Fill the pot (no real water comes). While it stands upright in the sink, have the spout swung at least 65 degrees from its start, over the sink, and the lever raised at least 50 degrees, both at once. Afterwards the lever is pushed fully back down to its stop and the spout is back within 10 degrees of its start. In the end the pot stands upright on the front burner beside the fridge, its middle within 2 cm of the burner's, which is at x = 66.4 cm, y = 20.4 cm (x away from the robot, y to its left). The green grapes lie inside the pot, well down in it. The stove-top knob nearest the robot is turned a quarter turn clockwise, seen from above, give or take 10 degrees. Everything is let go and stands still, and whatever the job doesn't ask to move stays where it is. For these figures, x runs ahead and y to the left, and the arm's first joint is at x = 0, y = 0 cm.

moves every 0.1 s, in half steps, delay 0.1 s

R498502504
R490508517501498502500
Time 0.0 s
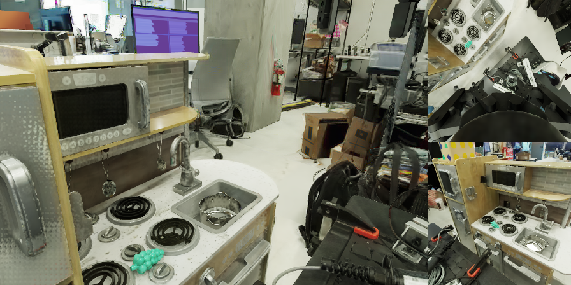C521 R541495338500600498599500515085

R479516537504496502500
R467524558508492504500
R457536574509490506500
R449546587512488506500
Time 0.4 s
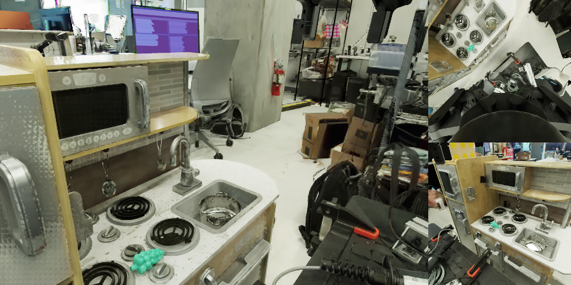C521 R536498348498600503598502518085

R442558598512488506500
R438566606515486507500
R434576608515486507500
R431584607516484508500
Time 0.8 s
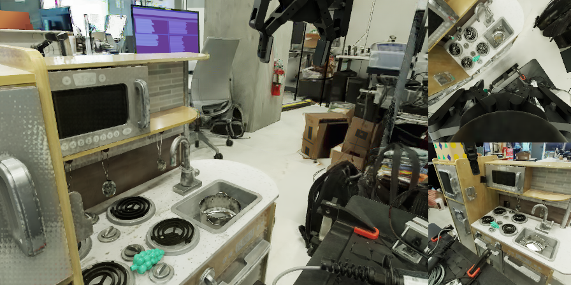C521 R524509367493599512596504527085

R429592604516482508500
R431598600517482507500
R434604593519482506500
R437608584519482506500
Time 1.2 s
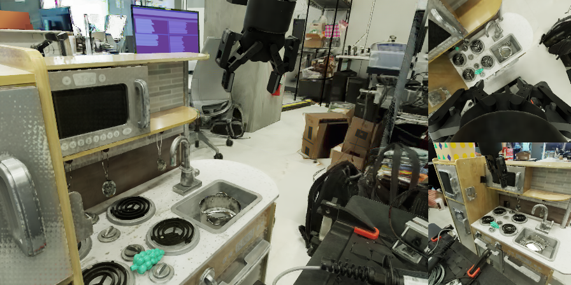C521 R512525386486596522593505537085

R442610573519482506500
R448606561516484506500
R455604551516484506500
R460598541516484506500
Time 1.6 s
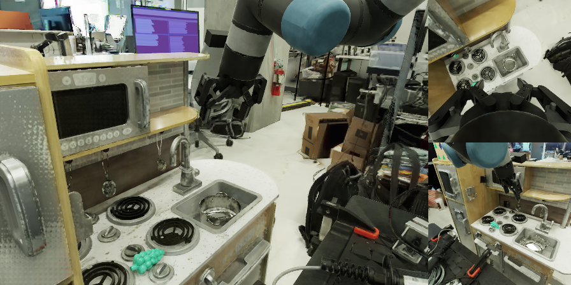C521 R502544399479592532588504547085

R466592531515486504500
R471582521514488502500
R478572513511490502500
R481558508510492503500
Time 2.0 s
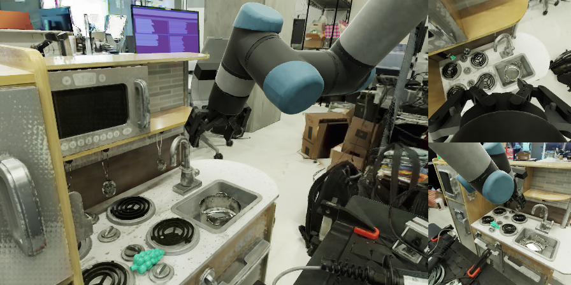C521 R496558405474588539584501554085

R488544504506494501500
R494528499
R498516497
R499508496
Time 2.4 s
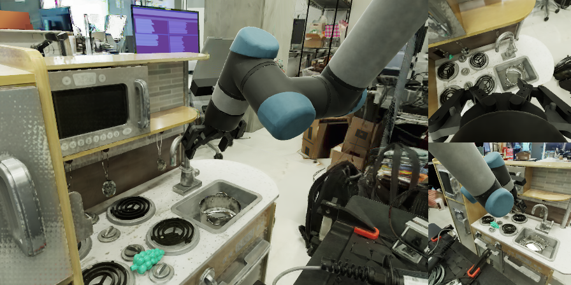C521 R495563406472587541583500556085

R499506496
R500504497
R500504497
R500504497
R500504497
R500504497
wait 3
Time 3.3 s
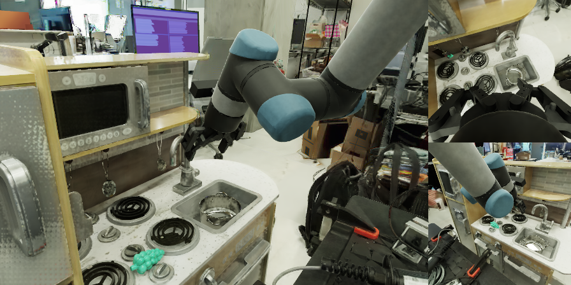C521 R495564406472587541583500556085

hold
R494504512504502502500
R478514548512506504500
R456528590525514507500
R439544622534522513500
R434558628540526518500
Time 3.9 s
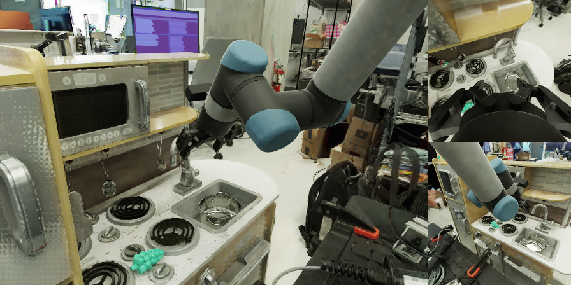C521 R490567416472582551586497552085

R437566618539528521500
R448566593537526521500
R462558564529522521500
R477540536520514515500
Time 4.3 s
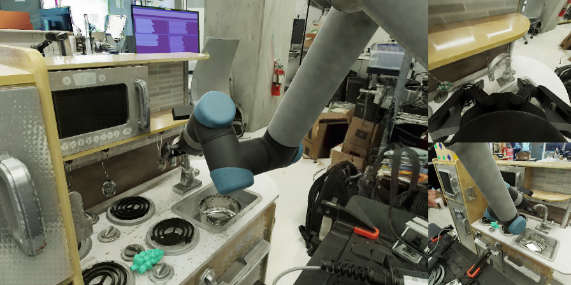C521 R478580437474561574594498535085

R490518517507506507500
R498504504
hold
R500496503
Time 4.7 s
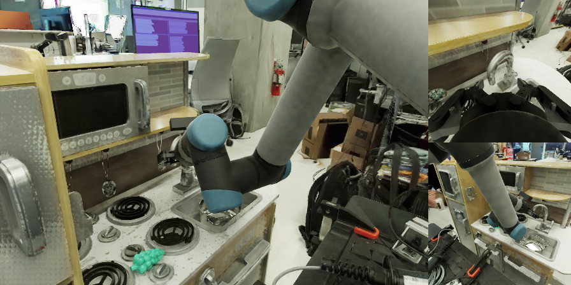C521 R477583438474558577595500532085

R501496504
R501496504
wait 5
R500502510
R498508518
R500512524503496500500
R505516521503494500500
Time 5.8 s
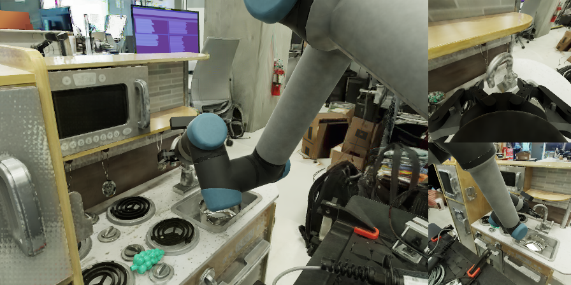C521 R477583441473558577595500533085

R515512514503486500500
R522510507500482500500
R527506500502474499500
R527502500503472500500
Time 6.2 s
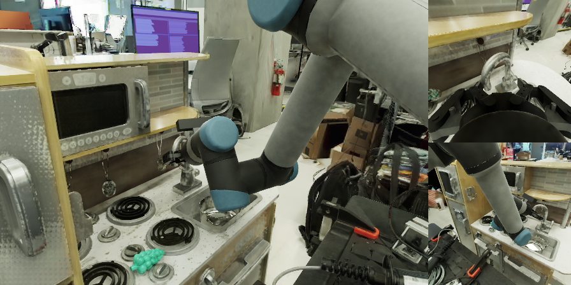C521 R480585443465557575591500542085

R527498500504468502500
R527498503504468502500
R525496504504466502500
R525496507504466502500
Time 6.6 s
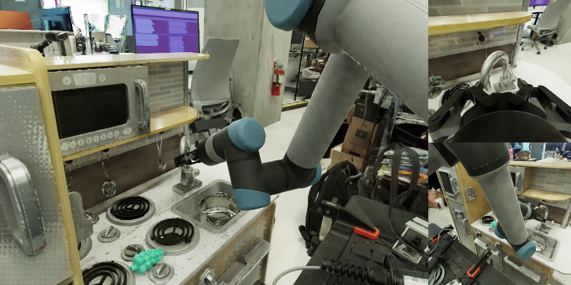C521 R484585443450554567580500560085

R524496510505466504500
R523496511505468504500
R521498512504468502500
R521500512501468502500
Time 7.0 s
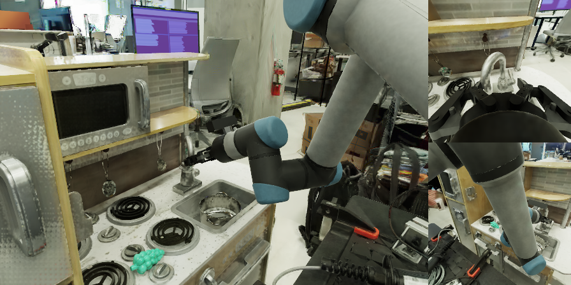C521 R488584445435551557566500575085

R520502515502468503500
R520500518502468503500
R517502520502468503500
R517502520502470503500
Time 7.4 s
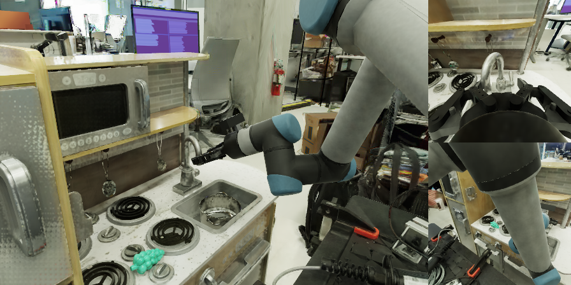C521 R492583449424550543549500587085

R512502521502470503500
R512504521502470503500
R519498506501480502500
R527490493501492502500
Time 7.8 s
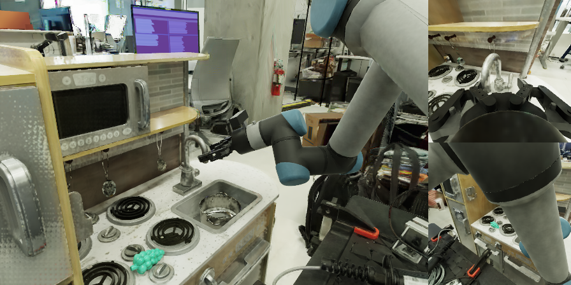C521 R494583452417547529533500594085

R545472478
R558458478
R556456490483498500485
R542464507468498500485
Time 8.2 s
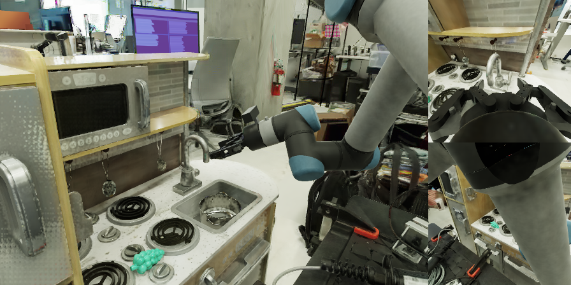C521 R502578449417547529533501594084

R525470524457498501460
R519470533458498500460
R510478525474498501462
R505488511490498500477
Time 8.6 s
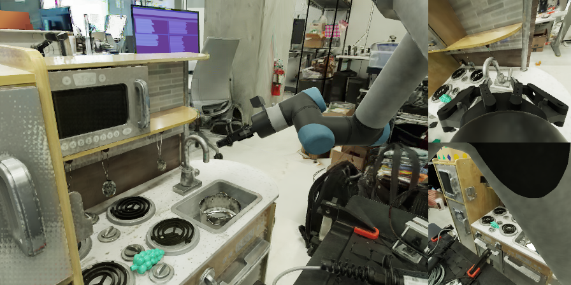C521 R507572453416553514532527591037

R500496500501500502493
hold
hold
hold
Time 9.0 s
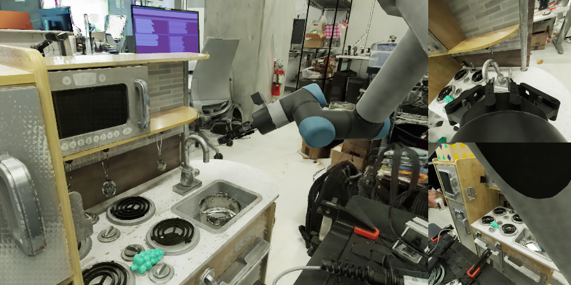C521 R507572454416553514532527591030

hold
R496506505497500500500
R488518518490498500500
R477536536481498501500
R461552549472498502500
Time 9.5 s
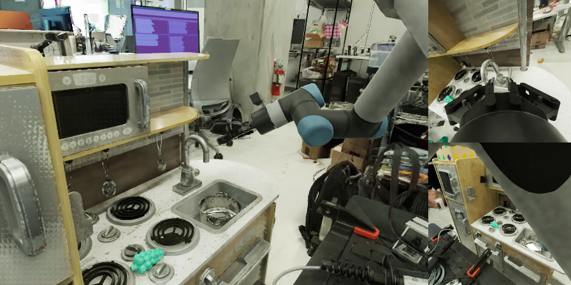C521 R506573456416553512532530590030

R450564557465498503500
R440572557460498502500
R437576552457498501500
R434576542456498500500
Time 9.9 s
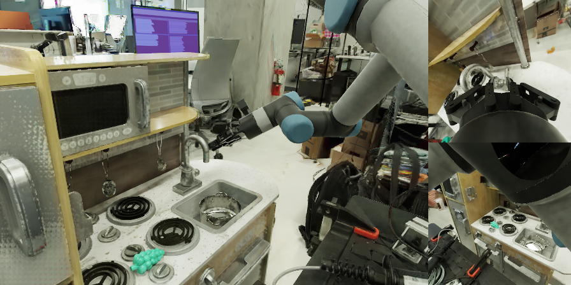C521 R496585468415553498530552580030

R436572531458496500500
R441564520460498499500
R448554510466498500500
R460542502472500498500
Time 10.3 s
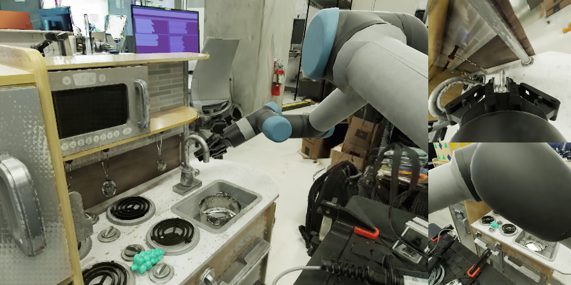C521 R486596473416551484530570565030

R473530497483498500500
R485518496492500499500
R493510497
R495508496
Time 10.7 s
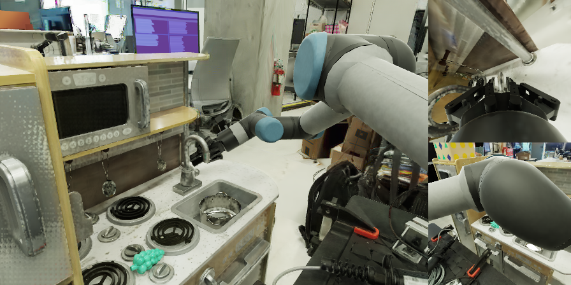C521 R483599473416550480530574560030

R497508495
R497508495
R497508495
R498506497
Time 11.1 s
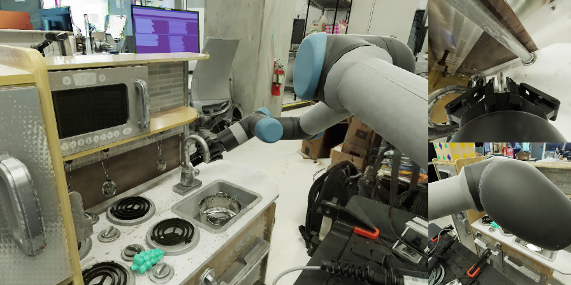C521 R483599473416550480530574560030

R499504498
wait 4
R490504497
R482508496501498502500
R477512495504498502500
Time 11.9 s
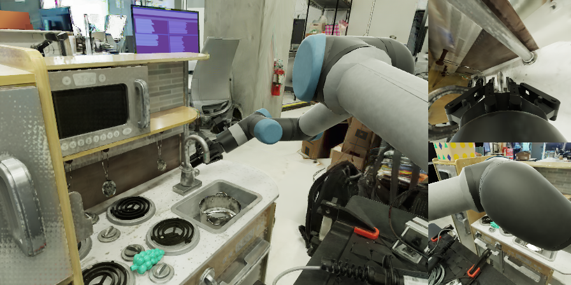C521 R481601472416550479530574560030

R477512495
R478510493508496501500
R480506492511492502500
R491496494521486505500
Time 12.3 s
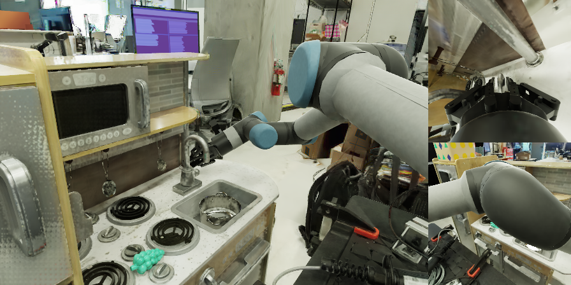C521 R477602471416550479527572564030

R500486493527482508500
R508480494533480508500
R511474495536480509500
R515472497536482509500
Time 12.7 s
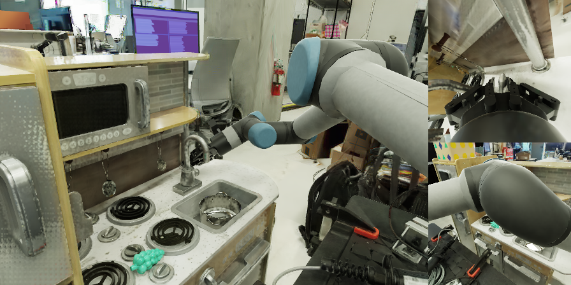C521 R478601469416550478515560579030

R517472496536480509500
R517472496536480509500
R518474494536480509500
R518478497529486506500
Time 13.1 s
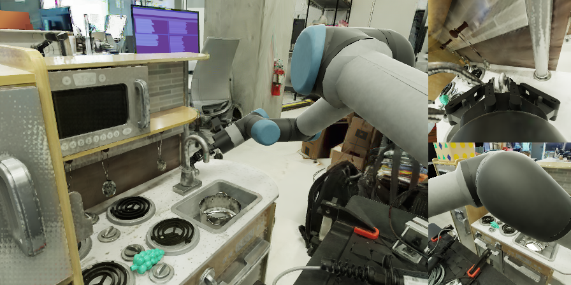C521 R480598467416550479502542591030

R514480500521490505500
R510484503514494502500
R510484503512494504500
R510486503511494502500
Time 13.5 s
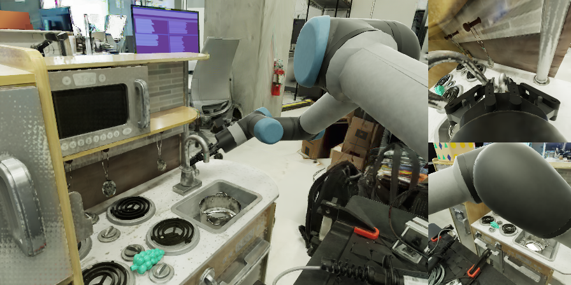C521 R481597466416550479496533594030

R510484503511494502500
R507486503508496501500
R508486501510496503500
R508486501510496503500
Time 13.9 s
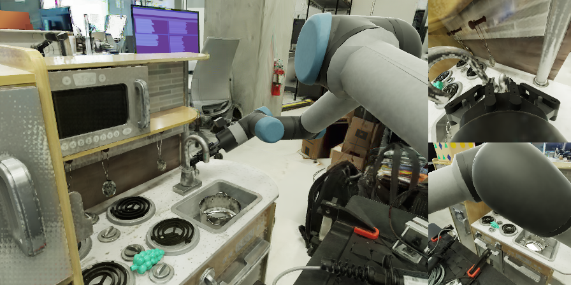C521 R482597466416550479492528596030

R510486503511496502500
R510486503511496502500
R510488503511496502500
R508488501510496503500
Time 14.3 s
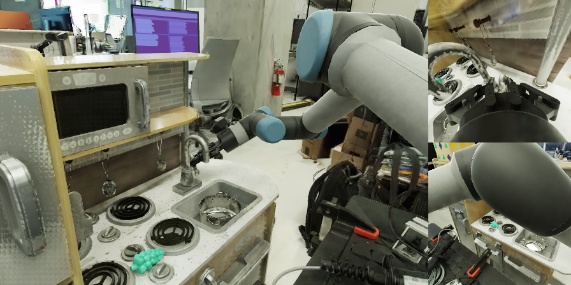C521 R483596465416550479489522597030

R507486503510496503500
R510486503510494503500
R508486504508496501500
R506488505
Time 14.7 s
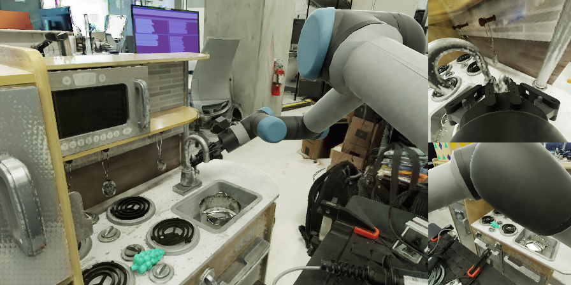C521 R484596465416550478485518597030

R505488507
R503488505
R503488505
R503492505
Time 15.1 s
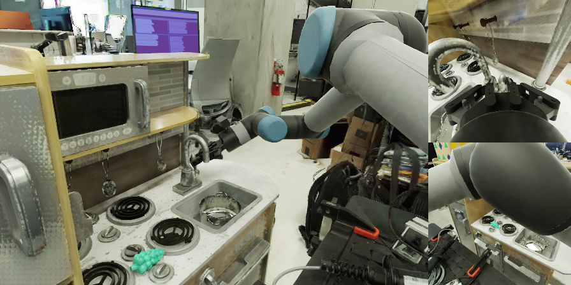C521 R484595465416550479486517598030

R502496503
R501496502
hold
hold
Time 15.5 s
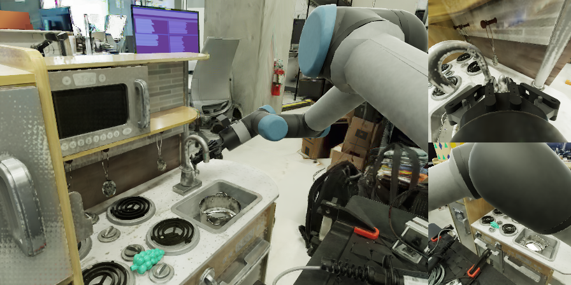C521 R484595465416550479486516598030

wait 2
R493502505488508496500
R487504509475516493500
R482510513464520491500
R481516511464520491500
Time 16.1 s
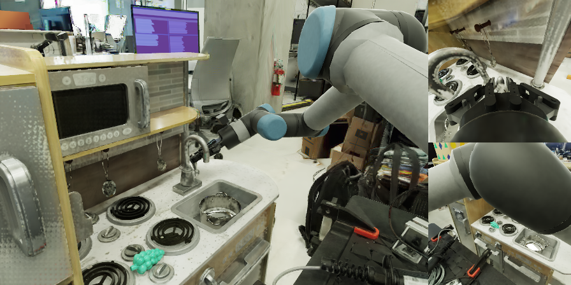C521 R483594467416550480494528596030

R480520509464520491500
R480522507464520491500
R482526506465520493500
R482530503465520493500
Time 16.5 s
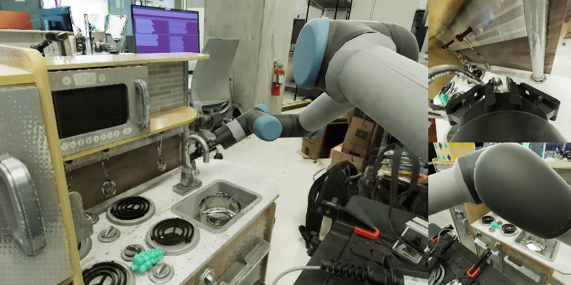C521 R480596470416550480508548587030

R484532502465520493500
R484532502463520492500
R487532502463520492500
R488532501464520491500
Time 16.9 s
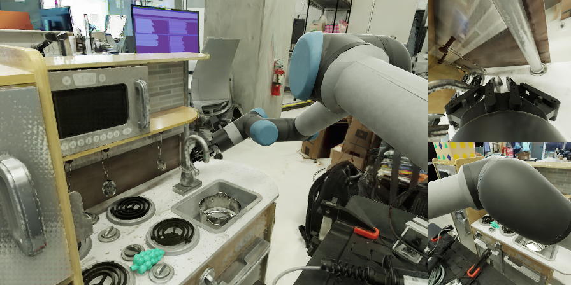C521 R478599471416550480519563575030

R490532497464520491500
R492532496464520491500
R494530495468516493500
R494526495474514494500
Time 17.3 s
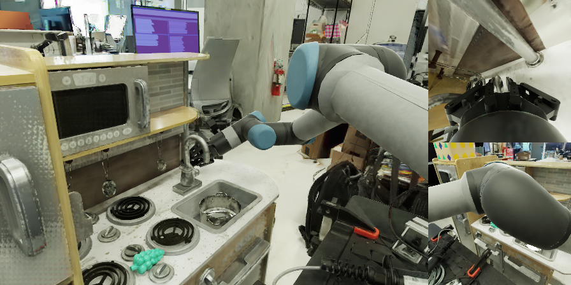C521 R477603472416550480532576557030

R495522493479510495500
R495522493480510497500
R495520493489506498500
R495516493494502499500
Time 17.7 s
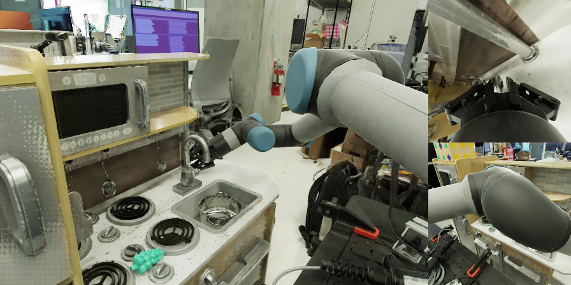C521 R477604472416550480538581544030

R503504493511492502500
R505494494523482505500
R526480499527482508500
R546468506521486505500
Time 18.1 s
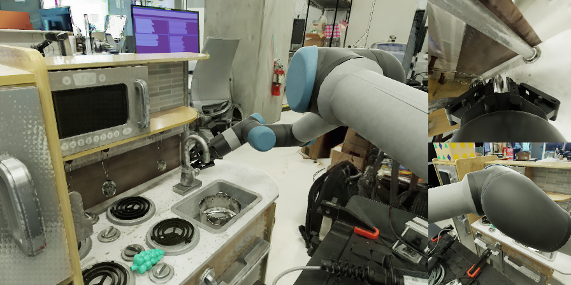C521 R477603472416550479533578554030

R539476507510494503500
R517488503
hold
hold
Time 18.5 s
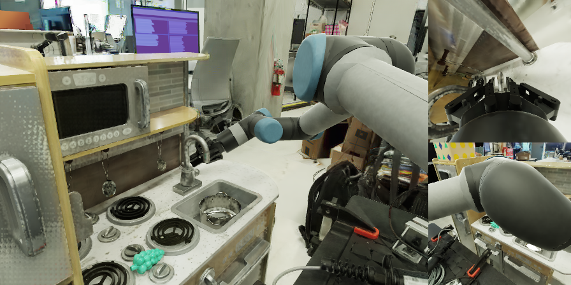C521 R483600473416550479529574560030

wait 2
R500502500502500499500
R502502499507500500500
R506500498516500501500
R510494497522498504500
R515490497530498504500
R520486493534496503500
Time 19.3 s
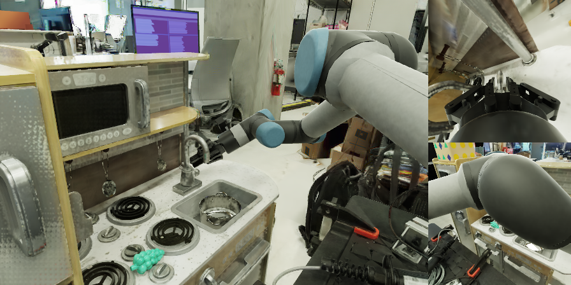C521 R484600472415551485528567569030

R522482489541498503500
R524476485544496503500
R525470480546498502500
R527466476546498502500
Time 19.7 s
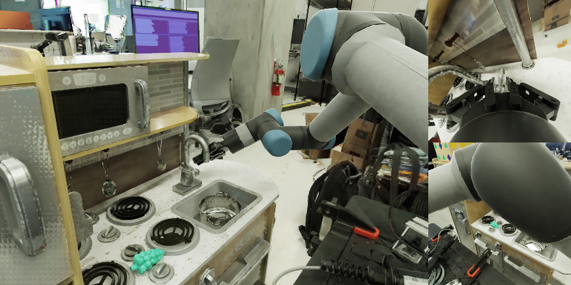C521 R488596469415552496525547585030

R528462470547498501500
R527460466547498501500
R525458463543498499500
R523460464539498499500
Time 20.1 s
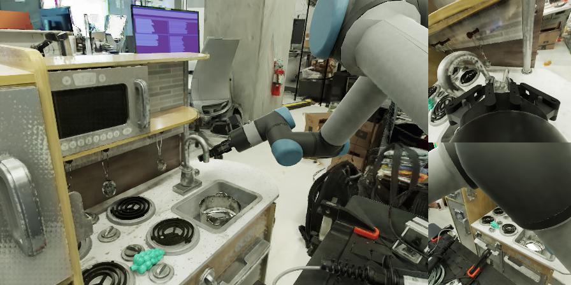C521 R493590463414550510524521595030

R520462466534498500500
R518466470530500501500
R513472476522500499500
R510482486514500500500
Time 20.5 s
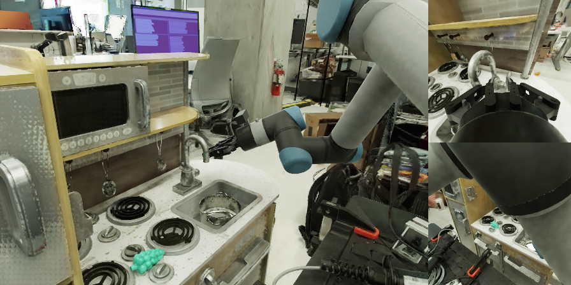C521 R496584457414547519523503597030

R507490495
R503496500
hold
hold
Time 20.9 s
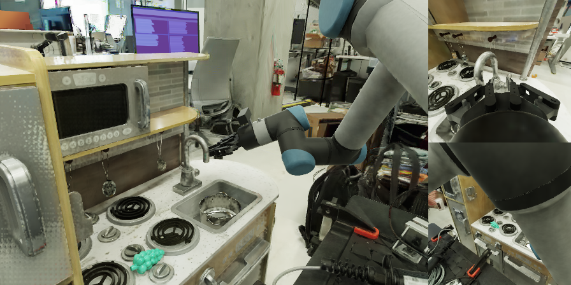C521 R497583456414547520523500597030

hold
R497500492500506500500
R494500482500512500500
R491500474500516500500
R490500473500514500500
R489498474500520500500
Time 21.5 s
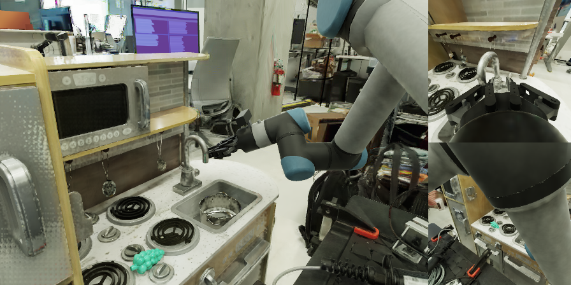C521 R496583453416547527531500595030

R487498475498526501500
R483498476498532501500
R483500476500532500500
R481504477499534498500
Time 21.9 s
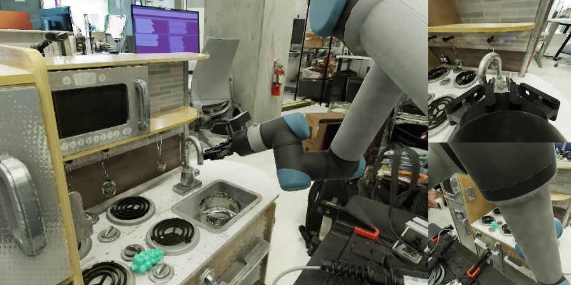C521 R494582449422547542547500588030

R481506477499534498500
R478504479498534501500
R478502479498534501500
R476504483498534501500
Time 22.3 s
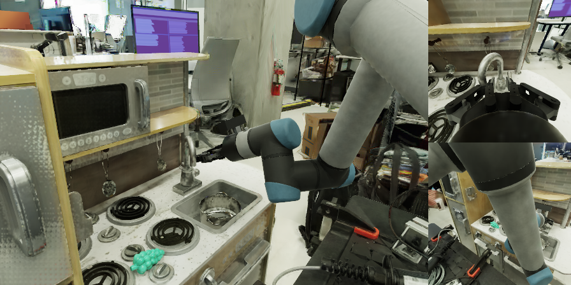C521 R490582445433547558565500576030

R476508483500534500500
R475506486500534500500
R474506484500536500500
R472508488497536500500
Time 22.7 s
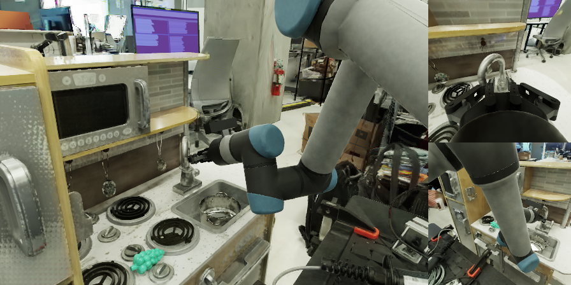C521 R487582443446547570579500562030

R471506491500536500500
R472508495498536501500
R472508495500536500500
R482510496497524500500
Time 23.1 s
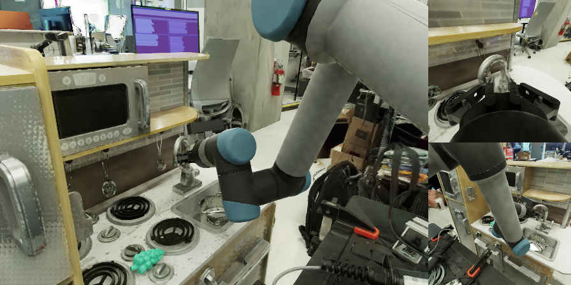C521 R482582443465547581592500539030

R491510494499510498500
R507504490
R514494485
R532472458
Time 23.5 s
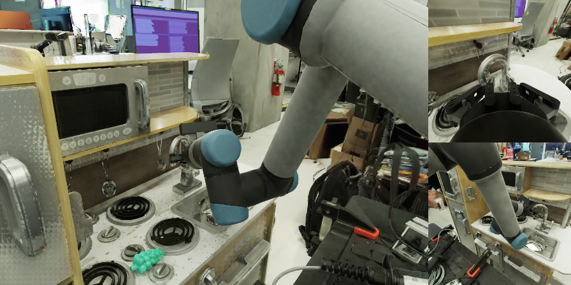C521 R482582441469547583594500535030

R540452435
R532460448
R512480479
hold
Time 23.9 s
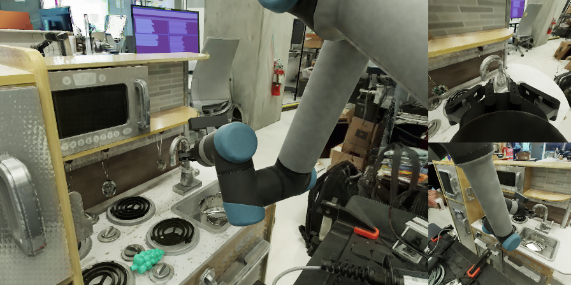C521 R487576433469547583594500535030

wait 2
R497502500498500501500
R489508495493500505500
R480516489486502508500
R470522482479506512500
R460528475472508515500
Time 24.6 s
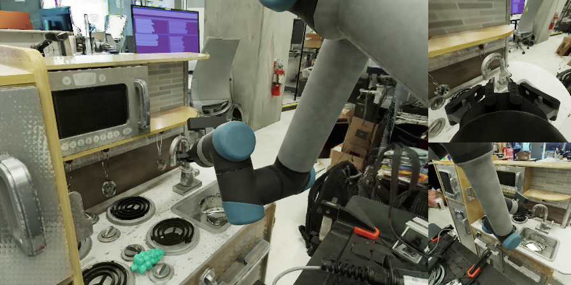C521 R485579432469552579594506533030

R453534465466512517500
R448540458458514517500
R446544448456518517500
R444544439452522519500
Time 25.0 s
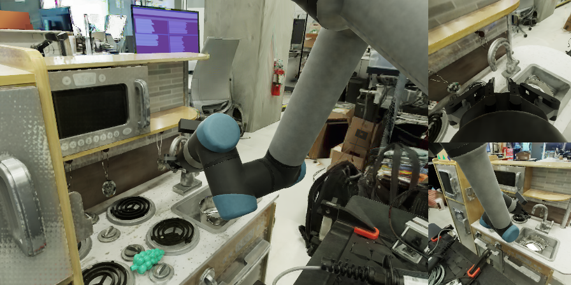C521 R476586425469567567595523521030

R446544428450526516500
R451544420449530514500
R456540414448532510500
R461538407449536507500
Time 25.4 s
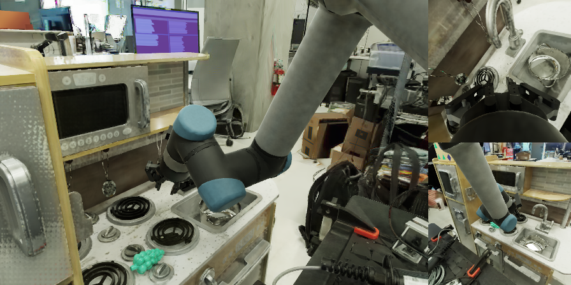C521 R468595411473583548594534495030

R467532401451538503500
R473528396453540499500
R480520396455542495500
R485514400458540493500
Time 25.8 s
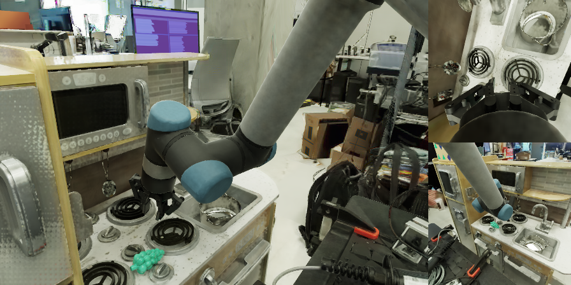C521 R463600395481594529590529466030

R491508404464540491500
R495506410469536488500
R500500417474534487500
R502498430479528488500
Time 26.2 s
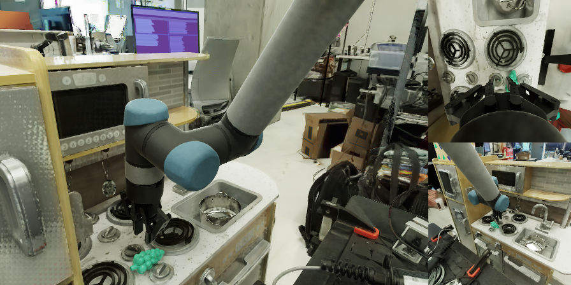C521 R462602376494599508578510438030

R503496442483524490500
R502496457487518492500
R500496473492510496500
R498496487
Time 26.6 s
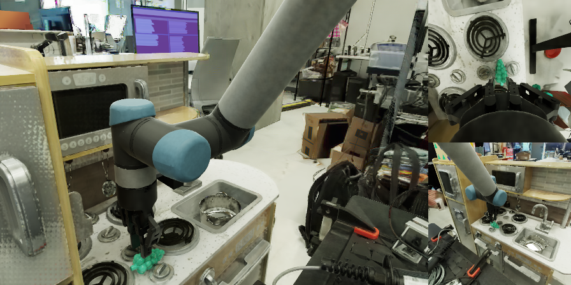C521 R463602368500600500570500429030

R498498494
hold
hold
hold
R498506497500502500514
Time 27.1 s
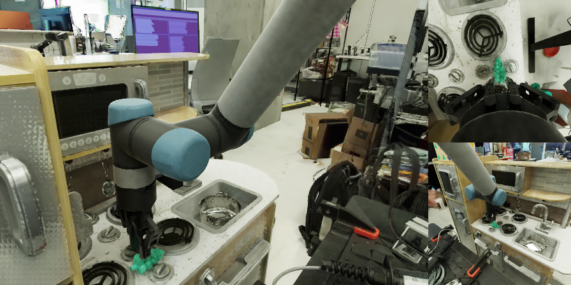C521 R463602367500600500570500428030

R498512497500502500514
R498520497500502500519
R498522497500502500507
R499528498499502498506
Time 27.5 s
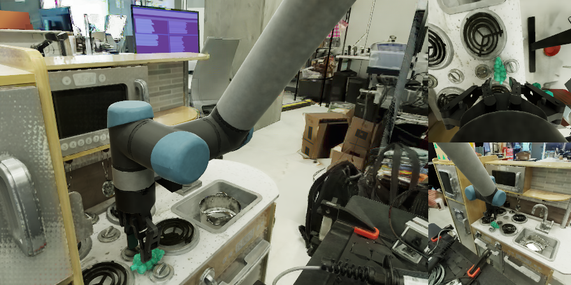C521 R463603367500600500569500427050

R500528497
R502532499
R503532498
R502528499
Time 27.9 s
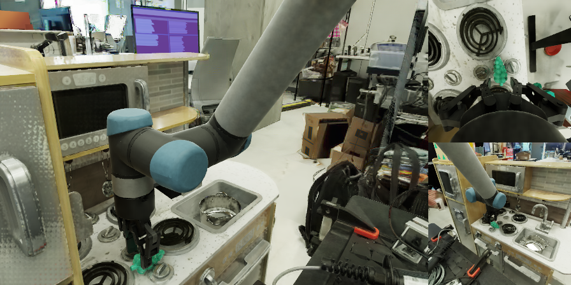C521 R462607367500600500568500427051

R503522498
R502514499
R503512498
R503510498500500500460
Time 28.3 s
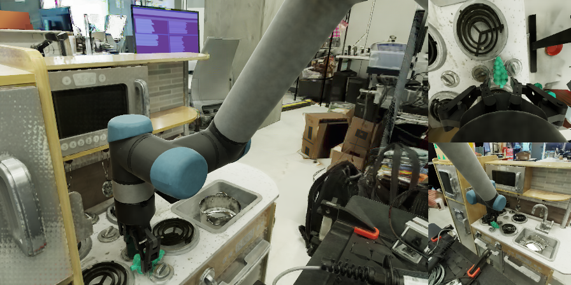C521 R462609367500600500568500427051

R503508498500500500460
R503508498499500498460
R505506497499500498463
R503506498499500498462
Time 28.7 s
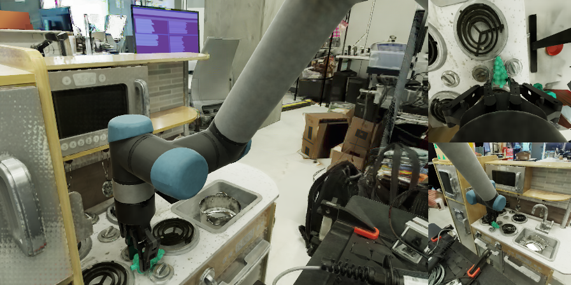C521 R462609367500600500568500427038

R503504498500500500462
R502486496
R502470496
R499432496
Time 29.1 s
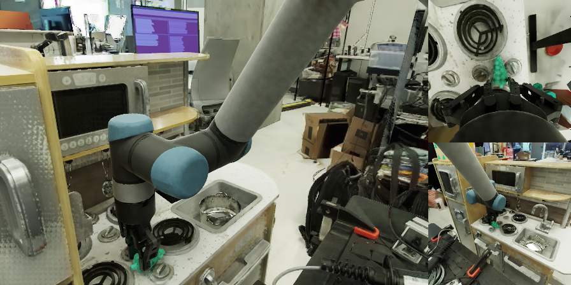C521 R462606366500600500568500427038

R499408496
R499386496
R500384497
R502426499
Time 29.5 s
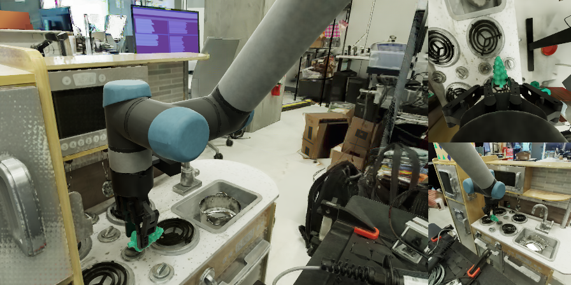C521 R462591366500600500568500427037

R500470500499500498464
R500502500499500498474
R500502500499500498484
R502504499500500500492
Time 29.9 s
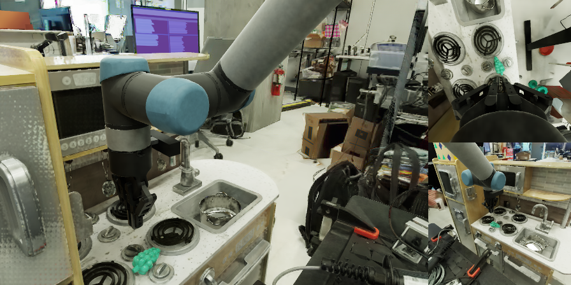C521 R462584366500600500568500427005

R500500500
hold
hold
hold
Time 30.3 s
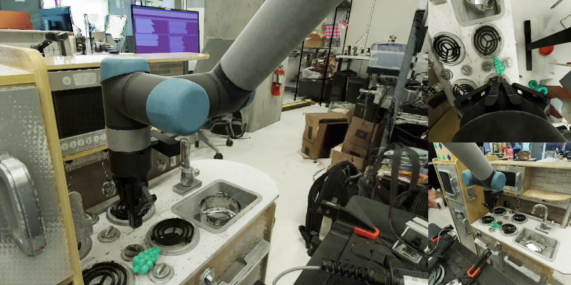C521 R462584366500600500568500427001

hold
R501512502499492498514
R501524504498484497514
R502534506498478497514
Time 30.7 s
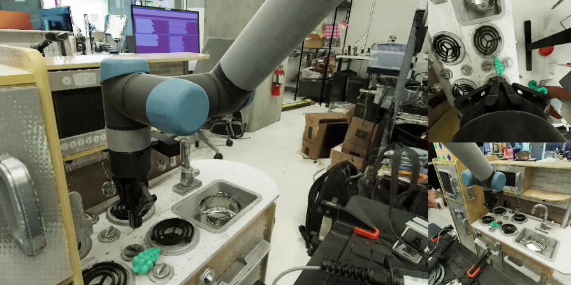C521 R462585366501600499572499430014

R503528505498484497500
R503528505498484497516
R505530507498482497516
R506538508497478495515
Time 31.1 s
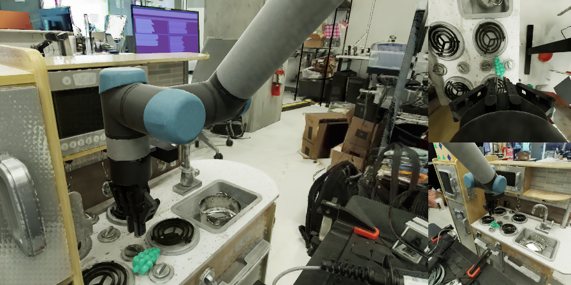C521 R462590367502600498579497439029

R505532507498482497500
R505528507498486497514
R505528507498488497514
R506530505498488497512
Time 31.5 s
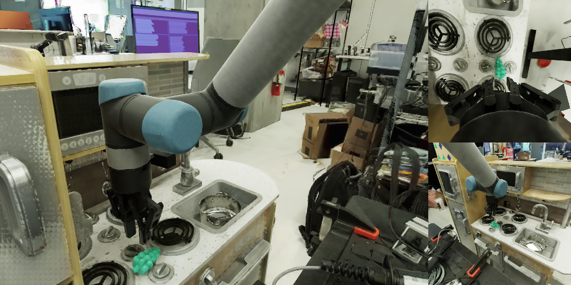C521 R462594367504600497585495447044

R505528504498488497500
R505524504499488498500
R505520504499492498500
R504518502
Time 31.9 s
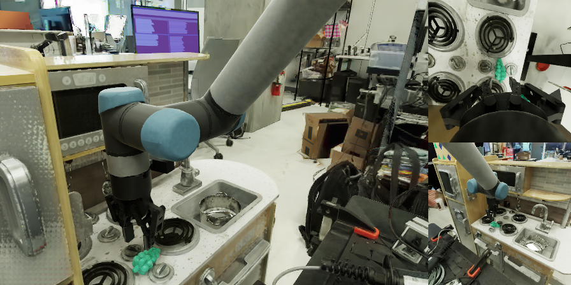C521 R463598368506600497588494454045

R504518502
R504520502
R504520502
R504518502
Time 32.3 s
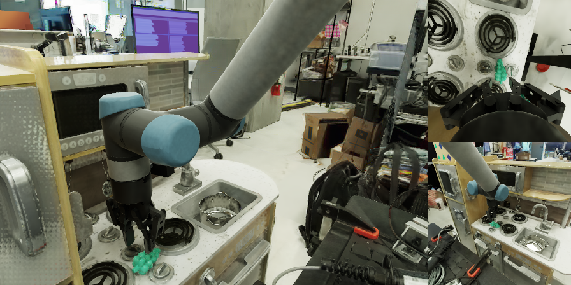C521 R463600368506600497588493454045

R504516502
R504516502499498498500
R504514502
R504514502
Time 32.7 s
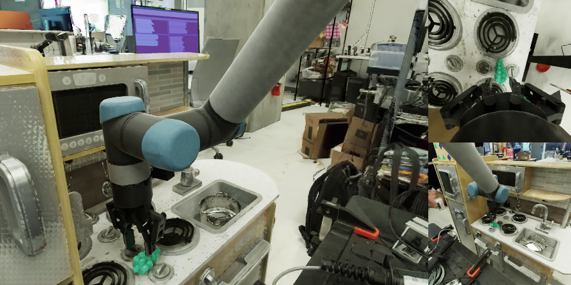C521 R463602368506600497589493455045

R504512502
R504514502
R504512502
R504512502
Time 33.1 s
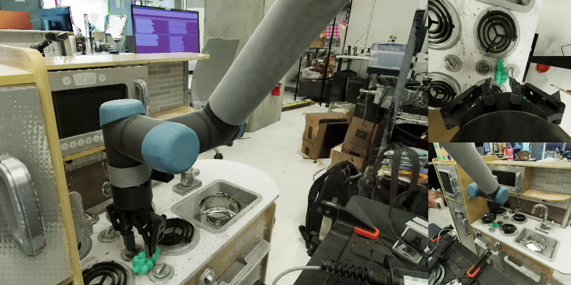C521 R463603368506600496589493455045

R504512502
R504512502
R504512502
R504512502
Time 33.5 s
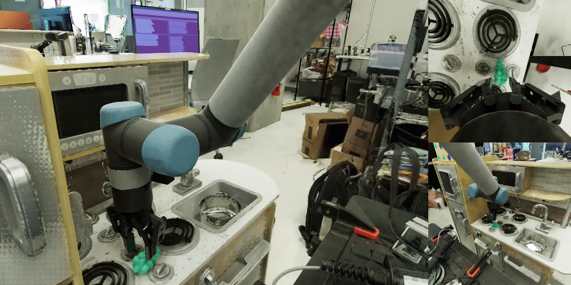C521 R463604368506600496589493455045

R504512502
R504512502
R504512502
R504510502
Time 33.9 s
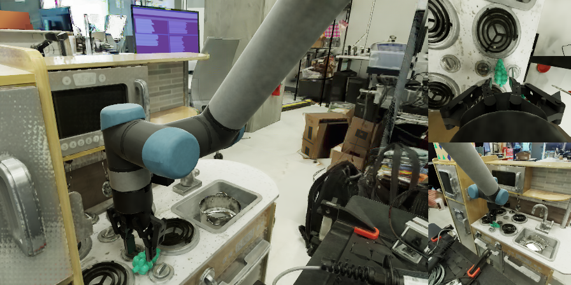C521 R463605368506600496589493455045

R504508502
R504506502
R504506502
R504504502
R501504502
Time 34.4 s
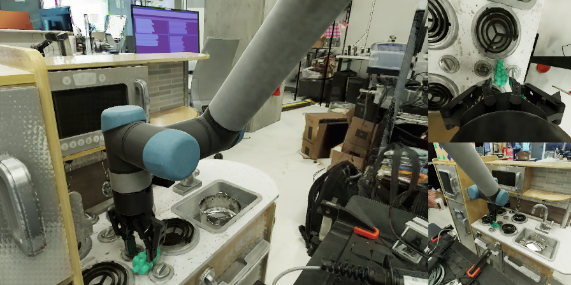C521 R464606368506600496589493455045

hold
hold
hold
hold
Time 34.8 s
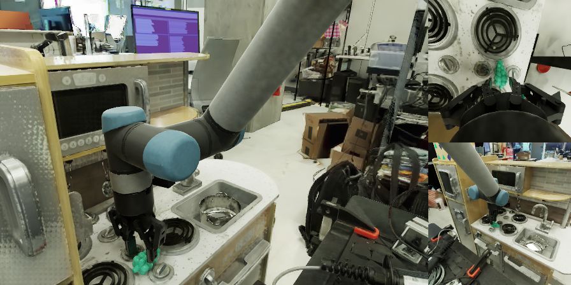C521 R464606368506600496589493455045

R500504500
R502506499
R502508499
R502508499
R502508499
R500506500
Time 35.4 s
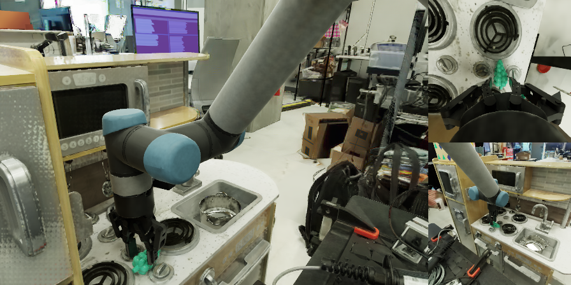C521 R464607368506600496589493455045

R500506500
R502506499
R502506499
R502506499
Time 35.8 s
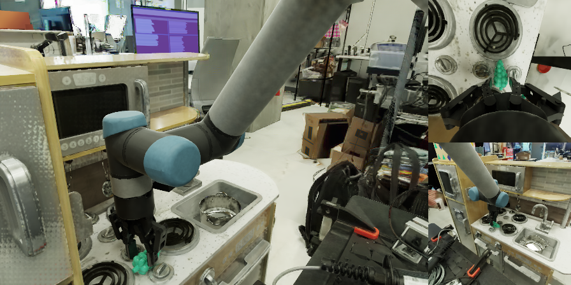C521 R464608368506600496589493455045

R500506500
R500506500
R500506500
R502506499
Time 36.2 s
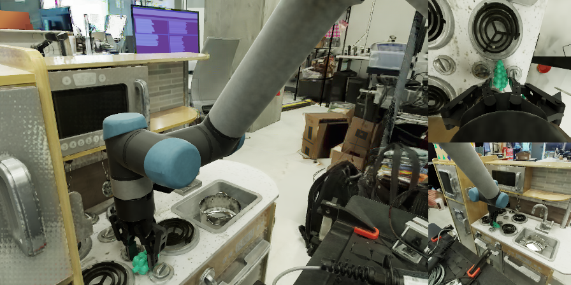C521 R464609368506600496589493455045

R502506499
R500506500
R500506500
hold
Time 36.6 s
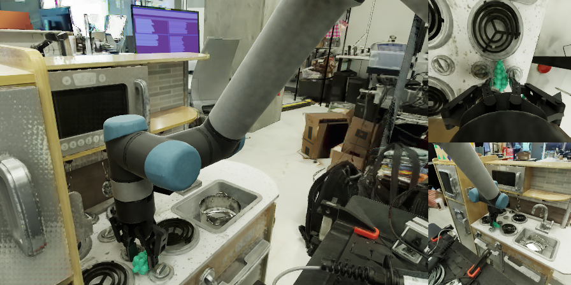C521 R464610368506600496589493455045

hold
R500500500500500500460
R500500500500500500460
R500500500500500500460
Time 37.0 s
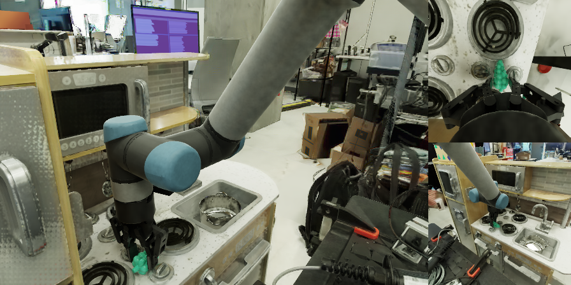C521 R464610368506600496589493455038

R502498499500500500462
R502498499500500500462
R502498499500500500462
hold
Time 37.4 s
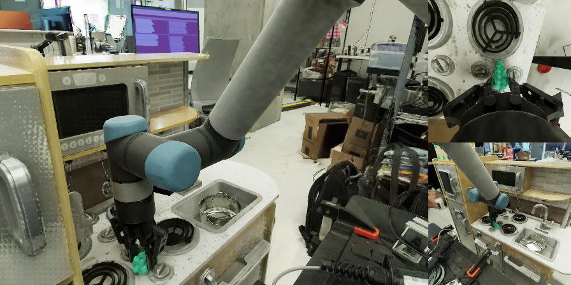C521 R464610368506600496589493455038

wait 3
R500492500
R498484501
R497458502
R495438503
R496414505502500503490
R497408507505500507490
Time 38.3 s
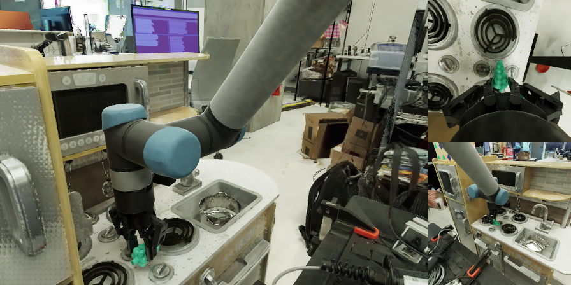C521 R464603368507600496589492455038

R500402507507500510490
R501402509505500511490
R502436506503500508490
R500468503
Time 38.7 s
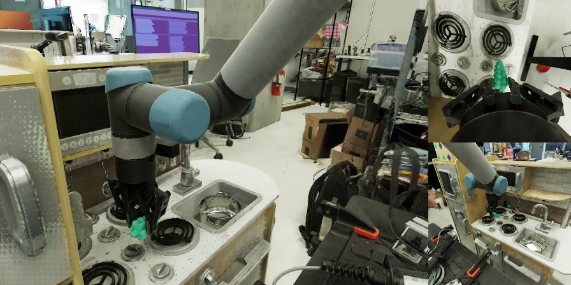C521 R464585369501600499589499454038

R497496500
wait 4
R510506532
R543528609
R597558706
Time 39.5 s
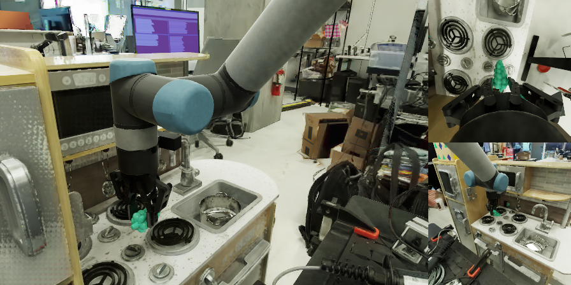C521 R467586375500600500589500454038

R654582769
R616560685
R633562670
R639562651
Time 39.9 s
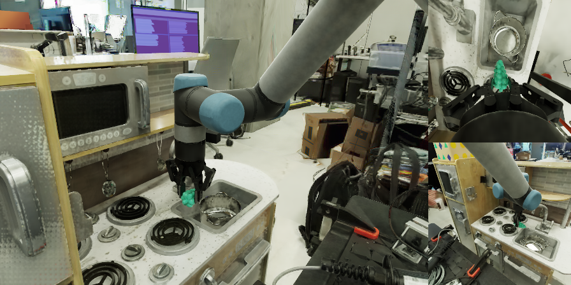C521 R487596410500600500589500454038

R648564653
R574536570
R522514517
R503508500
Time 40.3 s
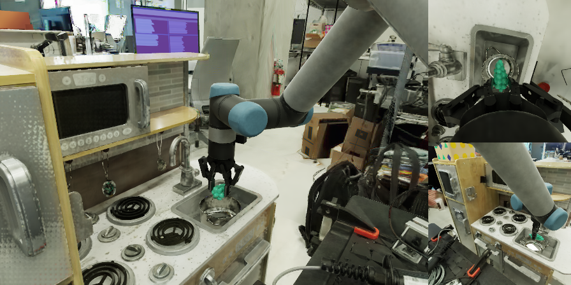C521 R506603431500600500589500454038

R502506499
R502506499
R502506499
R502506499
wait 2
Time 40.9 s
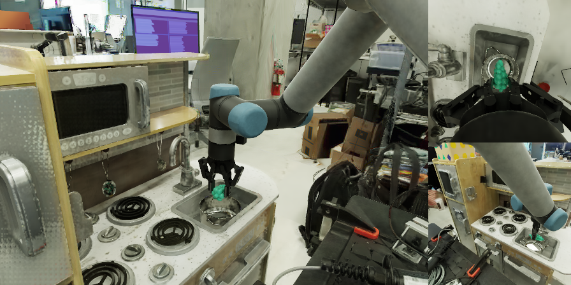C521 R506604431500600500589500454038

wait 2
R500510500
R500520500
R501526502
R501526502
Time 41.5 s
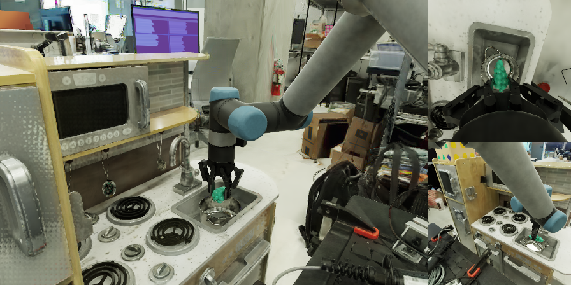C521 R506607431500600499589499454038

R501526502
R498526501
R500526503
R500524503
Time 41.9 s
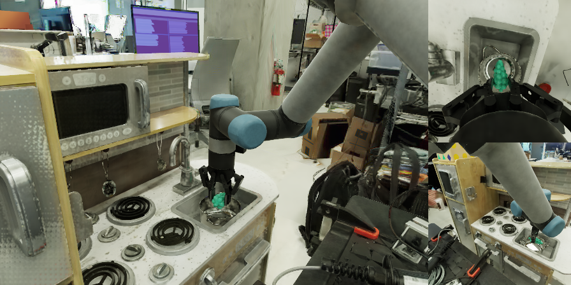C521 R506611431500600499589499454038

R500524503
R498524501
R498524501
R498524501
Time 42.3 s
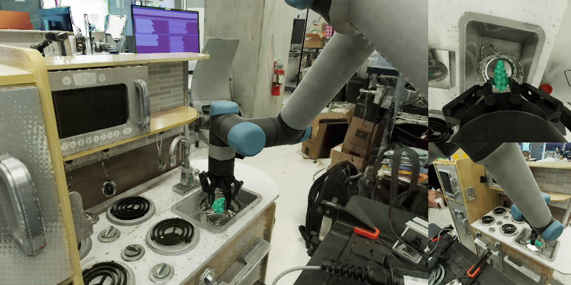C521 R507616431500600499589499454038

R498524504
R498526504
R498526501
R498524501
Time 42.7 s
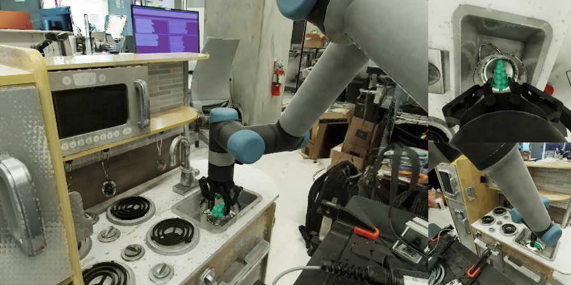C521 R506621431500600499589499454038

R498524501
R497524502
R498516501501500502514
R498504501501500502514
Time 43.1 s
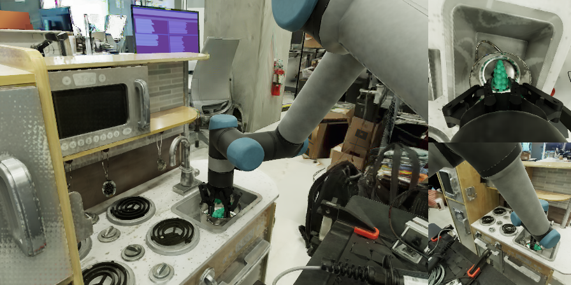C521 R506625431500600499589499454038

R498498501500500500514
R498496501500500500509
R500460503
R498424501
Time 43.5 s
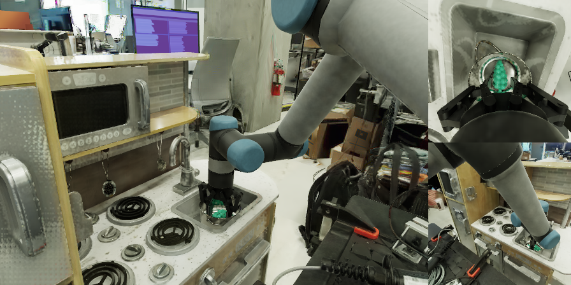C521 R507625431500600499589500454052

R514406512500484500486
R529416521500470500486
R544432528502458499473
R544438528503460500486
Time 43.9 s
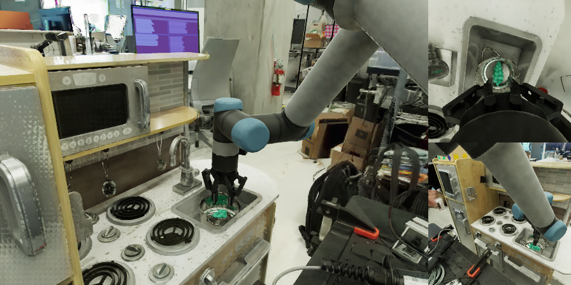C521 R510612433500600499594499465037

R528460519501474502487
R511478509500490500500
R500492503
R500492503
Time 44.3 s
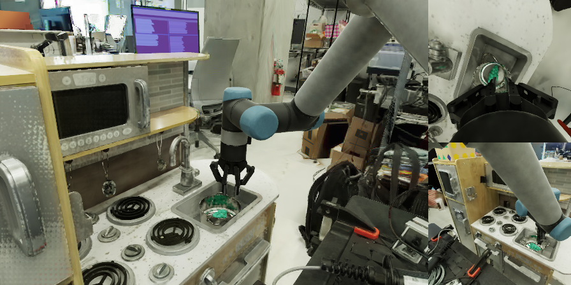C521 R515607435501600499598499479024

R498492504
R497492502
R497494502
R498496501
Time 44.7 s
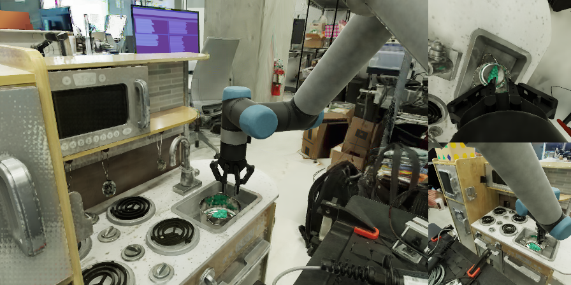C521 R515606436500600499598499479024

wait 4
R501500502501496502500
R506504505507484503500
R514510510512468504500
R521514512517456503500
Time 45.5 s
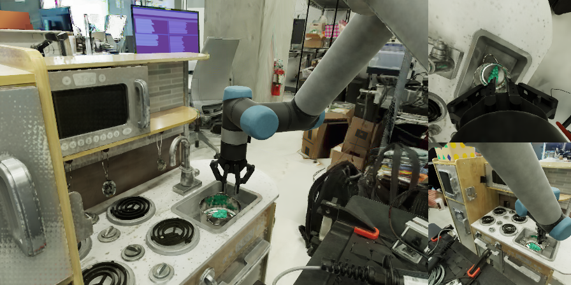C521 R515606436499600503599501488024

R528514512520448503500
R529514509521446502500
R529512506522448499500
R523508505518458497500
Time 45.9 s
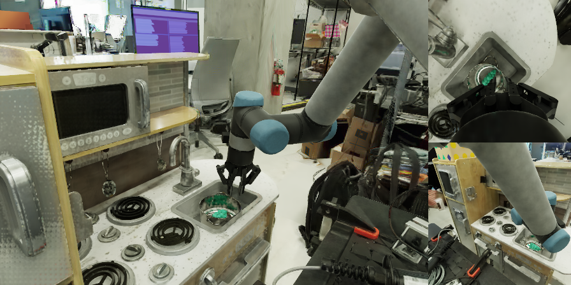C521 R519608439494599515598502521024

R518508502510474497500
R510506500504488499500
R506506498
R505506497
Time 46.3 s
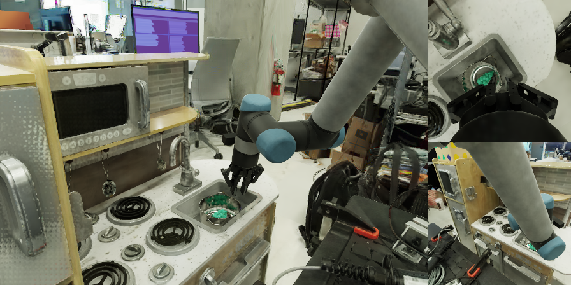C521 R521608439493598520595500532024

R505506497
R504506499
R503504500
R502504499
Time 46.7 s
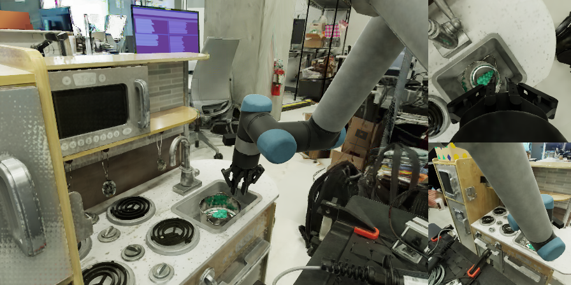C521 R521608439493598520595500532024

R502504499
hold
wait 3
R499510498
R497518500
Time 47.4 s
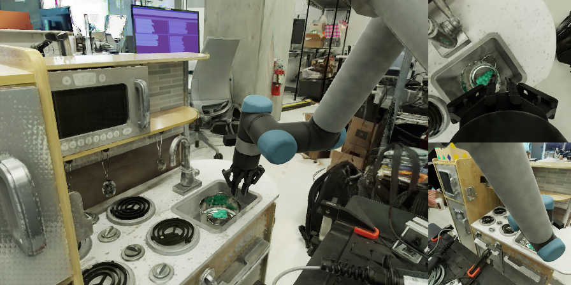C521 R522609439493598520595500532024

R497524500
R496522501
R494522499
R496522501
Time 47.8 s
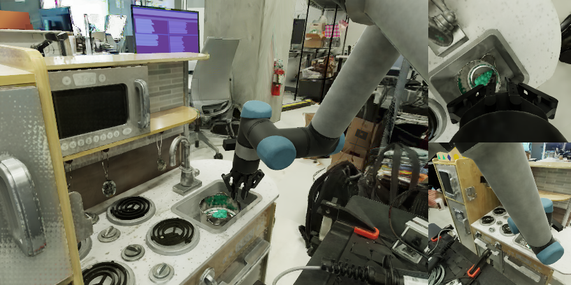C521 R522613439493598520595500532024

R497524500
R497524500
R497524500
R497522500
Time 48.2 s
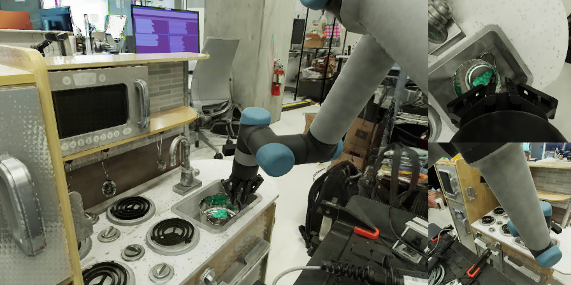C521 R521618439493598520595500532024

R497518500
R497514500
R496506501
R496502501
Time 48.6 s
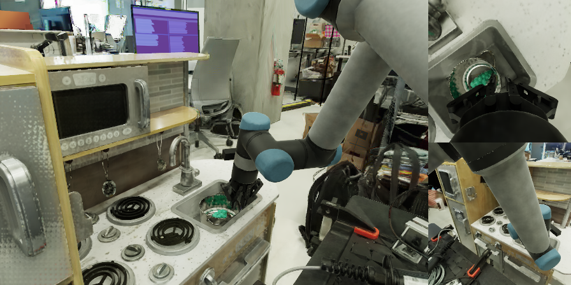C521 R521620439493598520595500532024

R497498500500500500476
R497498500500500500476
R497498500500500500478
R498498501500500500493
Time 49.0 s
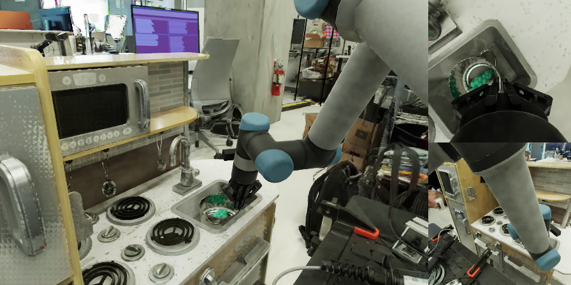C521 R521620439493598520595500532007

R500498500500500500493
R500496500500500500493
R499460498
R500422500
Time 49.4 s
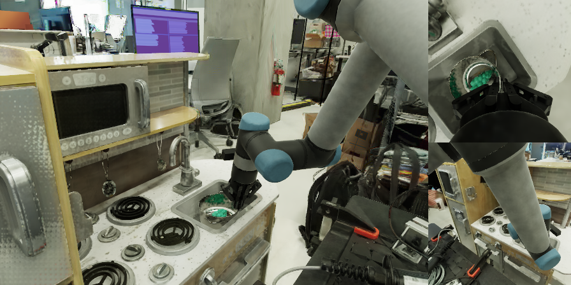C521 R521619439493598519595500532007

R502394496500498500493
R504390492500496500494
R517396466500484500494
R530400445500474500494
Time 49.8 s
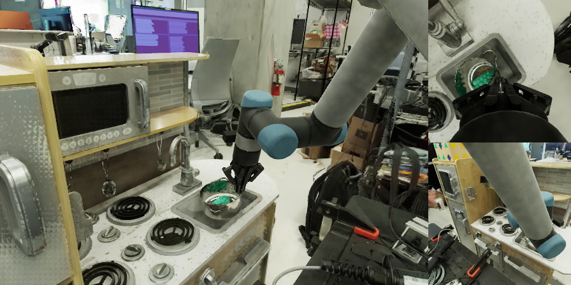C521 R522601436493598519594500535005

R540406428502464499494
R540408428503464500494
R526440454503476500494
R512470482501490502494
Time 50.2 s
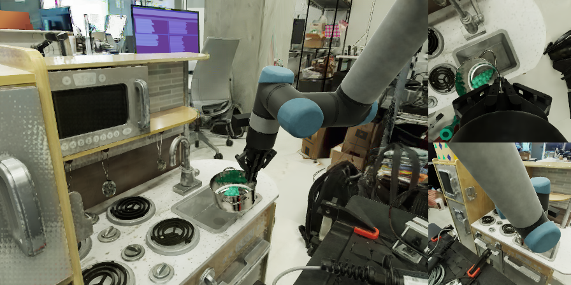C521 R528586423489598517584500554005

R502494503
R501496502
R502494503
R500494503
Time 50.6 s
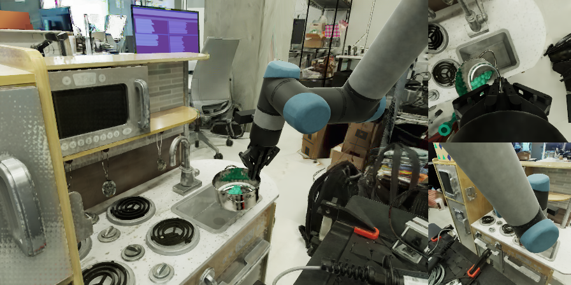C521 R528586423489598517584500554005

R501496502
hold
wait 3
R477500492
R414504465497494502495
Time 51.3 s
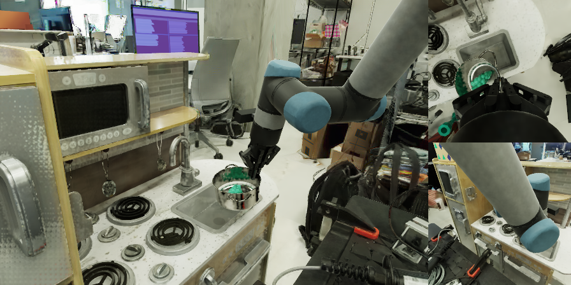C521 R528585424489598517584500554005

R333508420493488505495
R264514368490480507495
R236518322487478506495
R327516373491486504495
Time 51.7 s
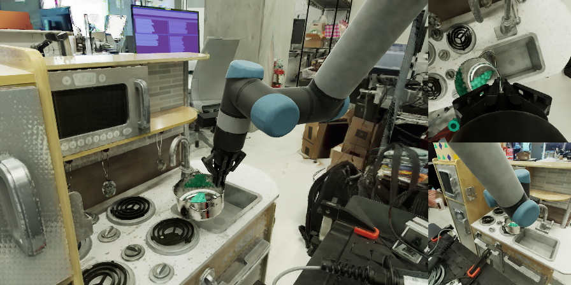C521 R492586404484598511578506562005

R338518355490486503495
R346518337491486501495
R322520300488482501495
R391516359493488500495
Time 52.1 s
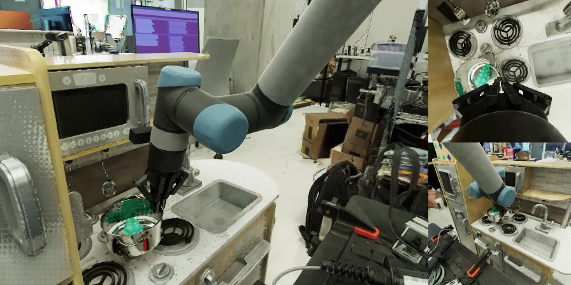C521 R465588379481598505572510568005

R453512433494494499495
R491508480
R499508496
R500508497
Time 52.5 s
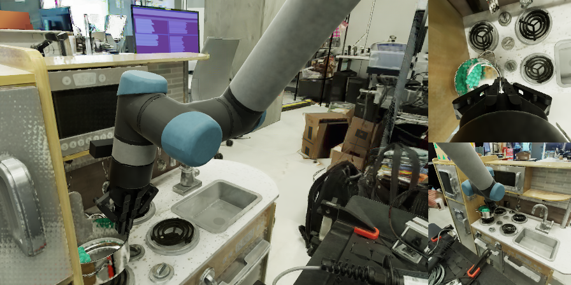C521 R455588367481598502570512571005

R500508497
R500508497
R500506497
hold
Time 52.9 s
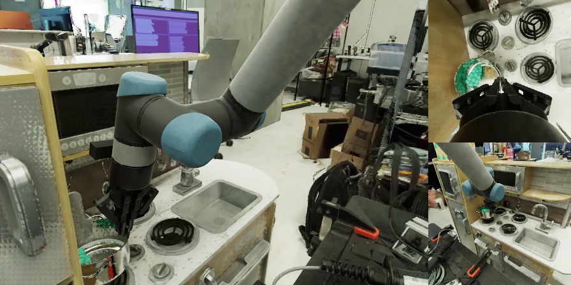C521 R455589367481598502570512571005

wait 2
R502510499
R502518499
R502526499500500503495
R502526499
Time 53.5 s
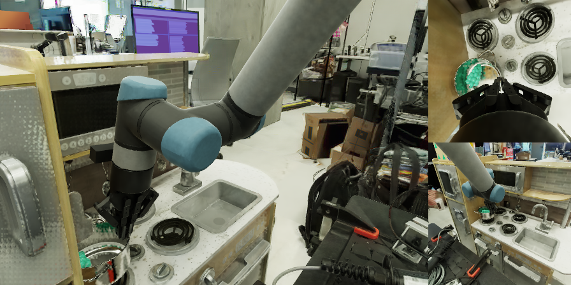C521 R456592366481598501570512571005

R502524499
R502522499
R503518500
R501516502
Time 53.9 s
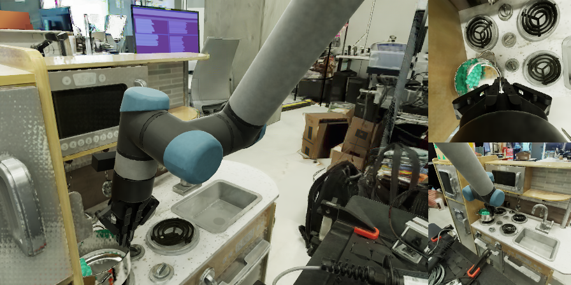C521 R456596366480598501570513571005

R501508502501500502519
R501504502501500502519
R501500502500500500519
R501498502500500500507
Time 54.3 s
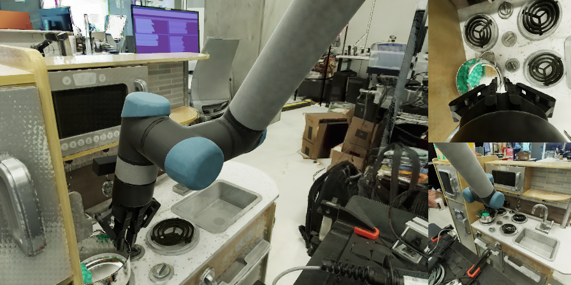C521 R456597366480598502570513571020

R506474501
R510452500
R530442501499510488500
R546450499495518476500
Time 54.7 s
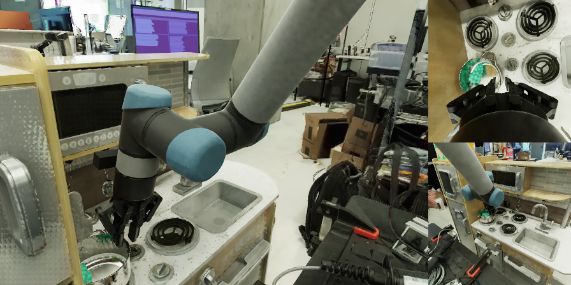C521 R458591366481598501570513570024

R559456500495524469500
R556454500495524469500
R534468500496554481500
R510480500499584491500
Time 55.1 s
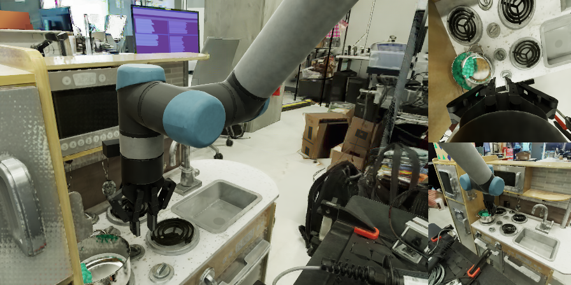C521 R468585365500600499583500555024

R496492501503606500500
R496492501503606500500
R498494501501606502500
R498494501500606500500
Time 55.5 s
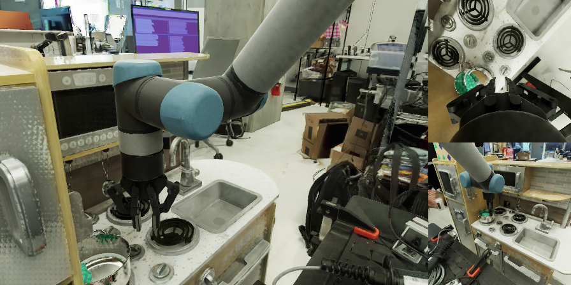C521 R468585365500600500600500491024

R498494501500568500500
R498494501500530500500
R498494501
R498494501
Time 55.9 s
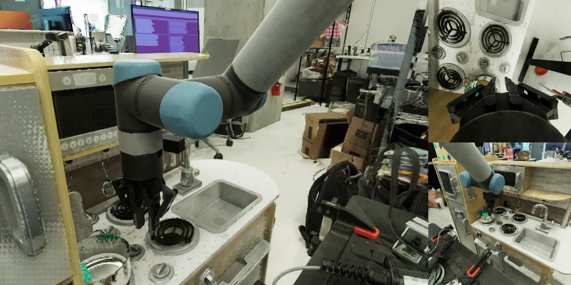C521 R468584365501600499592499462024

R498494501
R498494501
R498496501
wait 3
R513538501
R539612499
R554642496
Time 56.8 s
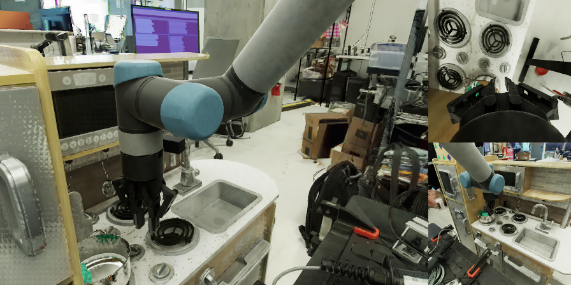C521 R468588365500600500592500462024

R540598494
R517532496
R503506498
R503506498
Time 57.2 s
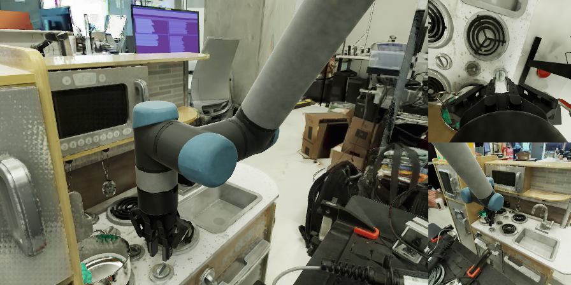C521 R474602365500600500592500462024

R503506498
R503506498
R503504498
R502504499
R502504499
hold
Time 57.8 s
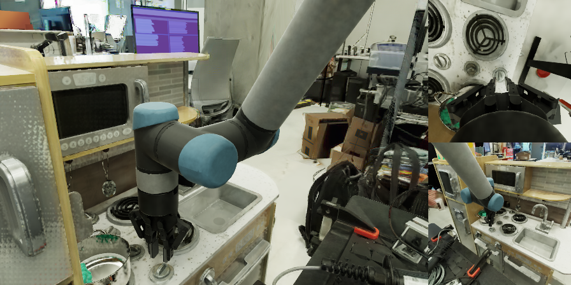C521 R474602365500600500592500462024

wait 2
R500510500
R500520500500502500500
R500526500
R498524501
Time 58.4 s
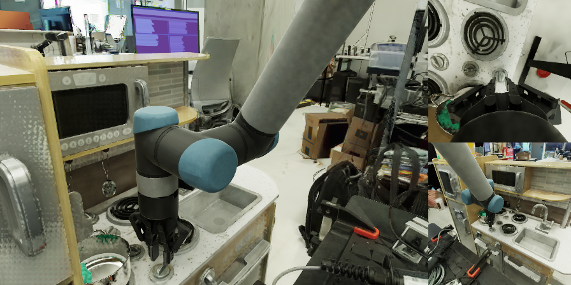C521 R474605365500600500592500461024

R498522501
R498522501
R498514501500512500490
R498506501500522500490
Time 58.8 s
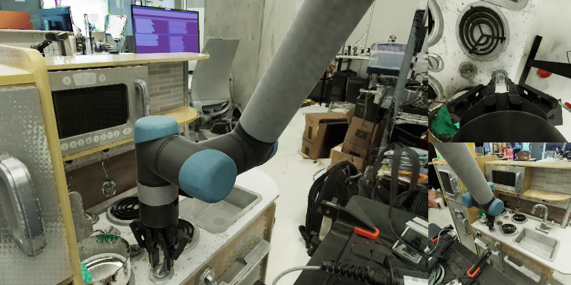C521 R474609364500600499592499460023

R498498501500566500491
R498498501500600500500
R498500501500628500500
R498498501500628500500
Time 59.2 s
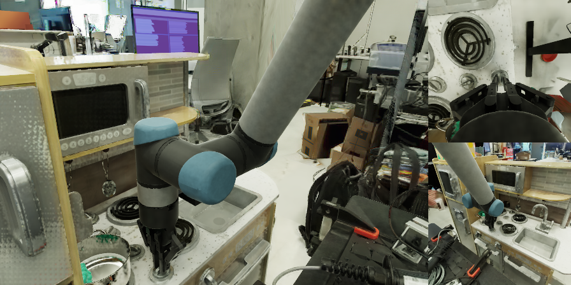C521 R474609365500600499559499419014

R498500501500628500500
R500498500500628500500
R498498501500628500500
R500498500500628500500
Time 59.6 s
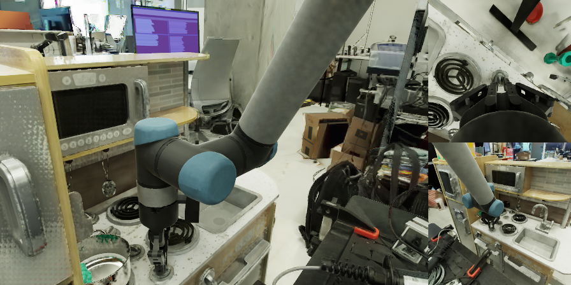C521 R474609364500600499481499402014

R498498501500582500500
R498498501500536500500
R498496501500500500510
R498494501500500500510
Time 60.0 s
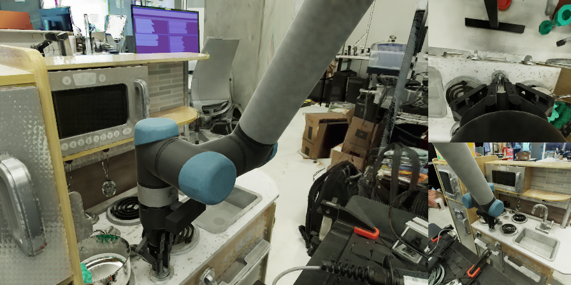C521 R474609365500600499448500415015

R498476501500500500511
R498458501
R500442503501500502516
R501440502501500502515
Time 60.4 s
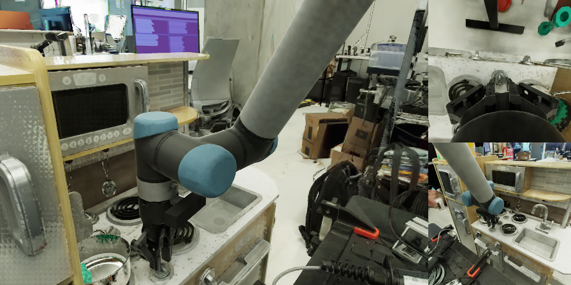C521 R474606364501600499448499415026

R510436497501500502529
R520432493503500500516
R532428490500500500528
R539426489500500500516
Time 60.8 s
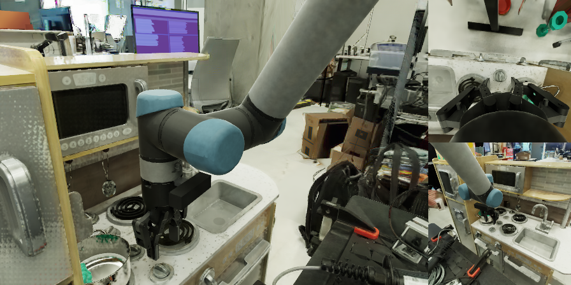C521 R478594363501600500448500414057

R542426487500500500528
R542426487501500502516
R527450493501500502513
R512474499
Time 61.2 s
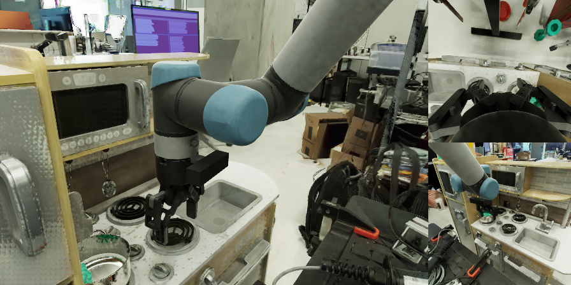C521 R485582361500600499448500414084

R498494501
R498494501
R498494501
R500496500
hold
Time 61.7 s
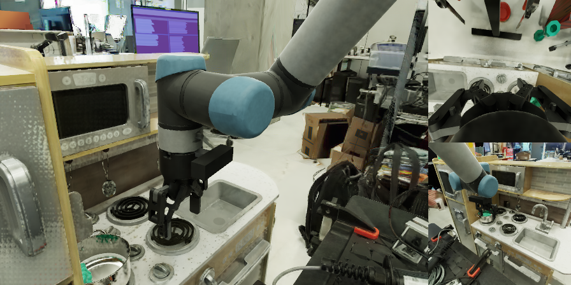C521 R485581361500600500448500414084

hold
hold
hold
hold
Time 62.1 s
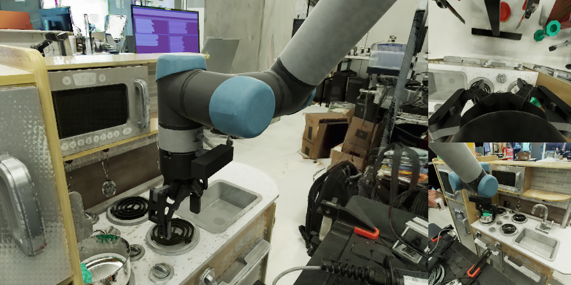C521 R485581361500600500448500414084

hold
hold
hold
hold
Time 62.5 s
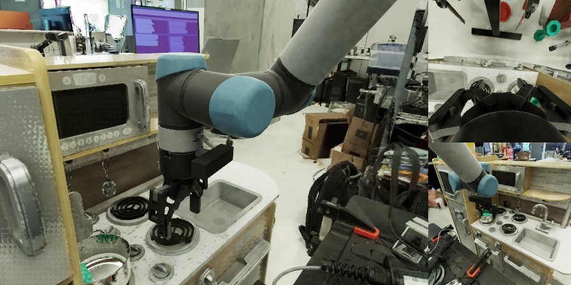C521 R485581361500600500448500414084

hold
hold
hold
hold
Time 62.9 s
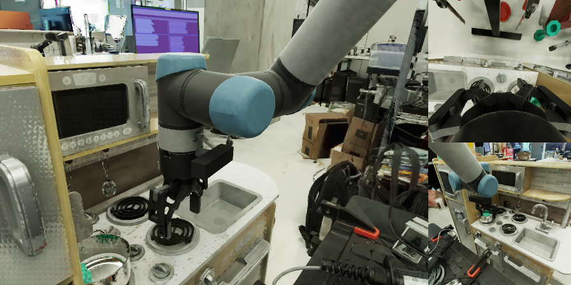C521 R485581361500600500448500414084

done
